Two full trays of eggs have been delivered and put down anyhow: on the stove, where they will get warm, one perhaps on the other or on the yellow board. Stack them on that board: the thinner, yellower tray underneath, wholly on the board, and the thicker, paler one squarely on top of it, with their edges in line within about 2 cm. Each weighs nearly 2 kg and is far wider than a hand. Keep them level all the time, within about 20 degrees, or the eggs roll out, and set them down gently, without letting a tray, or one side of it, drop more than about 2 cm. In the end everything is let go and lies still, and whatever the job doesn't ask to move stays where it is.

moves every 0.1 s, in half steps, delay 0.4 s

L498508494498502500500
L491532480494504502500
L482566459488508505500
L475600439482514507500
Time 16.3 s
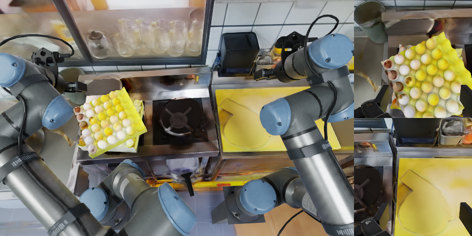C561 R583652374497587550600500505088 L401656363495588548600502506087

L474622423478520507500
L478636411476522503500
L488642407476524501500
L498642408476524499500
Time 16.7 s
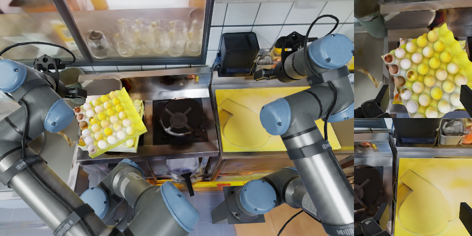C561 R583652374497587550600500505088 L397669355495591541600505499087

L506630416480526497500
L509612428484522495500
L511586446488518493500
L510556466492510496500
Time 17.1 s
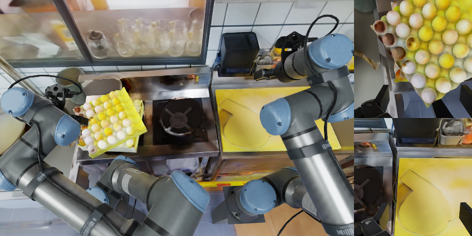C561 R583652374497587550600500505088 L396691340499596529599505485087

L505524486496506498500
L500506496
hold
hold
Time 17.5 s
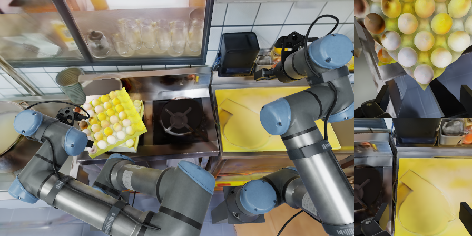C561 R583652374497587550600500505088 L397708330505598520596500474087

hold
hold
R498498502
R492496510498494498500
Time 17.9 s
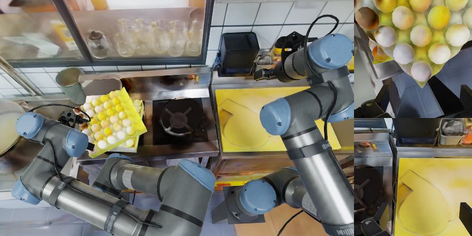C561 R583652374497587550600500505088 L397709329506598520596500473087

R479492519498486494500
R467486530496478490500
R454482540497472488500
R446480552495464486500
R431480561493458482500
R419482568491452480500
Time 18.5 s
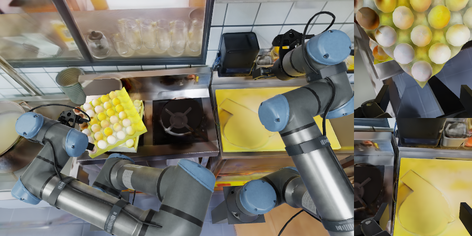C561 R580651376496587549599497512088 L397709329506598520596500473087

R404484574491446478500
R396488579493442478500
R382492583493436478500
R370500584491434478500
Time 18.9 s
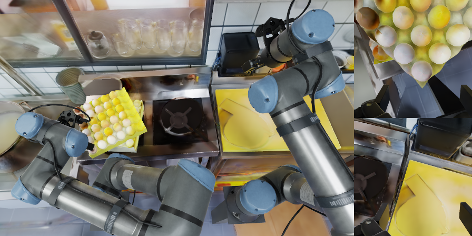C561 R569648386494590544592488536088 L397709329506598520596500473087

R358508583491430476500
R348518583491428476500
R338528579493424476500
R330538572491422478500
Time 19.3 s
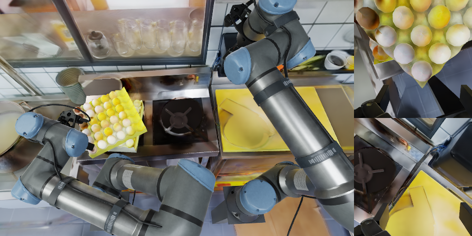C561 R548646401492593537569479569088 L397709329506598520596500473087

R325550564491420478500
R321558558491422480500
R318570548493422482500
R320578538493422484500
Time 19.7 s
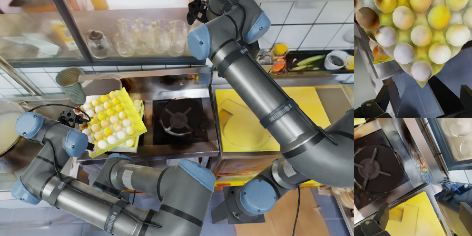C561 R520651415491596528527476593088 L397709329506598520596500473087

R323586526491424484500
R327590518491426484500
R334596506493428486500
R344602497493430488500
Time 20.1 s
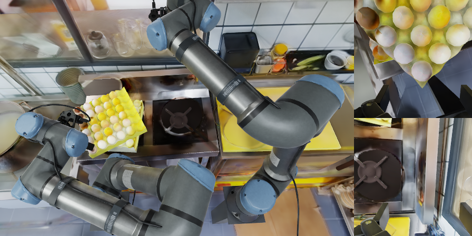C561 R488662424491598518477480595088 L397709329506598520596500473087

R354600489492434490500
R367598484492440490500
R381594480492444492500
R395590477492450492500
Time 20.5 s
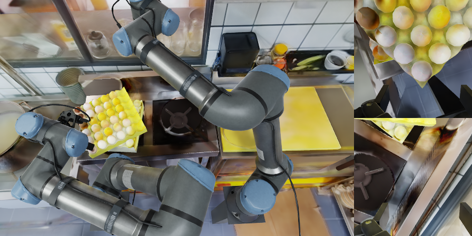C561 R457679426494599510435489575088 L397709329506598520596500473087

R409580476494456494500
R423570476494464494500
R441556479496470496500
R457542484496478498500
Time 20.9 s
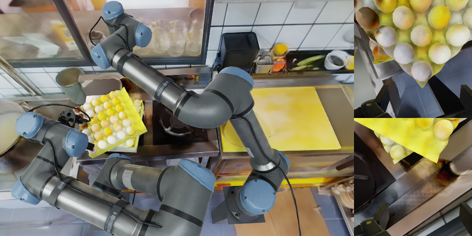C561 R435696423497600503412496548088 L397709329506598520596500473087

R474526489498486500500
R486512495
R496504500
hold
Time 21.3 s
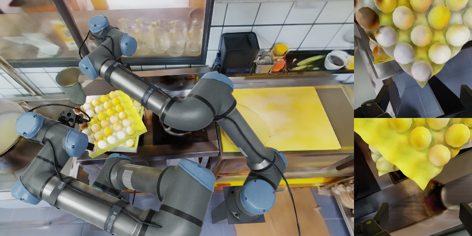C561 R424707419500600500404500529088 L397709329506598520596500473087

hold
hold
R500514500 L502512500
R500526500 L502524500
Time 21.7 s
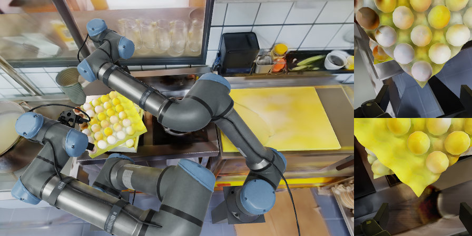C561 R422708419500600500404500527088 L397709329506598520596500473087

R502534500 L502534500
R502530500 L502534500
R502528500 L502534500
R502528500 L502534500
R502528500 L502534500
R502516500 L502522500
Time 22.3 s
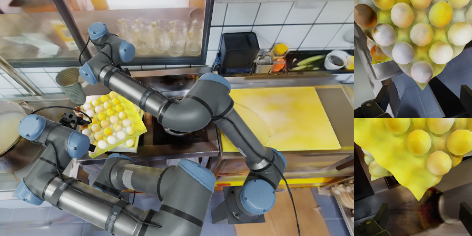C561 R422714418500600500404500527088 L397714329506598519596500473087

R502516500 L502522500
R502520500 L502524500
R502528500 L502534500
R502526500 L502532500
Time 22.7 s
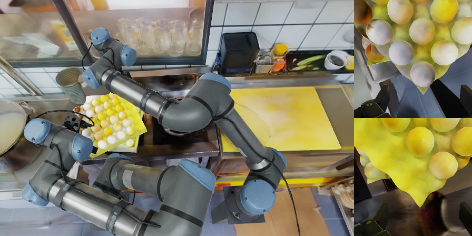C561 R422719418500600500404500527088 L398720329506598519596500473087

R500522500 L502530500
R502522500 L502526500
R500520502 L502524500
R502522500 L502522500
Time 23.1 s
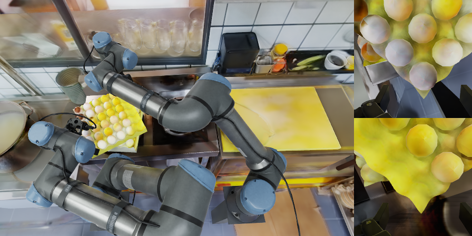C561 R423723418500600500404500527088 L398724329506598520596500473087

R502518502 L502520500
R502516500 L502514500
R500512498 L502512502
R500514496 L502512504
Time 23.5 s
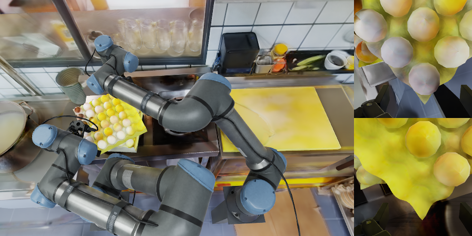C561 R423727418500600500404500527088 L398728329506598520596500473087

R498514494 L502512506
R498510494 L504512506
R498508494 L504510504
R498508496 L504510504
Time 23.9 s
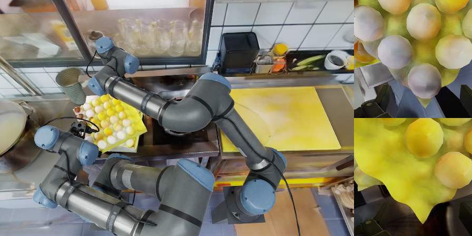C561 R423730418500600500404500527088 L398731329506598520596500473087

R496502496 L502508504
R498502496 L502508504
R500504496 L502506502
R498500496 L502504502
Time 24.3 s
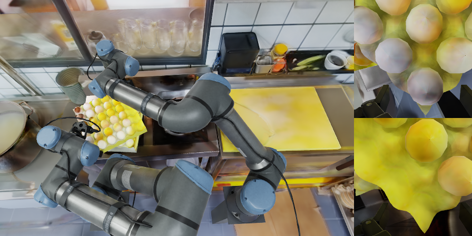C561 R423732417500600500404500527088 L398732330506598520596500473087

R498496496 L502502504
R496496494 L502502506
R498496494 L504502506
R498496496 L502500504
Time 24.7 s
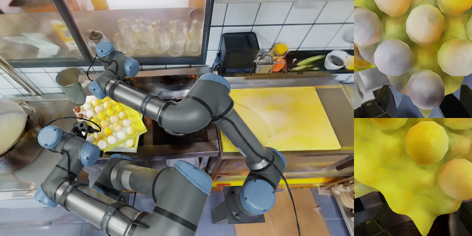C561 R423733417500600500404500527088 L398733331506598520596500473087

R498496496 L502500504
R498496498
R498496496
R498496496 L500498502
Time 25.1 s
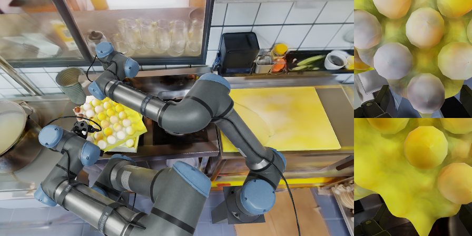C561 R422733416500600500404500527088 L399733332506598520596500473087

R498496496
R498496496 L502498504
R498496496
R496496496 L502498504
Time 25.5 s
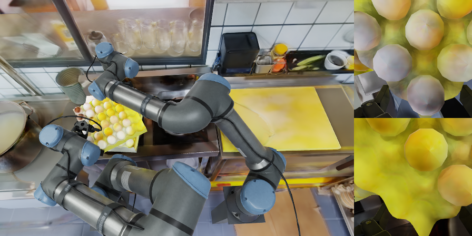C561 R422733415500600500404500527088 L399733332506598519596500473087

R496496496
R496496494
R496496494
R496496494
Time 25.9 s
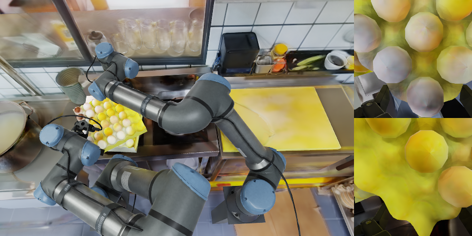C561 R422733415500600500404500527088 L399733332506598519596500473087

R496496494
R496496494
R496496494
R496496496
R496496496
R496496496
R494494494 L502498504
R494494494 L502496504
R494492494 L502494504
R494490492 L502492506
R494486492 L502492506
R492484492 L502490506
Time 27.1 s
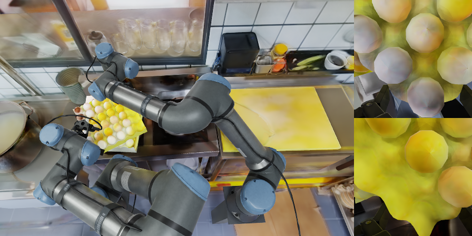C561 R422733415500600500404500527088 L399733333506598519596500473087

R492482492 L502486506
R492478492 L500482506
R492474492 L500478506
R492468492 L500474506
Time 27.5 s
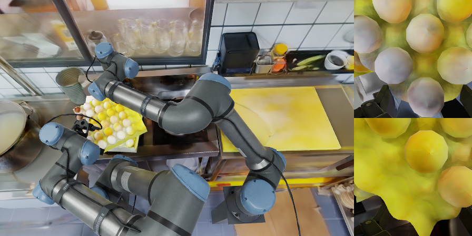C561 R423732415501600500404500527088 L399732333506598519596499473088

R490474492 L500480506
R492484492 L500490506
R492492492 L502498504
R492492492 L502498506
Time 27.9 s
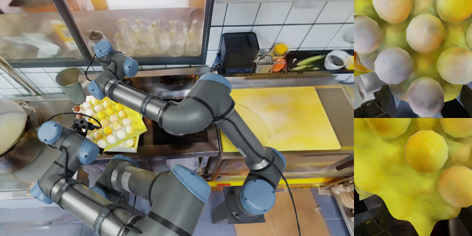C561 R422729415501600500404501527088 L399729333506598518596499473088

R492492492 L502498504
R492492492 L502498506
R492492492 L502498504
R492492492 L502498506
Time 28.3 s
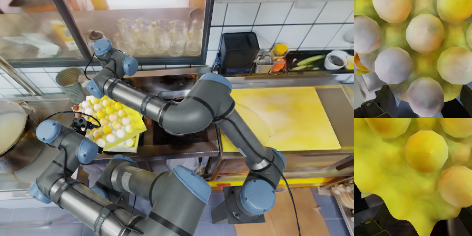C561 R422728415500600500404500527088 L399728333505598519596500473088

R492492492 L502498506
R492492492 L502498506
R492492492 L502498504
R492492492 L500498504
R498484490500502500500 L504488506
R506474492 L510478506
R518476493500504502500 L516478509504504500500
R524484491 L520486509504506500500
R528492491498504502500 L522494509504506500500
R526492493 L524496509502504498500
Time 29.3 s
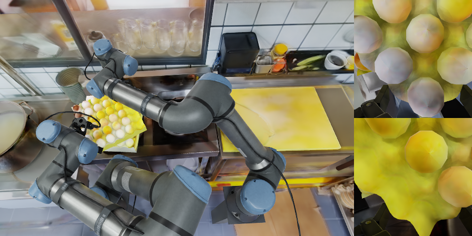C561 R423727415501600501404501528088 L400727333506598519596499473088

R526492493500504500500 L522496509502504500500
R528492493500504502500 L524498511502506500500
R528492493500506502500 L522496511
R522494493 L520498509502504500500
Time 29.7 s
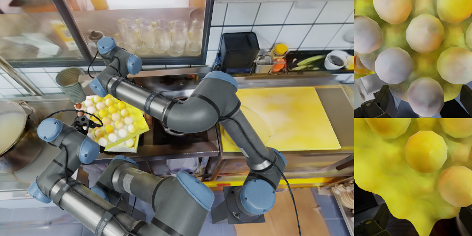C561 R429725414501600500405501530088 L403725333506598519595500470088

R522494491498504502500 L518496509502504498500
R524494491 L520498509
R528492491498504502500 L522498509502506500500
R526492493500504502500 L524496511
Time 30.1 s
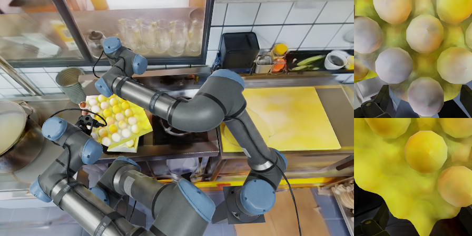C561 R435725415501600501406500533088 L407725334506598519595500467088

R526494493500506500500 L522496509502506500500
R526494493 L524498509
R528494493498504502500 L522498511502506498500
R528494493500504502500 L524498511502506500500
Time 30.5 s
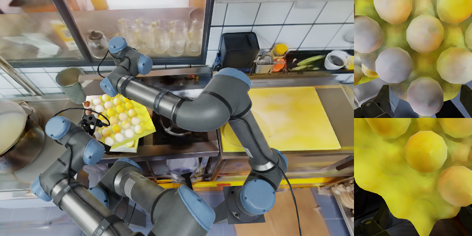C561 R441725414501600500407500536088 L410725335507598518593500464088

R526494493 L522496511502506500500
R526494493500504502500 L522496511
R526494493498504502500 L522496511502506500500
R526494493498506502500 L522496511
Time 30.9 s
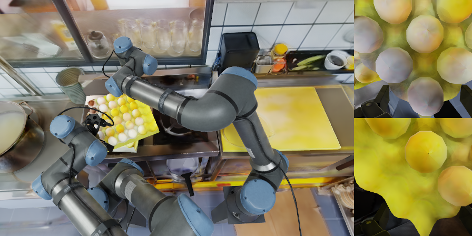C561 R446725414501600500408501538088 L414725336508598518592499462088

R526494493 L522496509502506500500
R526494493500504502500 L522496511
R528494493500504502500 L522496511504506498500
R526494493 L522496511
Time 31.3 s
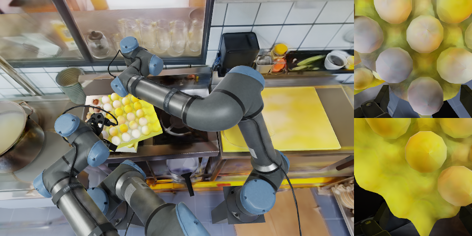C561 R452725414501600500409501541088 L417725336508598518591500459088

R526494493500504502500 L522496511504506500500
R526494493500504502500 L524498509
R528494493498504502500 L522498511502506500500
R526496493498504500500 L524498511
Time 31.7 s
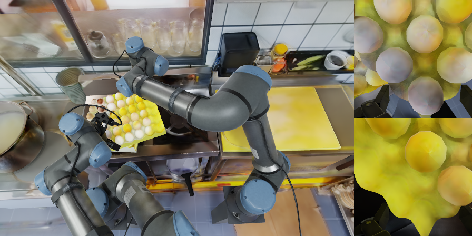C561 R458725414501600500410500544088 L421725337509598518590500456088

R528496493498504500500 L524498511502506498500
R528494493500506500500 L524496511
R528494493 L522494511502506500500
R524494495500504502500 L522494511
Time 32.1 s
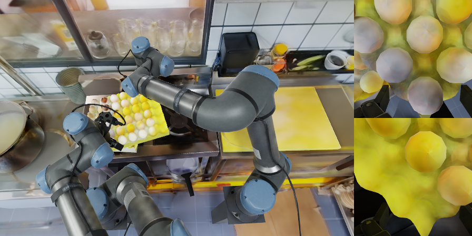C561 R464725414501600500411501546088 L424725338509598518589500454088

R526496495500504502500 L522494511502506500500
R526494495 L522496511
R528494493500504502500 L523496513502506500500
R528494495500504502500 L523496513
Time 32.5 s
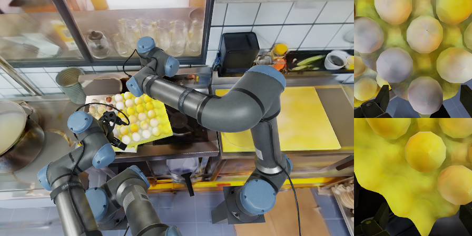C561 R470725414501600500413501549088 L428725339510598517587500452088

R528496493500506502500 L521494513502506500500
R526496493 L522494511502506498500
R526496493498504502500 L522494511502506500500
R524494495498504502500 L524496511504504500500
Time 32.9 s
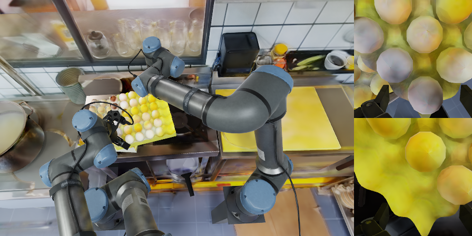C561 R476725413501600500414501551088 L432725340510598516586500449088

R526494495 L522494511504504500500
R526496493500504502500 L522496511502506498500
R528496493500504502500 L524496511502506498500
R528494495500506502500 L525496513
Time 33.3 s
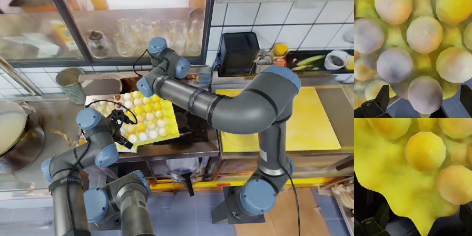C561 R481725413501600500416501554088 L436725341511598516584500446088

R528494495 L526494511502504500500
R528496495500504502500 L526496511502506500500
R528496493500504502500 L524494511502506500500
R524494495 L522496511
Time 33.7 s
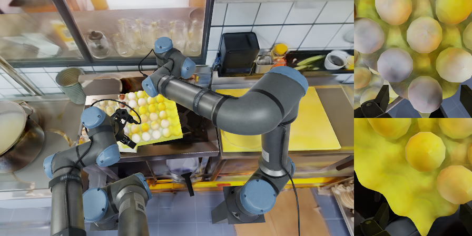C561 R487725413501600500417501556088 L439725342511598517583500444088

R524494495500504500500 L522496511502504498500
R524496495500504500500 L521494513502506498500
R528496493500506500500 L523494513502506498500
R530496495 L525494513502506500500
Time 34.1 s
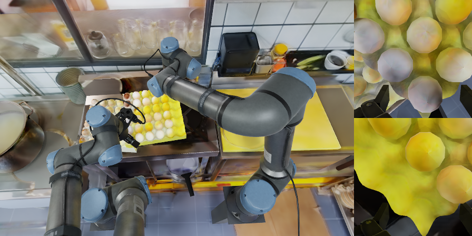C561 R493725412500600500419500559088 L443725343512598516581500442088

R528494495500504502500 L525494513
R528496495500504502500 L525494513502506500500
R528496493500506502500 L524494511
R524496495 L522494511502506498500
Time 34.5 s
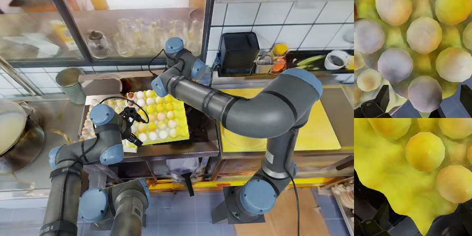C561 R499725412501600500421501561088 L447725344513598515579499439088

R522496495500504502500 L522494511
R524496495500504502500 L523496513504504498500
R528496495 L525496513504504500500
R528496495500504502500 L525494513504506500500
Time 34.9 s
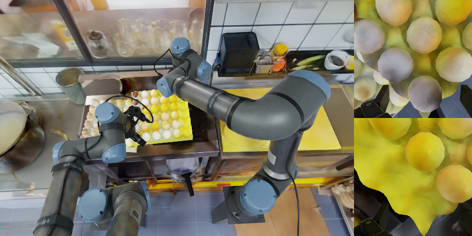C561 R505725412501600500423501563088 L451725346513598515578499437088

R528496495500504502500 L525494513502506500500
R526496495500506502500 L526494511
R524494495 L524494511502504498500
R520496495500504502500 L522494511
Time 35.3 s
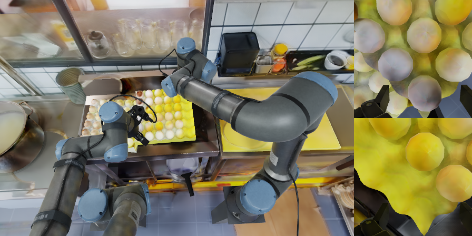C561 R510725411501600500424501565088 L454725347513598515576500435088

R514496497 L516494511502504498500
R512498497 L518496509
R512498499 L518496509
R514498499 L522498507
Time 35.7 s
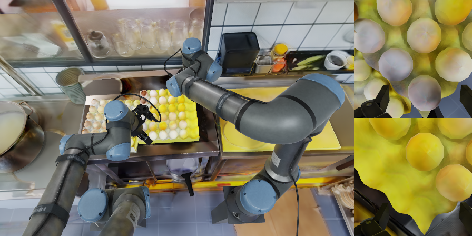C561 R516724411501600500426500568088 L458725348514598514574500433088

R512498499 L518496509
R510498496 L516496507
R508498498 L516496507
R508498498 L516496507
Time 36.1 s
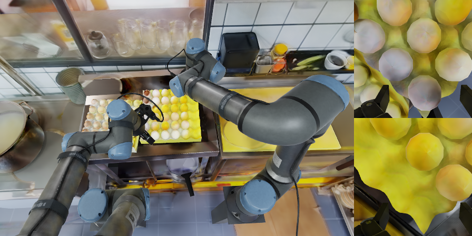C561 R519725411501600500427500568088 L461725348514598514574499432088

R506498498 L514496509
R506498498500502502500 L512496507
R504498498 L512496507
R504498498 L512494507
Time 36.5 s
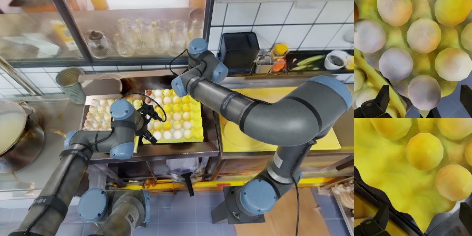C561 R521725411501600500427500568088 L463726349514598514574499432088

R502498498 L510496506502502500500
R502498498 L510494506
R502498498 L510496506
L510494506
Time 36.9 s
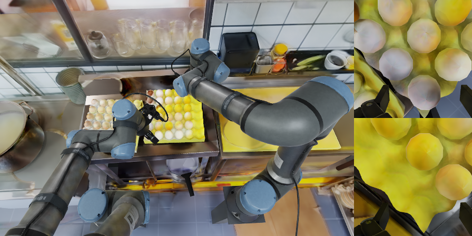C561 R523725411500600500427500569088 L465726349514598514574499432088

R500496498 L508496506
R500496498 L508494506
R502496498 L510496506
R502498498 L510496506
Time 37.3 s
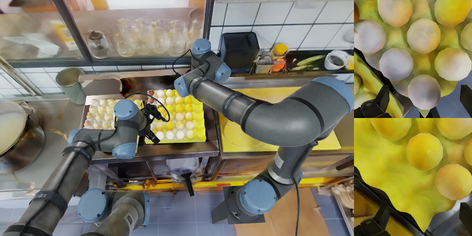C561 R524726411500600500427500569088 L466726349513598514573500432088

L510496506
R500498498 L508494506
R500496498 L508494506
R500496498 L508494506
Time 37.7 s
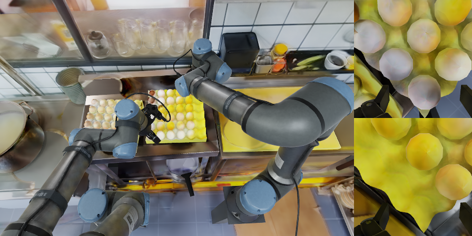C561 R525726411500600500427500569088 L467726349513598514573500432088

L508496506
R498498498 L506494506
R496498498 L504494506
R496498498 L504494506
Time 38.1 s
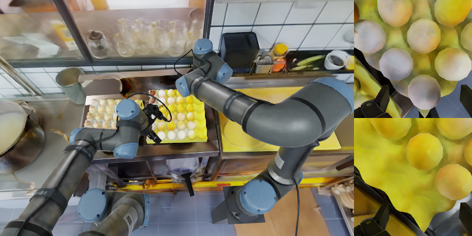C561 R526726411500600500427500569088 L467726349513598514573500432088

R496496498 L504494506
R496496498 L504494506
R496496498 L504494506
R496496498 L504494506
R494500496 L504496506
R492502496 L504496506
R500510496 L510504506
R506516498 L518512507
R514524499 L524518507
R514524499 L526520509
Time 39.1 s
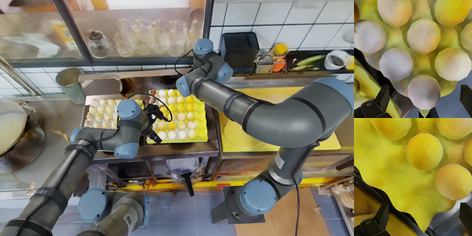C561 R526726411500600501427500569088 L468726349513598514573500432088

R514524499 L524518509
R514524499 L524520509
R512526499 L524518509
R512526499 L524520507
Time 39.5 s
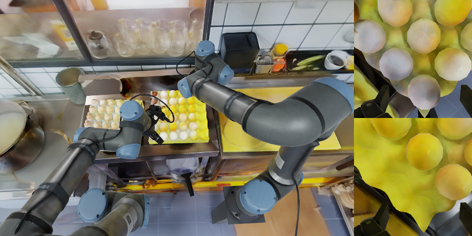C561 R529729412500600501427500569088 L470730350513598514573500432088

R506518498 L518512507
R506516498 L516510507
R506516498 L516510507
R508520498 L518514507
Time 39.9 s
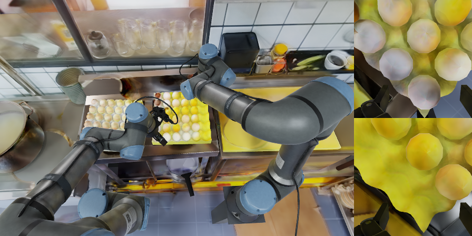C561 R532734412500600501427500569088 L474734350513598514573500432088

R506518498 L516514507
R502512498 L512508507
R500512496 L512508507
R500512498 L512506507
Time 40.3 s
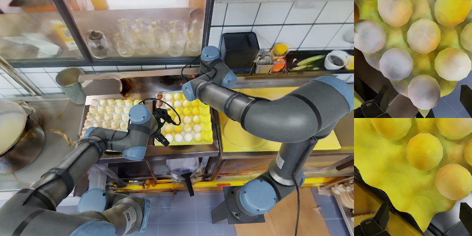C561 R534737412500600501427500569088 L476737351513598514573500432088

R502514496 L512508507
R502512498 L512506507
R500512496 L512506507
R500512498 L510506506
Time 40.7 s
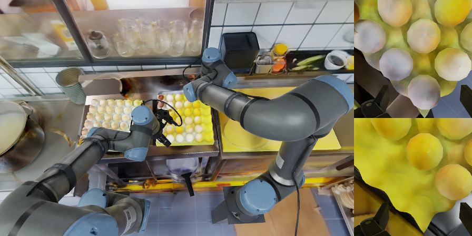C561 R536739413500600501427500569088 L477740351513598514573500432088

R498510496 L508504506
R498508498 L508502506
R498508496 L510502504
R498508498 L508502506
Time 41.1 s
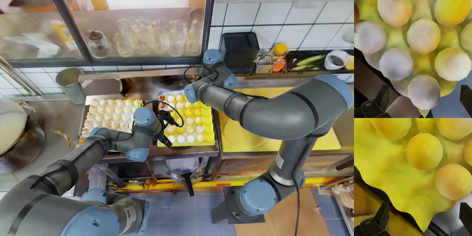C561 R537741413500600501427500569088 L478742351513598514573500432088

R498508496 L508502506
R496506496 L508502506
R496506496 L508500504
R496506496 L506500506
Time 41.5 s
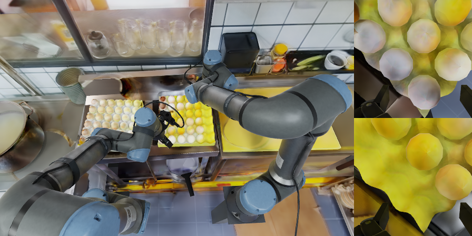C561 R537743413500600501427500569088 L479743351513598514573500432088

R496506498 L506498506
R496506496 L506500506
R494506496 L506500506
R494506496 L506500506
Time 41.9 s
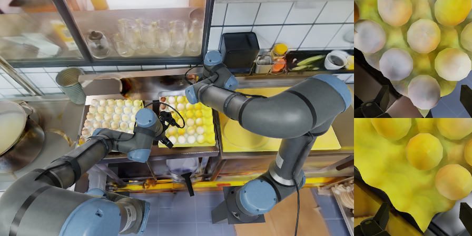C561 R538743413500600501427500569088 L479744351513598514573500432088

R494506498 L506500506
R494506496 L506500506
R494506496 L506500506
R494504496 L506498504
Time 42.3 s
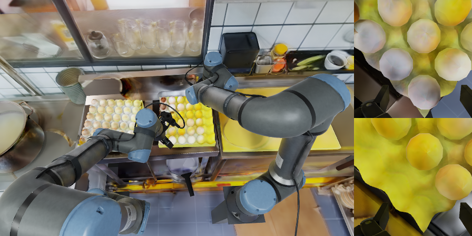C561 R538744413500600501427500569088 L479745351513598514573500432088

R494502496 L506496506
R494502496 L504496506
R494502496 L504496506
R494502496 L504494506
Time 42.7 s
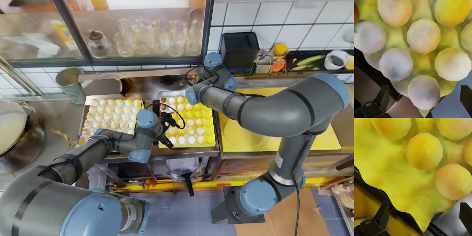C561 R538745413500600501427500569088 L480746351513598514573500432088

R494500496 L506494506
R494500496 L506494506
R494500496 L506494506
R494500496 L506494506
R494502498 L504496506
R494506498 L504500506
R494508498 L504502506
R494510498 L506504504
R494510496 L506504504
R496510496 L504504504
R496506498 L504504504
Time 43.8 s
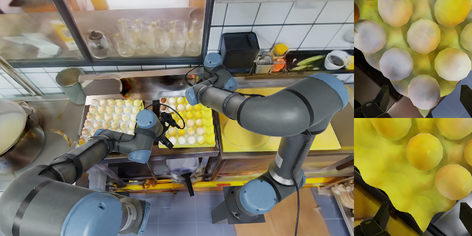C561 R538746413500600501427500569088 L479746351513598514573500432088

R494506498 L504502504
R496506498 L504502504
R496506498 L504502504
R496506498 L502502504
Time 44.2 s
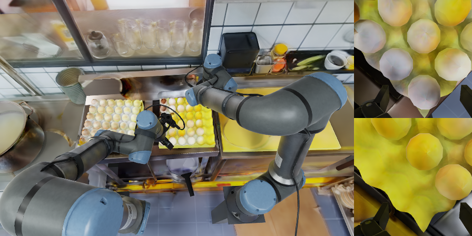C561 R538748413500600501427500569088 L480748351513598514573500432088

R496506500 L502502504
R496506500 L502502502
R498506500 L502502502
R498506502 L502504500
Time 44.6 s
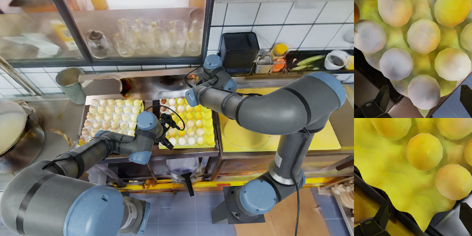C561 R538749413500600501427500569088 L480749351513598514573500432088

R500506502 L500504498
R502504502 L498508498
R504502500 L496510496
R506500502500502500500 L496512496500502500500
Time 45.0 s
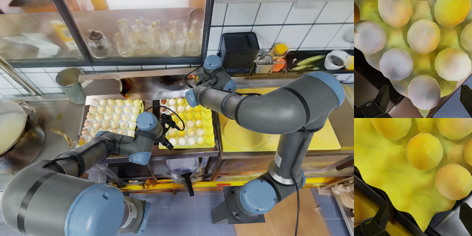C561 R538750413500600501427499569088 L480749351514598515573500432088

L498508496
R502504500 L500508498
R500506500 L500506498
R500508500 L500508498
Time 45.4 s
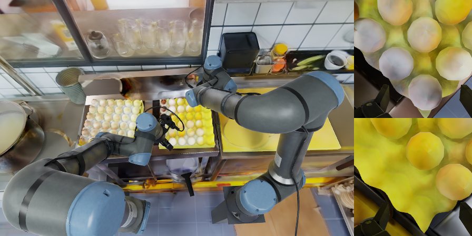C561 R538750413500600500427500569088 L479751351514598515573500431087

R500508500 L500508498
R500508500 L500508498
R500508500 L500508498
R500506500 L500506498
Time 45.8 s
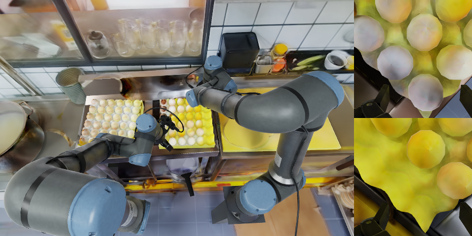C561 R539751413500600500428499569088 L479752351514598515572501431087

R500506500 L500506498
R500506498 L502506500
R500506498 L502506500
R500506498 L502506500
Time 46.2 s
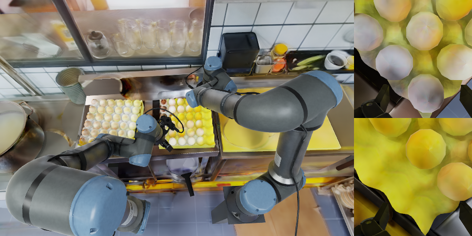C561 R538752414500600500428499569088 L479753351514598515572501431087

R498504498 L502502500
L502500500
R496500498 L502498500
L504498500
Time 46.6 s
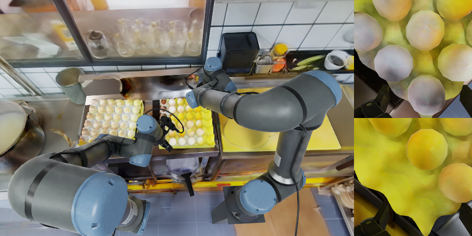C561 R539753413500600500428499569088 L479754351514598515572501431087

R496500498 L504498502
hold
R496500496
R498500496 L502498502
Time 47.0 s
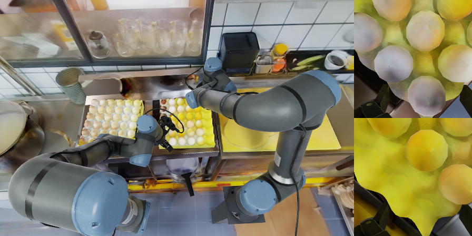C561 R538753413500600500428499569088 L479754351514598515572500431087

R498500496
hold
hold
hold
hold
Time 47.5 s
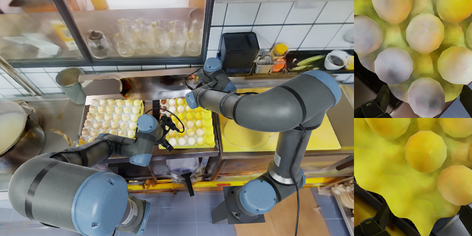C561 R538753413500600501428499569088 L479754351514598515572500431088

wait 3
R496500496 L502496502
R496498496 L504494502
R496496496 L504492504
R496494496 L504492506
R494492496 L504488508
R494490496 L504486508
R494486496 L504482508
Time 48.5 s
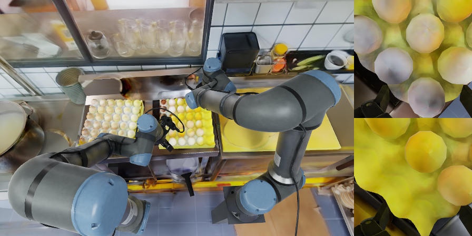C561 R538753413500600500428500569088 L480753351513598514572500431088

R494484498 L506480508
R494478498 L506474508
R492474500 L506472510
R492480498 L504476510
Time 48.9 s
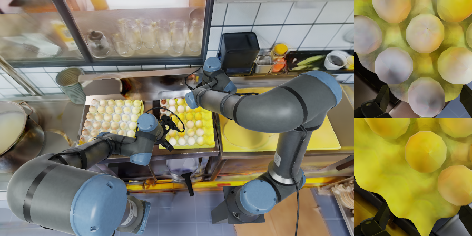C561 R538752412500600501428500569088 L480752351513598514572500431088

R492490498 L504486510
R492496498 L504492508
R492496498 L504492508
R492496498 L504492508
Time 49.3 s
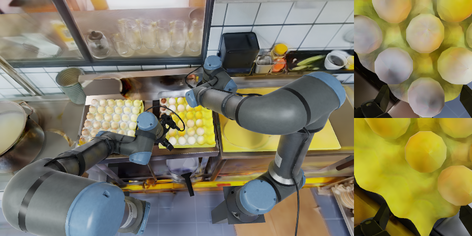C561 R538748413500600501428500569088 L480749351513598514572500431088

R492496498 L504492508
R492498498 L504494508
R492498498 L504494508
R504494498 L516490509
R516490499 L528486509
R526488499 L538482510
R516490497 L528484507
R516494497 L528488507
R520496497 L530492509
R528498499 L538494510
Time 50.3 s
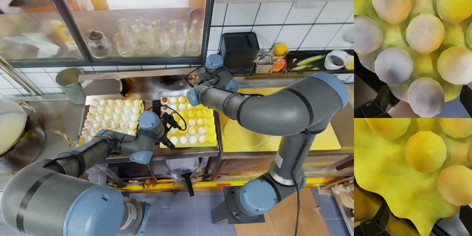C561 R541747413500600501428500569088 L483748351513598514573500431088

R528498499 L537494512
R526498501 L538492510
R528498501 L538492510
R528498501 L538492510
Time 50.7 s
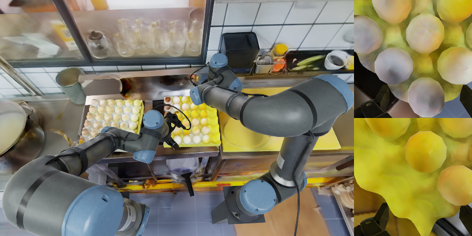C561 R547747413500600501428500569088 L488748351513598514572500431088

R526498499 L536494510
R526498499 L536494510
R526496499 L538494510
R528496501 L539492512
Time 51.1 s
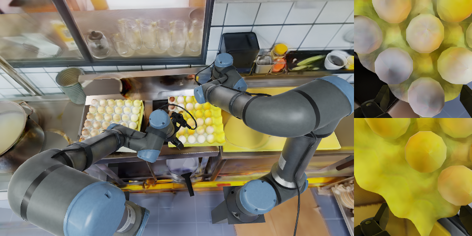C561 R552747413500600500428500569088 L493747352513598514572500431088

R528496501 L539492512
R528498501 L538492510
R528498499 L540492510
R528498499 L538492510
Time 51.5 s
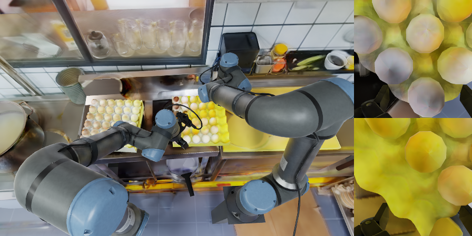C561 R557747414500600501428500569088 L499747352513598514572500431088

R526498499 L536494510
R524498499 L536494510
R526498499 L538494510
R528498499 L540492510
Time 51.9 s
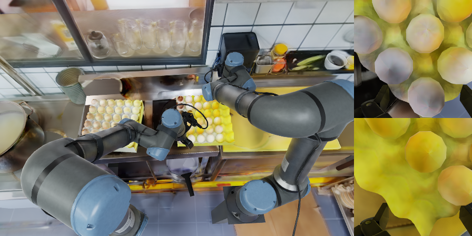C561 R563747414500600501428500569088 L505747353513598514572500431088

R528500501 L540492510
R526500501 L540492510
R528498501 L540492510
R528498501 L540492510
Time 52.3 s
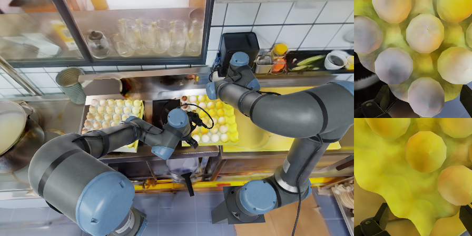C561 R569747415500600501428500569088 L510747353513598514572500431088

R524498501 L536492510
R524500501 L536492510
R524500501 L536492510
R528500501 L540492510
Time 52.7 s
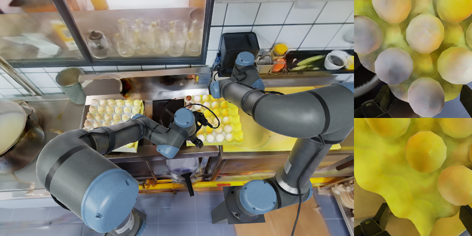C561 R575746415500600501428500569088 L516747354513598514572500431088

R528500501 L540492510
R528500499 L540492508
R528500499 L540492510
R528500501 L540494510
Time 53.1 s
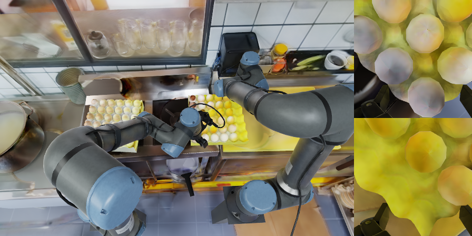C561 R580746416500600501428500569088 L522747354513598514572500431088

R524500501 L538494510
R524500501 L536492510
R524500499 L536492508
R528500501 L540492510
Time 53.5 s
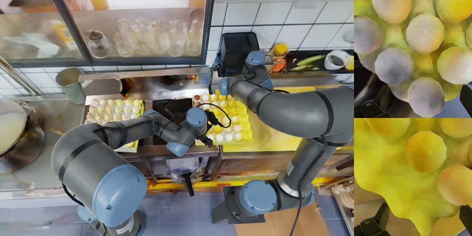C561 R587746416500600501428500569088 L528747354513598514572500431088

R528500499 L540492508
R528500501 L540492510
R528502499 L540492508
R528502501 L540492510
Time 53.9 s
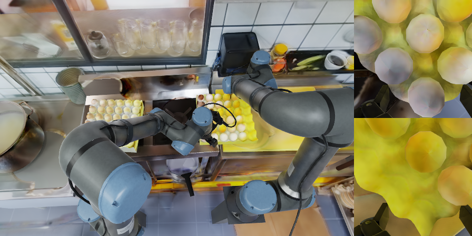C561 R592746416500600501428500569088 L534747355513598514572500431088

R524500501 L538492510
R524500501 L536492510
R526500499 L538492510
R528502499 L540492508
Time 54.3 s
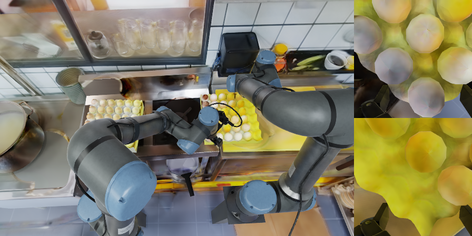C561 R598746417500600501428500569088 L540747355513598514572500431088

R528500501 L540492510
R528500501 L540492508
R528500501 L540492510
R528502499 L540492508
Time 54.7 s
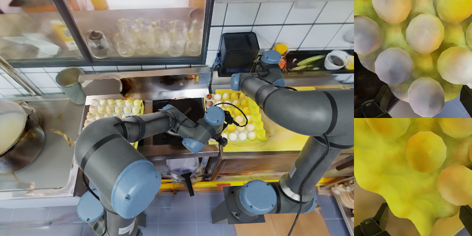C561 R604746417500600501428500569088 L545747356513598514572500431088

R524502499 L536492508
R526502499 L538492508
R526502501 L538494510
R528502501 L540494510
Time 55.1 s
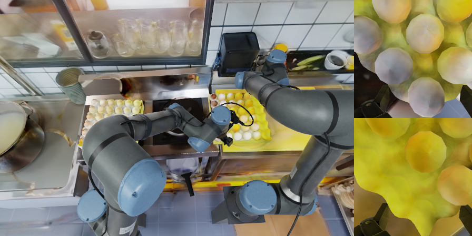C561 R610746418500600501428500569088 L552747356513598514572500431088

R528504501 L540494510
R526504499 L538494508
R526504499 L536494508
R522502499 L534494508
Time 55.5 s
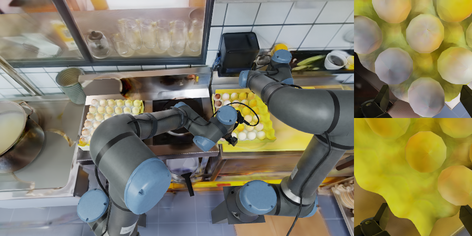C561 R615746418500600501428500569088 L557747357513598514572500431088

R520502501 L532494509
R516502501 L528494509
R508502498 L520492507
R508502498 L518492507
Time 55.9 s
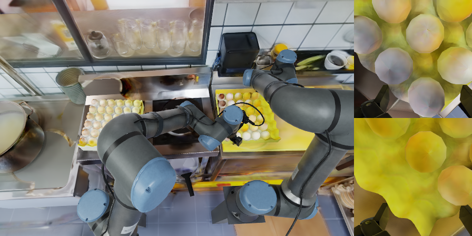C561 R621747418500600501428500569088 L562748357513598514572500431088

R508504498 L520494507
R512504499 L522494507
R510502498 L522494507
R508502500 L520492507
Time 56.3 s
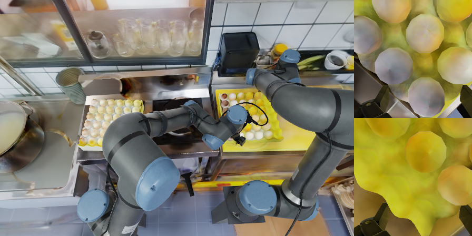C561 R623747419500600501428500569088 L565748357513598514572500431088

R508502500 L518492509
R506502498 L516492507
R506502498 L516492507
R504502498 L516494507
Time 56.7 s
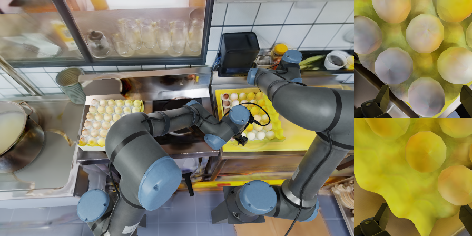C561 R626747419500600501428499569088 L568748358513598514572500431088

R502502498 L514494507
R502500500 L514492507
R502502498 L512492507
R502502498 L512492507
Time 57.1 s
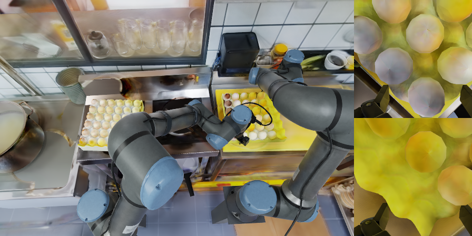C561 R628748419500600501428500569088 L570748358513598514572500431088

R502502498 L512492507
L512492507
R502502500 L512492509
R502502498 L512494507
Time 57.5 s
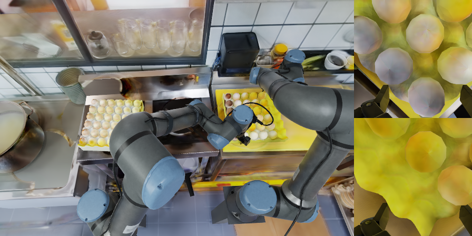C561 R629748419500600501428500569088 L571748358513598514572500431088

L514492507
R502502498 L512492507
L512492507
R502502498 L512492507
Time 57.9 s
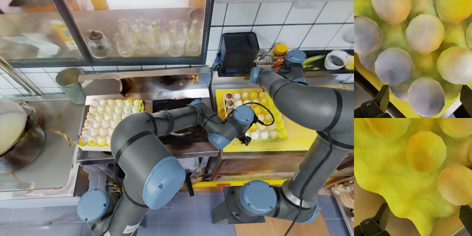C561 R630748419500600501428500569088 L572748358513598514572500431088

L510492506
L508492506
R496502498 L508492506
R496502498 L508492506
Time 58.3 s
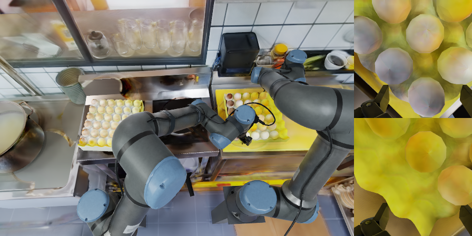C561 R631748419500600501428500569088 L573749358513598514572500431088

R496502498 L506492506
R496502498 L506492506
R496500498 L506492506
R496500498 L506492506
R496500498 L506492506
R496504498 L506494506
R496506498 L506496506
R496504498 L506496506
R496504498 L506496506
R496506498 L506498506
R496508498 L506500506
R496506498 L506498506
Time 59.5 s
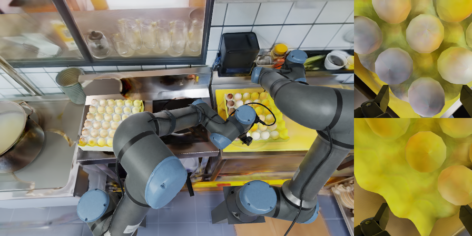C561 R631748419500600501428500569088 L573749358513598514572500431088

R496506498 L504498504
R496506498 L504498504
R496508498 L504500504
R496506498 L506498504
R496506498 L504498504
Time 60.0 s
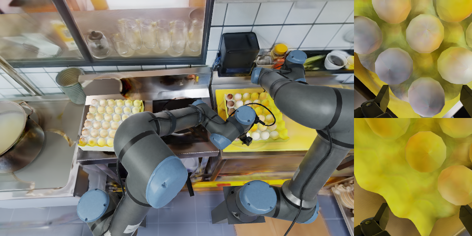C561 R631749419500600501428500569088 L573750358513598514572500431088

R496506498 L504498506
R496508498 L504500506
R496506498 L506498504
R496506498 L506498504
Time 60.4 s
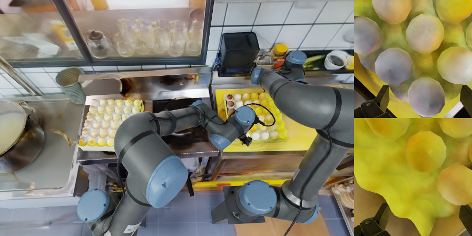C561 R631750419500600501428500569088 L573750358513598514572500431088

R496506498 L506498504
R496506498 L504498506
R496506498 L504498506
R496506498 L504498504
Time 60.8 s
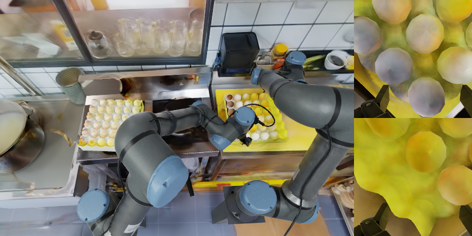C561 R631751419500600501428499569088 L573751358513598514572500431088

R496506498 L504498504
R496506498 L504498504
R498506498 L504500504
R498506498 L504500504
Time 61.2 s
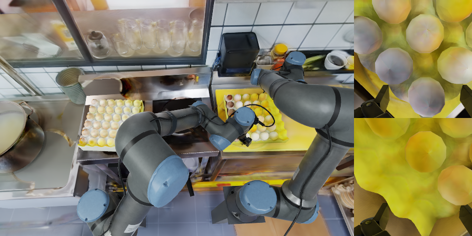C561 R631751419500600501428499569088 L573752358513598514572500431088

R498506498 L504500504
R498506498 L502502504
R496506498 L502500504
R500500500 L500500500
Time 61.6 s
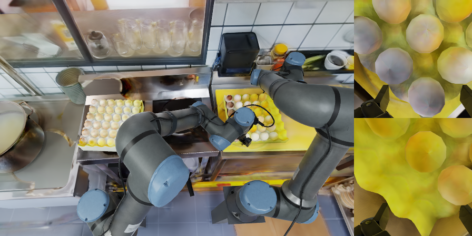C561 R631752419500600501428499569088 L573752358513598515572500431088

hold
R502500500 L498500500
R502502502 L498498498
hold
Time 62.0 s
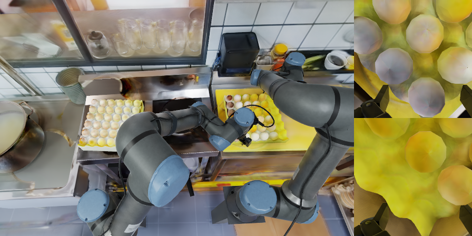C561 R631752419500600501428499569088 L573752358514598515572500431088

R510498510 L492494492
R515492517 L485492485
R517446519 L483444481
R513402515 L487400485
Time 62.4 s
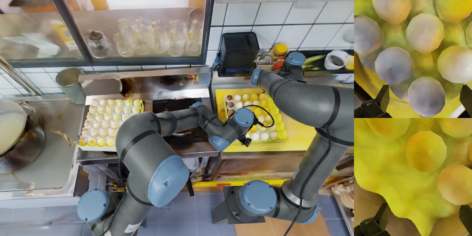C561 R632752420500600500428499569088 L573752358514598515572500431087

R488378493 L472378491
R463390472 L456394496
R444404453 L440406497
R442406453 L438408497
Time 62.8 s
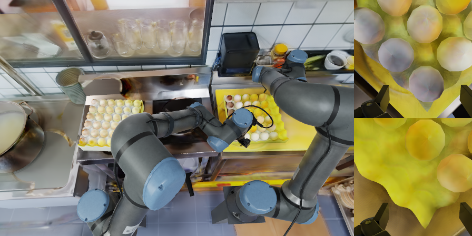C561 R634745422500600500428500569088 L571744355514598515572500431087

R442406453 L438406497
R442404453 L440406497
R444406453 L440408495
R444406453 L440408495
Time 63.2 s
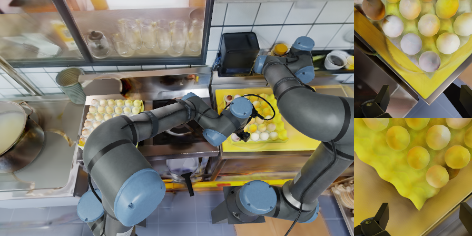C561 R625724415500600500428500569088 L560724355514598515572500431087

R442406453 L438408497
R442406453 L440406497
R442404453 L440404499
R442404455 L442404497
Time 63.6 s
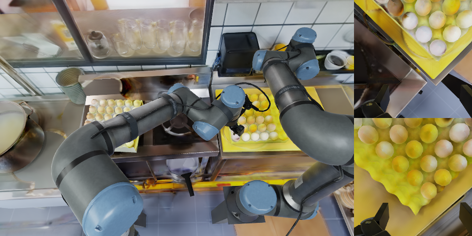C561 R616709408500600500428500569088 L551709354514598515572500431087

R463436472 L462440498
R484470489 L484474499
hold
hold
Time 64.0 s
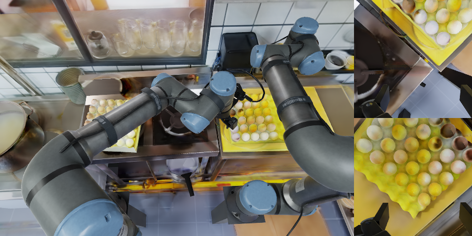C561 R606693399500600500428500569088 L540692353514598515572500431087

hold
R477464481 L482466503
R452430460 L462432506
R456436464 L466436506
R481472485 L486470503
hold
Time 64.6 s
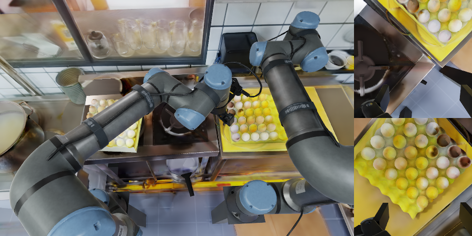C561 R603689397500600500428500569088 L538688353514598515572500431087

hold
hold
hold
L496500504
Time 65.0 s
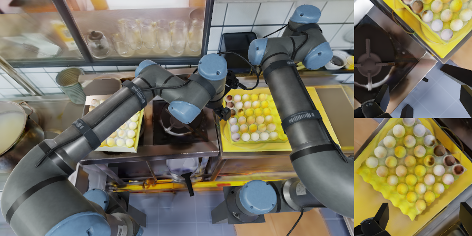C561 R598681392500600500428499569088 L533680355514598515572500431087

L479504515
L454510534498500502500
L427518555498500504500
L403522568498502504500
L378528576498502504500
L356530579498502504500
L336536578498502506500
L318538572496502504500
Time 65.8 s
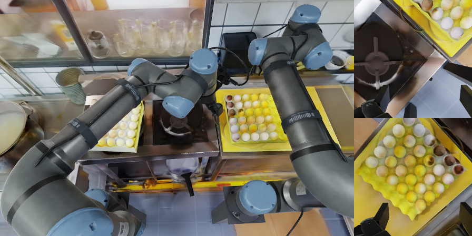C561 R598681392500600500428499569088 L523683363512598514572501431087

L303542563496502504500
L292544548
L284548530496502502500
L281550514
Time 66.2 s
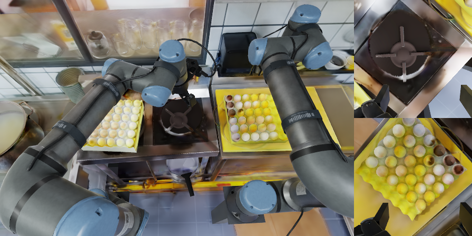C561 R598681392500600500428499569088 L494689377509599512571502430087

L286550494496504500500
L291552476498504498500
L302550459
L314550443500502496500
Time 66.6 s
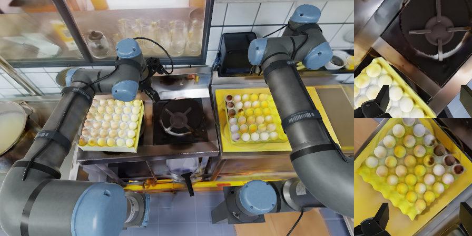C561 R598681392500600500428499569088 L456698384509599509570500429087

L329548432502502496500
L345548425502502494500
L364548420504502496500
L382544418504500496500
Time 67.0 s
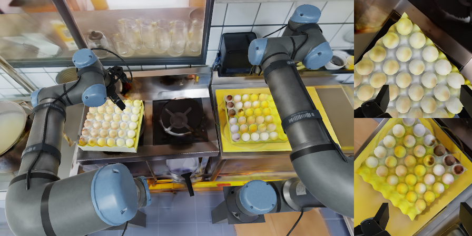C561 R598681392500600500428499569088 L420707377510599508569499428087

L400540419504500496500
L415536424504500496500
L431534429506502498500
L447528439
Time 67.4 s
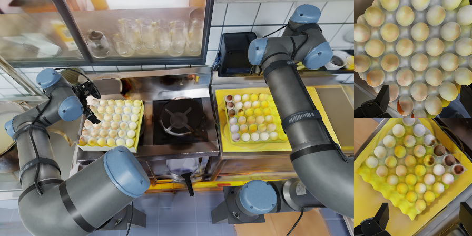C561 R598681392500600500428499569088 L394715363513599510568498427087

L460522452504500498500
L472516465
L485512477
L494506490
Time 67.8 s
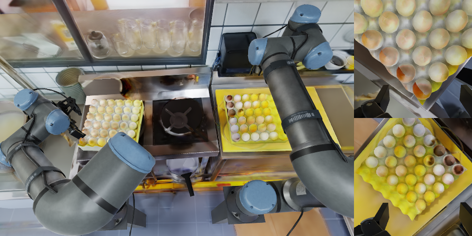C561 R598681392500600500428499569088 L380722350515598513568499426087

hold
hold
hold
hold
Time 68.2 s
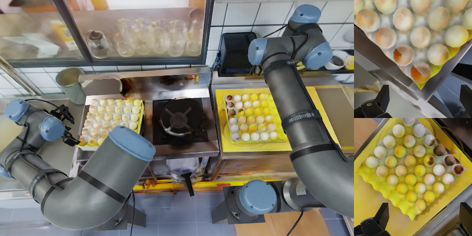C561 R598681392500600500428499569088 L377724346516598513568499427087

R488500509
R456506536
R405514572500502498500
R349526605
R294538621
R242554620500502500500
R197568602500504502500
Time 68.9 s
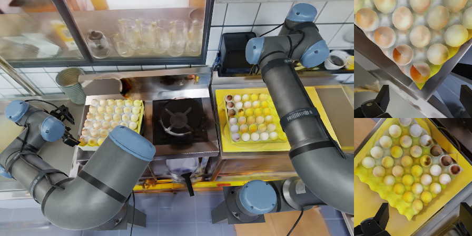C561 R591681398500600500428500569088 L377724346516598513568499427087

R293548558
R276558536
R239572514500502500500
R263564509
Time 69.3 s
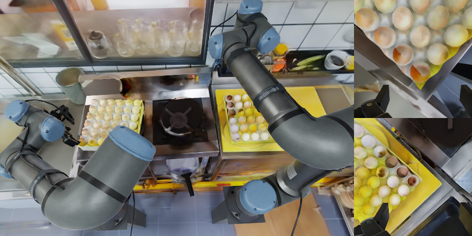C561 R542692420500600500430500571088 L377724346516598513568499427087

R271568483500504498500
R262576459
R284568462
R318564447498502500500
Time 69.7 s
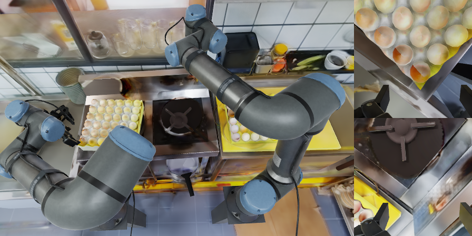C561 R503702423500600500430499572088 L377724346516598513568499427087

R333560438
R304574419
R380548444
R447522474
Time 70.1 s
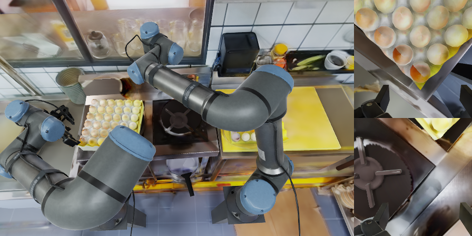C561 R471712418500600500432500573088 L377724346516598513568499427087

R486506493
hold
hold
hold
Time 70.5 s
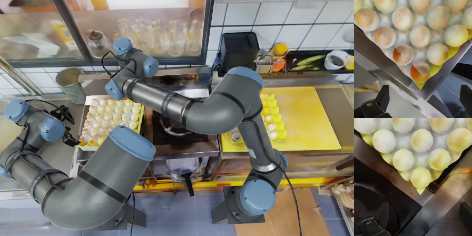C561 R444722407500600500432500573088 L377724346516598513568499427087

R500512500 L500512500
R500524500 L500524500
R502534498 L500534500
R502536498 L500534500
R502536498500502500500 L500534500502502500500
R502538498 L500534500
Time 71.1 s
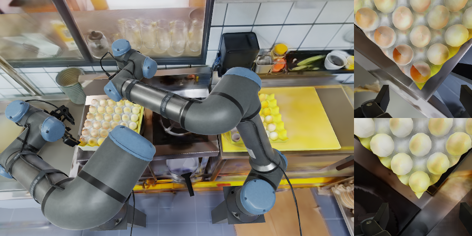C561 R444724407500600500432500573088 L377726346515598513568499427087

R502536498 L500532502
R502536498 L500532502
R502534498 L502532502
R504534498 L502532500
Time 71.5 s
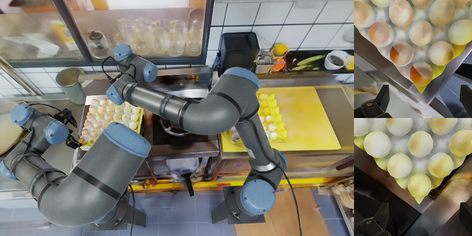C561 R444730407500600500433500574088 L377732346515598514567500426087

R502532498 L502530500
R502530498 L502526502
R502528498 L500524502
R502526498 L500522502
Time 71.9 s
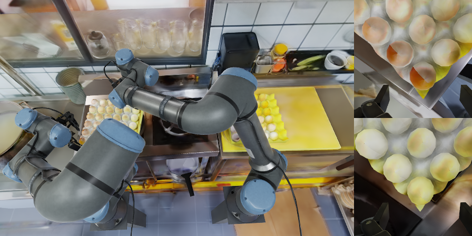C561 R444736407500600500433500574088 L376738346515598514567500426087

R502524498 L502520500
R502520498 L502518500
R502516498 L502514500
R500514496 L502512504
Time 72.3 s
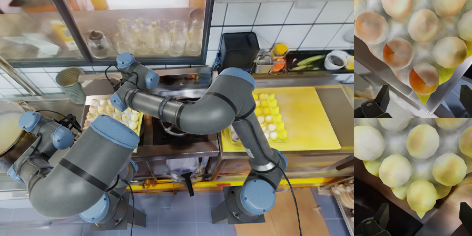C561 R444740407500600500433500574088 L376742346515598514567500426087

R500514496 L504510504
R498514494 L506512506
R498512494 L506510504
R496512494 L506510504
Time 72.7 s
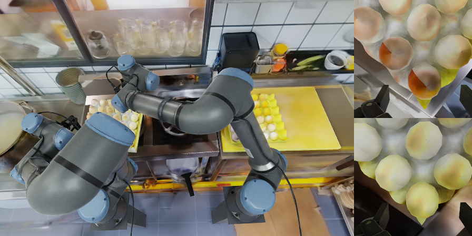C561 R444743407500600500433500574088 L377744346515598514567500426087

R498512496 L504508504
R498512496 L506508504
R500508496 L504506504
R500508496 L504506502
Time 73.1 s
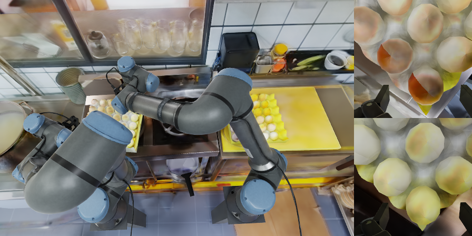C561 R443744406500600500433500574088 L377746346515598514567500426087

R498506496 L504504504
R496504494 L506502504
R496502494 L506500506
R496502494 L506500506
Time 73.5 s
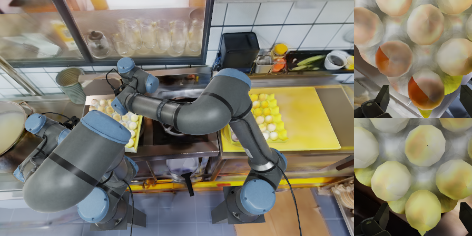C561 R443746406500600500433500574088 L378747347515598514567500426087

R498502496 L506500504
R498502496 L504498504
R498502496 L502498502
R498502496 L504498504
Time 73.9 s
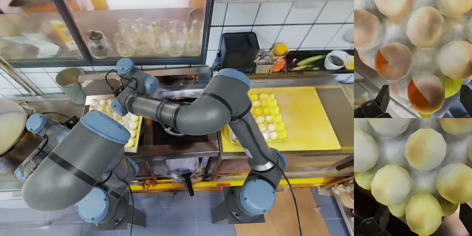C561 R442746405500600500433500574088 L378748347515598514567500426087

R498502496 L502498504
R498502496 L504498504
R496502494 L502498504
R496502494 L504498504
R496500494 L504498504
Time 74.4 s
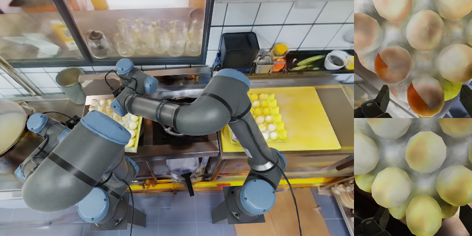C561 R442746405500600500433500574088 L379748348515598514567500426087

R496500494 L504498504
R496500494 L504498504
R496500496 L504500502
R496500496 L504500502
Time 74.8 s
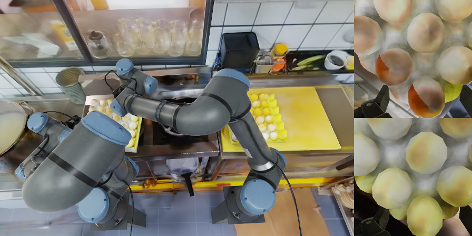C561 R442746405500600500433500574088 L379747348515598514567500426087

R496500496 L504500502
R496500496 L504500502
R496500496 L504500502
R496500496 L504500502
R496500496 L504500502
R494498496 L504498502
R494496494 L506498504
R494494494 L506496504
R494492496 L506496506
R492488496 L506492506
R492486494 L506490506
R490482494 L506486506
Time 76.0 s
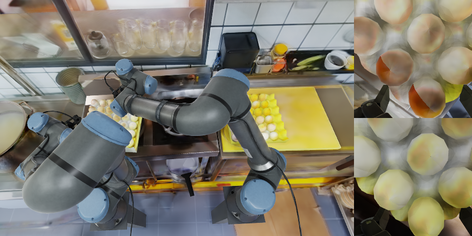C561 R442746404501600500433500574088 L379747348515598514567500426088

R490478494 L506486506
R490472496 L506480506
R488468495 L504476506
R488474495 L504480506
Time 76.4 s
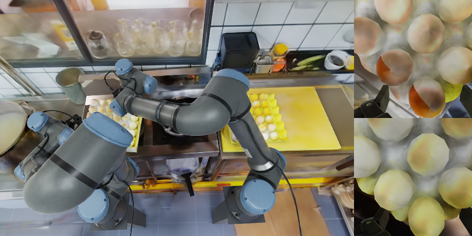C561 R442746404501600500433501574088 L379746348515598513567500426088

R490484494 L506490506
R490490494 L506498504
R490490494 L506498506
R490490494 L506498504
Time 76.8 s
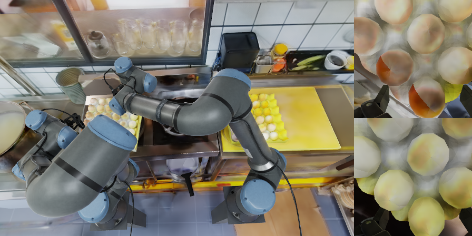C561 R442742404501600500433501574088 L379743348515598513567500426088

R490490494 L506498504
R490490494 L506498504
R490492494 L506500506
R490492494 L506500506
R500486494 L516494505
R510480496 L528488503
R514478497 L534486504
R516484497 L536494506
R520490497 L536498506500498498500
R522492499500498502500 L542500506
R522492499 L540498506
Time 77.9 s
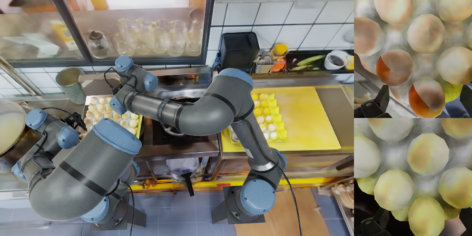C561 R444740404501600500433501574088 L382741348515598514568500426088

R522492499500496502500 L540498506
R522492499 L540498506
R522492499 L540498506502498498500
R520494499 L536498506
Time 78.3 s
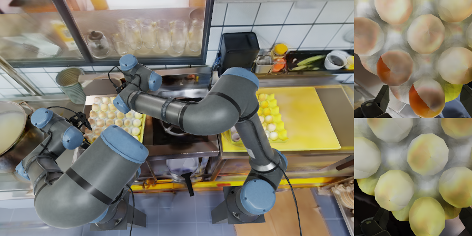C561 R449740405501600500433501574088 L388741348514598513568500427088

R520494499 L536498508
R520492499500496502500 L538498508
R524492499 L540498506
R522492499 L540498506
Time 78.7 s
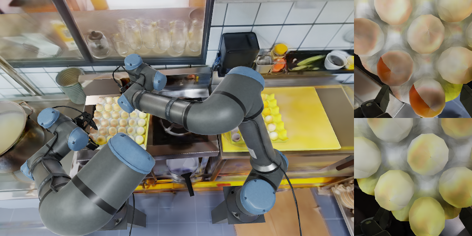C561 R455740406501600500432501573088 L393741348514598513569499428088

R522494499 L540498508502498498500
R524494499 L540498508
R522492499 L540496506
R518492497500498504500 L534496506
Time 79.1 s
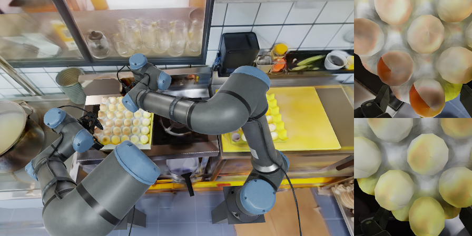C561 R460740406501600500431501572088 L399741348514598513569499428088

R520494499 L536498506
R520494499500496502500 L538498508502498498500
R524494499 L540498508
R524492499 L540496508
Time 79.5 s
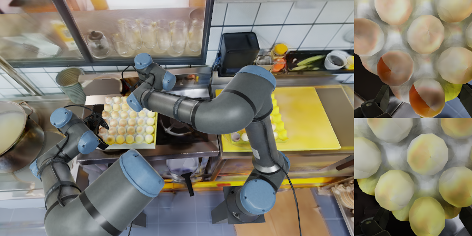C561 R465740407501600500431501572088 L405741348514598513570499429088

R524494497 L538496508
R522494499498498504500 L538496508
R522494499 L538496506504498500500
R520494499500496502500 L534496506
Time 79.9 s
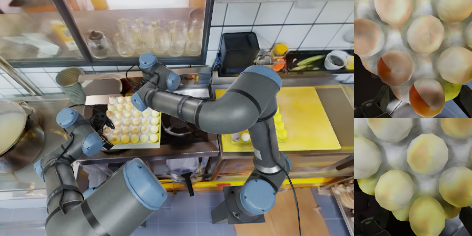C561 R470740408501600501430501571088 L411741348515598513571499429088

R520494499 L534496506
R522494499 L534498508
R526494497 L538496508
R526494497 L538496508
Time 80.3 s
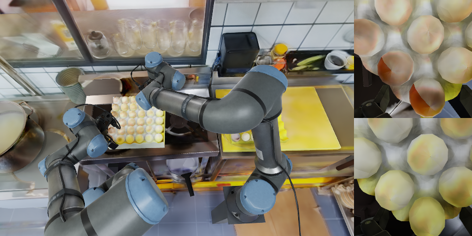C561 R476740408501600500429501570088 L417741348514598514572500430088

R524494499 L538496508
R524496499 L538496508
R524494499 L538496508
R524494499 L538496506502500498500
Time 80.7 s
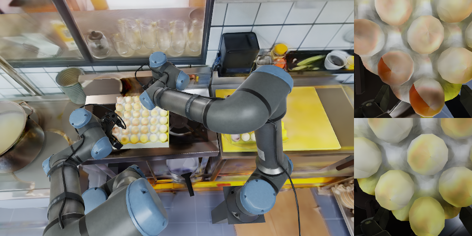C561 R481740409501600500429501570088 L422741349514598514572500430088

R524494499 L538496508
R524494499 L538496508
R526494499 L540496508
R526494499 L538496508
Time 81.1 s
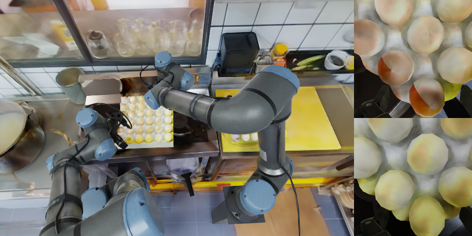C561 R487740409502600500429501570088 L428741349514598514572500430088

R526494499 L540496508
R526494499 L538496508
R526494499 L538496508
R524496499 L534494510
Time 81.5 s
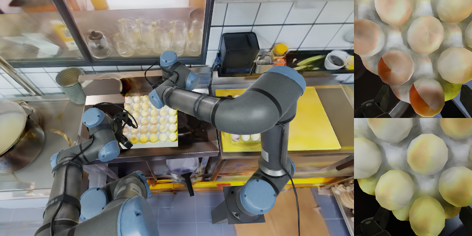C561 R492740410502600500429501570088 L434741349514598514572500431088

R520496499 L532494509
R518494499 L528494509
R516494499 L528494509
R514494499 L526494509
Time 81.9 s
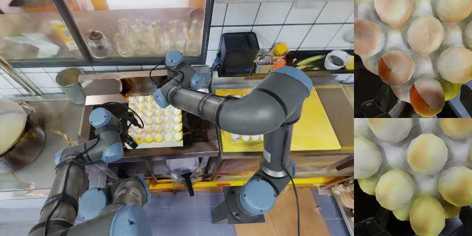C561 R498740410501600500429501570088 L440741350514598514572500431088

R512496499 L524494509
R510496498 L522494509
R510494498 L520492509
R508494498 L518492509
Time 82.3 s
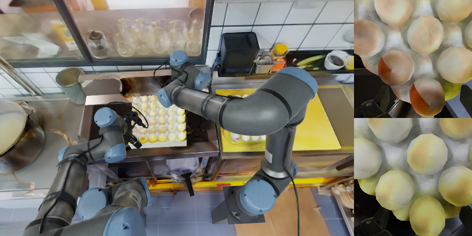C561 R502740410501600500429501570088 L444741350514598514572500431088

R506494498 L516494509
R504496498 L514494509
R504496496 L514494509
R504496496 L514494509
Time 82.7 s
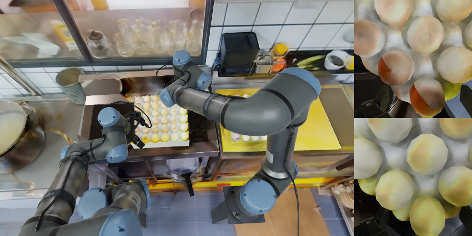C561 R505740410501600500429501570088 L447741350514598514572500431088

R504496496 L514494509
R502494498 L512492509
R500494498 L512492509
R500496498 L510494508
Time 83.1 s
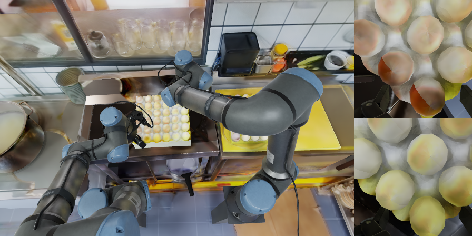C561 R507740410501600500429501570088 L449741350514598514572500431088

R500496498 L510494508
R500496496 L510494508
R500494496 L510492508
R502496496 L510494508
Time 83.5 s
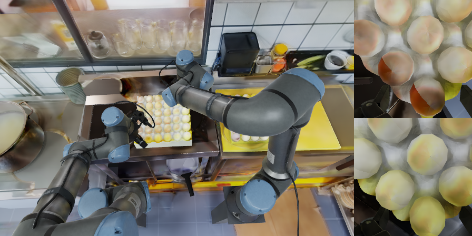C561 R508740411501600500429501570088 L450741350514598514572500431088

R500496498 L510492508
R500496498 L512494509
R500496498 L510492508
R502496496 L510494508
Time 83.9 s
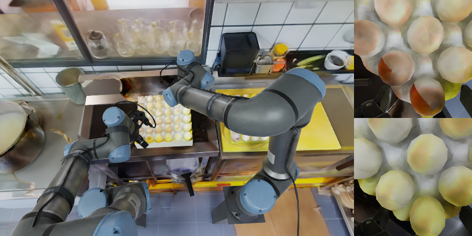C561 R509740411501600500429501570088 L451741350514598514572500431088

R500496496 L510492508
R498496496 L508494508
R496496498 L506492508
R496496498 L504494508
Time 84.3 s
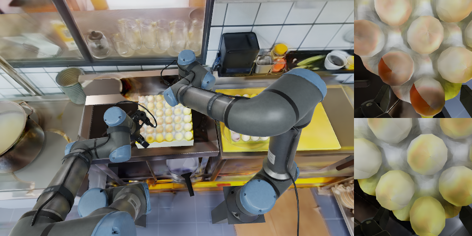C561 R510740411501600500429501570088 L452741350514598514572500431088

R496496498 L504494508
R496496498 L504494508
R494496496 L504494508
R494496496 L504494508
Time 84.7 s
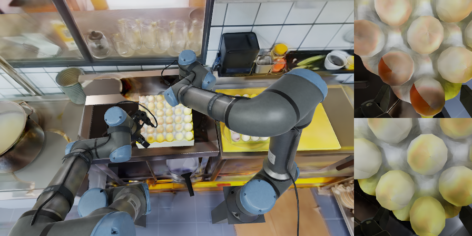C561 R510740411501600500429501570088 L452741351514598514572500431088

R494496496 L504494508
R506494498 L516492509
R518492499 L528490509
R528490499 L538488510
R528492497 L538488510
R528492497 L538488510
R528492497 L538488510
R526492499 L538488510
R524492499 L536490510
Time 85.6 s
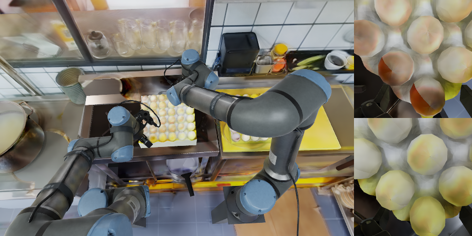C561 R515739411501600500429500570088 L457740351514598514572500431088

R522488499 L534486510
R524484499 L534480510
R524480497 L536476510
R526482497 L536476510
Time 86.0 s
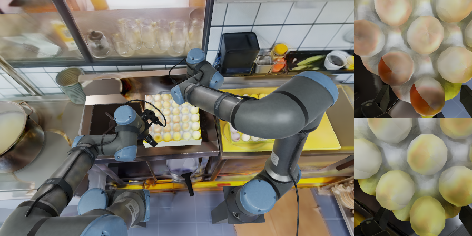C561 R521738411501600500429501570088 L463739351514598514572500431088

R524480497 L536478510
R524482497 L536478510
R524482497 L536478510
R520484497 L532478509
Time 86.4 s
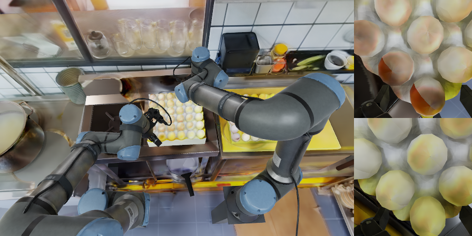C561 R526736412501600501429500570088 L468737351513598514572500431088

R520484497 L532478509
R520482497 L532478509
R524480497 L536476510
R524480497 L536476510
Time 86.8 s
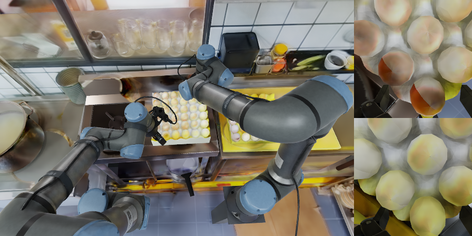C561 R531733412501600501429500570088 L474734352513598514572500431088

R524480497 L536474510
R524480499 L534476510
R524480499 L535474512
R520482499 L532478511
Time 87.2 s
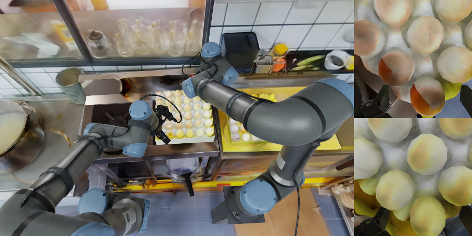C561 R536730412501600501429500570088 L478732352514598514572500431088

R520482497 L532478509
R522484497 L534480510
R526484499 L538478510
R526484499 L538480510
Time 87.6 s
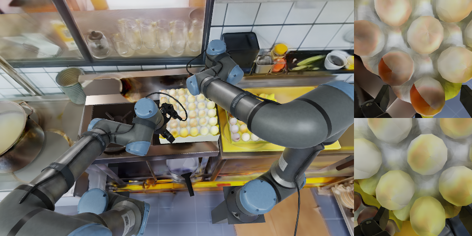C561 R541728413501600501429500570088 L483729353513598514572500430088

R526484499 L536480510
R526484499 L536480510
R524484499 L536480510
R524488499 L536484510
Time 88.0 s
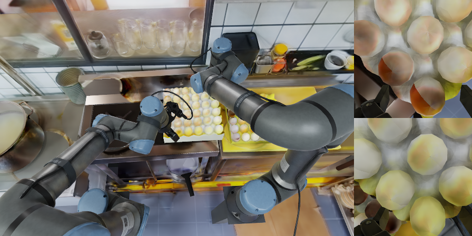C561 R546726413501600501429500570088 L488727353514598514572500431088

R526492499 L538490510
R528496499 L540492510
R530496499 L540492510
R530498497 L540492510
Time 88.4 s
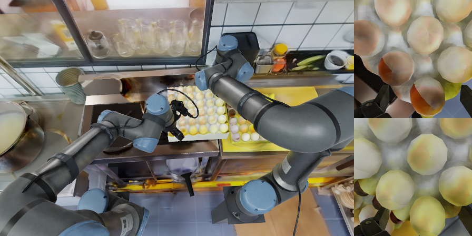C561 R552724413501600501429500570088 L494725353513598514572500430088

R530498497 L540492510
R530498497 L540492510
R526496499 L538490510
R526496499 L538490510
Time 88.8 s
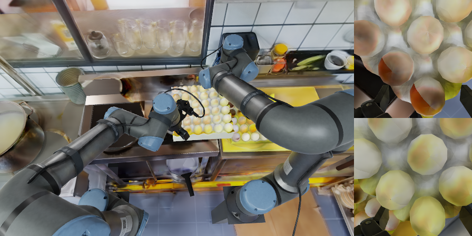C561 R557723414501600500429500570088 L499725354513598514572500430088

R526496499 L538492510
R530498497 L540492510
R530498497 L540492510
R530498497 L540490510
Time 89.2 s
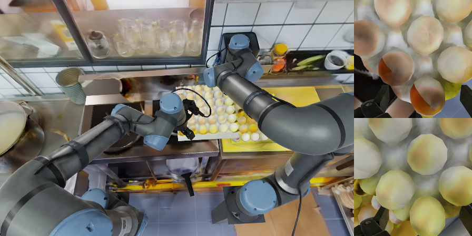C561 R563724414501600501429500570088 L505725354513598514572500431088

R528496499 L540490510
R528496499 L540492510
R526496499 L538492510
R526498499 L538492510
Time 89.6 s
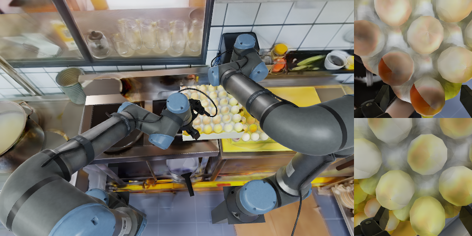C561 R569724415501600501429500570088 L511725355513598514572500430088

R528498499 L540490510
R530500499 L542490510
R530498499 L542490510
R528500499 L540492510
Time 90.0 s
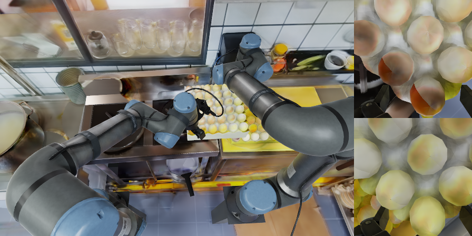C561 R575723415501600501429500570088 L516725355513598514572500430088

R528498499 L540492510
R528500499 L540492510
R526498499 L538490510
R526500499 L538490508
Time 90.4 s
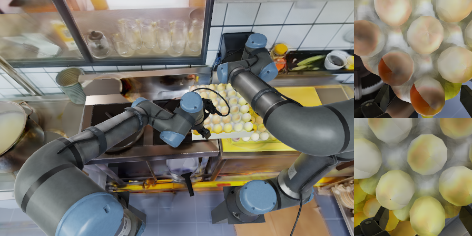C561 R581723415501600501429500570088 L523725356513598514572500430088

R526500499 L538490508
R530500499 L542492508
R530500497 L542492508
R530498497 L542492508
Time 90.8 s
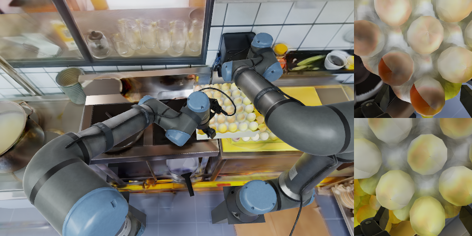C561 R586723416501600501429500570088 L528724356513598514572500430088

R528500499 L540492508
R528500499 L540492510
R526500499 L536492510
R526498499 L538490508
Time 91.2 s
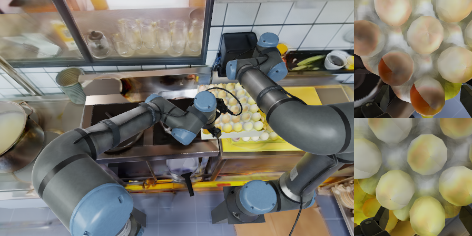C561 R592723416501600501429500570088 L534724356513598514572500430088

R526498499 L538490508
R528500499 L540492508
R528500499 L540492508
R530500499 L540492508
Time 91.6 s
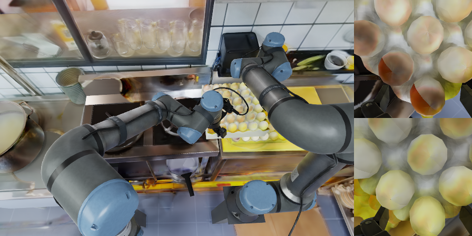C561 R598723417501600501429500570088 L540724357513598514572500430088

R530500497 L542492508
R530500497 L540492508
R526500499 L538492508
R526500499 L538490508
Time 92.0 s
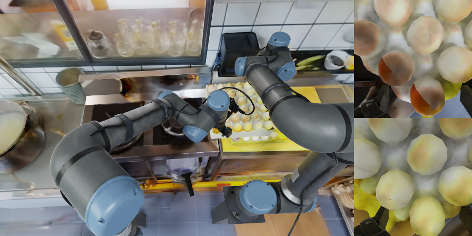C561 R604723417501600501429500570088 L546724357513598514572500430088

R526500499 L538492508
R528500497 L540492508
R528500499 L540492508
R530500497 L540492508
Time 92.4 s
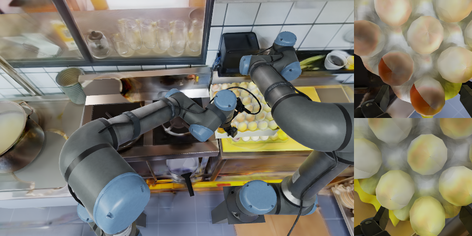C561 R609723417501600501429500570088 L551724358513598514572500430088

R530500499 L542492508
R528500499 L540492508
R524500499 L538492508
R522500497 L534492508
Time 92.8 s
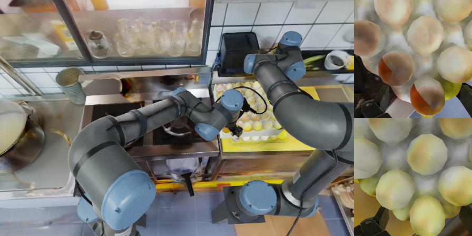C561 R615723418501600501429500570088 L557724358513598514572500430088

R522500497 L534492508
R520502497 L532494505
R518502497 L530494505
R516502497 L528494507
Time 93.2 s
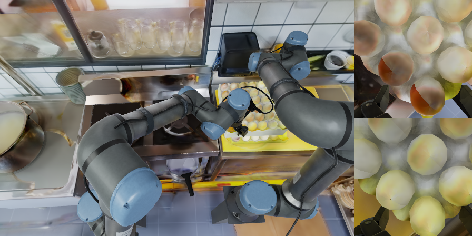C561 R621723418501600501429500570088 L563724359513598514572500430088

R514502499 L526492507
R512502499 L524492507
R510502496 L522492505
R508500496 L520492505
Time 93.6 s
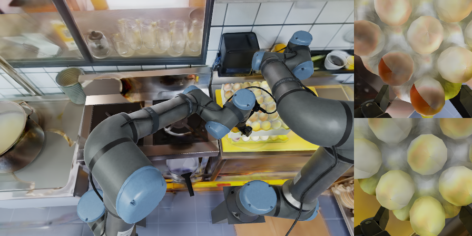C561 R625723418501600501429500570088 L567725359513598514572500430088

R508502496 L518492505
R506502498 L518492507
R506502496 L518494507
R504500498 L516494507
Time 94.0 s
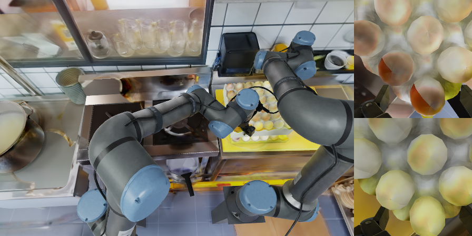C561 R628724419501600501429500570088 L570725359513598514572500430088

R504500496 L516492505
L512490507
R500502496 L510494504
R498504498 L508496506
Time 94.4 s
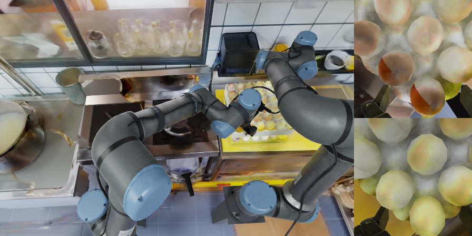C561 R629724419501600501429500570088 L571725359513598514572500430088

R498506498 L510498506
R498506496 L510498506
R498506496 L510498504
R498506496 L510496504
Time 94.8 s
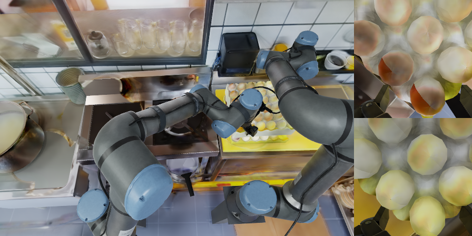C561 R630724419501600501429500570088 L572725359513598514572500430088

R498506496 L510496504
R500506496 L510498504
R500506496 L510498504
R500508496 L510498504
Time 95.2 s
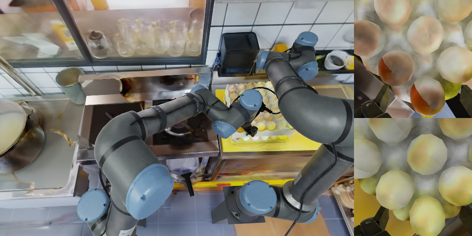C561 R630725419501600501429500570088 L572726359513598514572500430088

R498506496 L510498504
R498506496 L510496504
R498502496 L508494504
R496502496 L508492504
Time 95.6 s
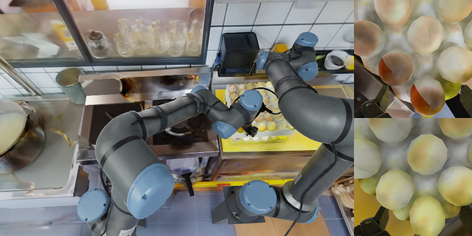C561 R631726419501600501429500570088 L573727359513598514572500430088

R496502496 L508492504
R496502496 L508492504
R496502496 L508492504
R496502496 L508492504
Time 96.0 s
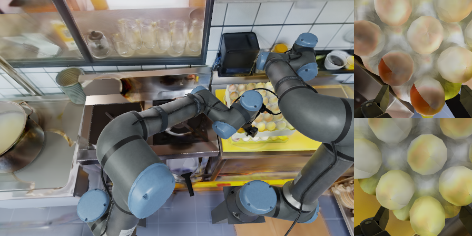C561 R631726419501600501429500570088 L573728359513598514572501430088

R496502496 L508492504
R496502496 L508492504
R496502496 L508494504
R496504496 L508496504
R496504496 L508496504
R496506496 L508498504
R496508496 L508498504
R496508496 L508500504
R496506496 L506498504
R496506496 L506496504
R496506496 L506498504
R498508496 L508498504
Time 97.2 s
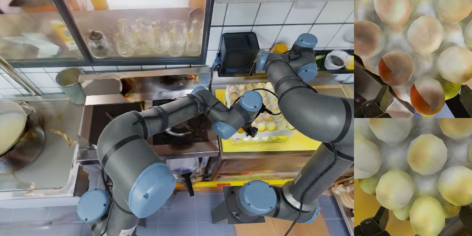C561 R631727419501600501429500570088 L573728360513598514572501430088

R498506496 L508498504
R498506496 L506498502
R496506496 L506498502
R496506496 L506498502
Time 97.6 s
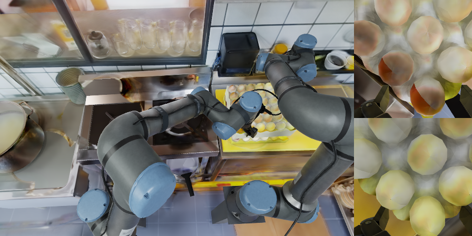C561 R631728419501600501429500570088 L573729360513598514572501430088

R496504496 L506496504
R498504496 L508498504
R498506496 L508500504
R498506496 L508498504
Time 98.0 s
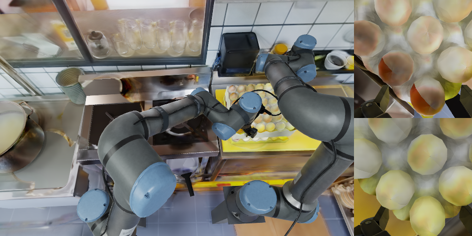C561 R631729419501600501429500570088 L573730359513598514572501430088

R496506496 L506498502
R496506496 L506498502
R496506496 L506498502
R498506496 L506498504
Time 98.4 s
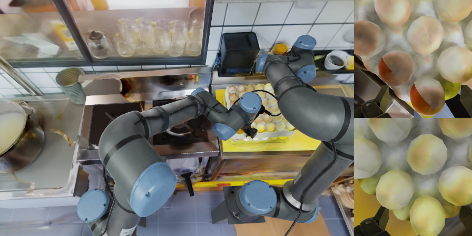C561 R631729419501600501429500570088 L573731360513598514572501430088

R498506498 L506498502
R498504498 L506498502
R498504498 L506498502
R498504496 L504500502
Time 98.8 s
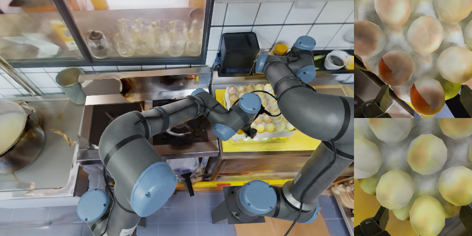C561 R631730419501600501429500570088 L573731359513598514572501430088

R498504496 L504500502
R498506496 L504502502
R500500500 L500500500
hold
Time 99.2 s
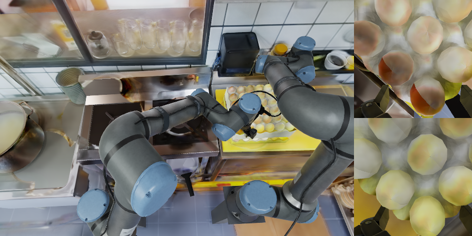C561 R631731419501600501428500570088 L573731360514598515572500430088

R502498500 L498498498
hold
R510496508 L492496492
R515494515 L487494485
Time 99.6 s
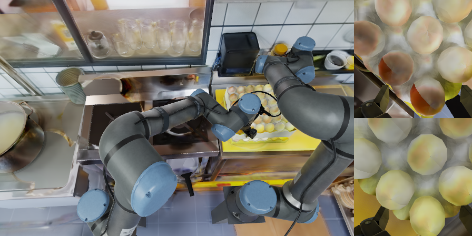C561 R631731419501600500428500570088 L573732360514598515572500430087

R517446517 L485446483
R513400513 L489400485
R510366506 L494366492
R506368502 L498370496
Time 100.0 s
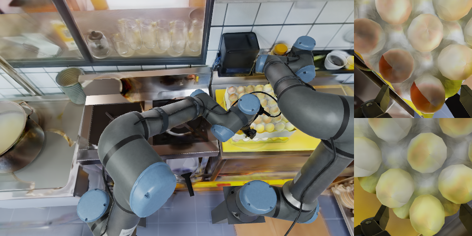C561 R632730421500600500428500570088 L572731358514598515572500430087

R502372500 L502372498
R502372500 L502374498
R502418500 L502418498
R500460498 L502464498
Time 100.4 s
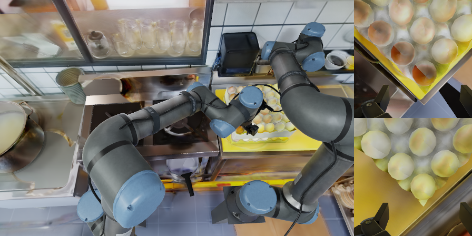C561 R634712422500600500428500570088 L570712357514598515572500430087

R500496498
hold
hold
hold
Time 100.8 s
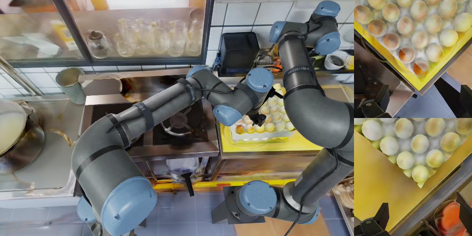C561 R634696422500600500428500570088 L570696357514598515572500430087

hold
hold
hold
hold
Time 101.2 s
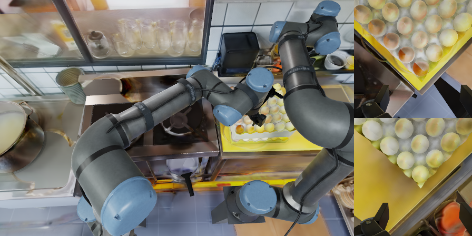C561 R634696422500600500428500570088 L570696357514598515572500430087

hold
hold
hold
hold
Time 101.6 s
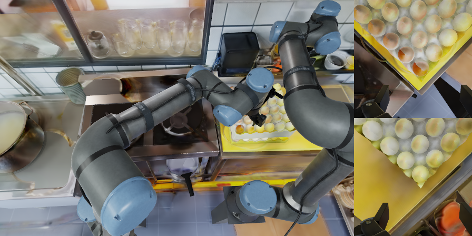C561 R634695422500600500428500570088 L570696357514598515572500430087

hold
hold
hold
hold
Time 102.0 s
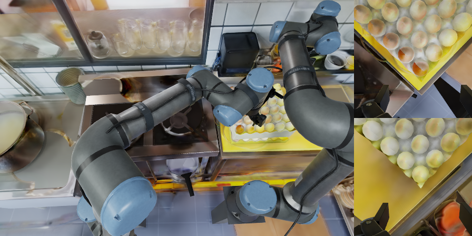C561 R634695422500600500428500570088 L570696357514598515572500430087

done
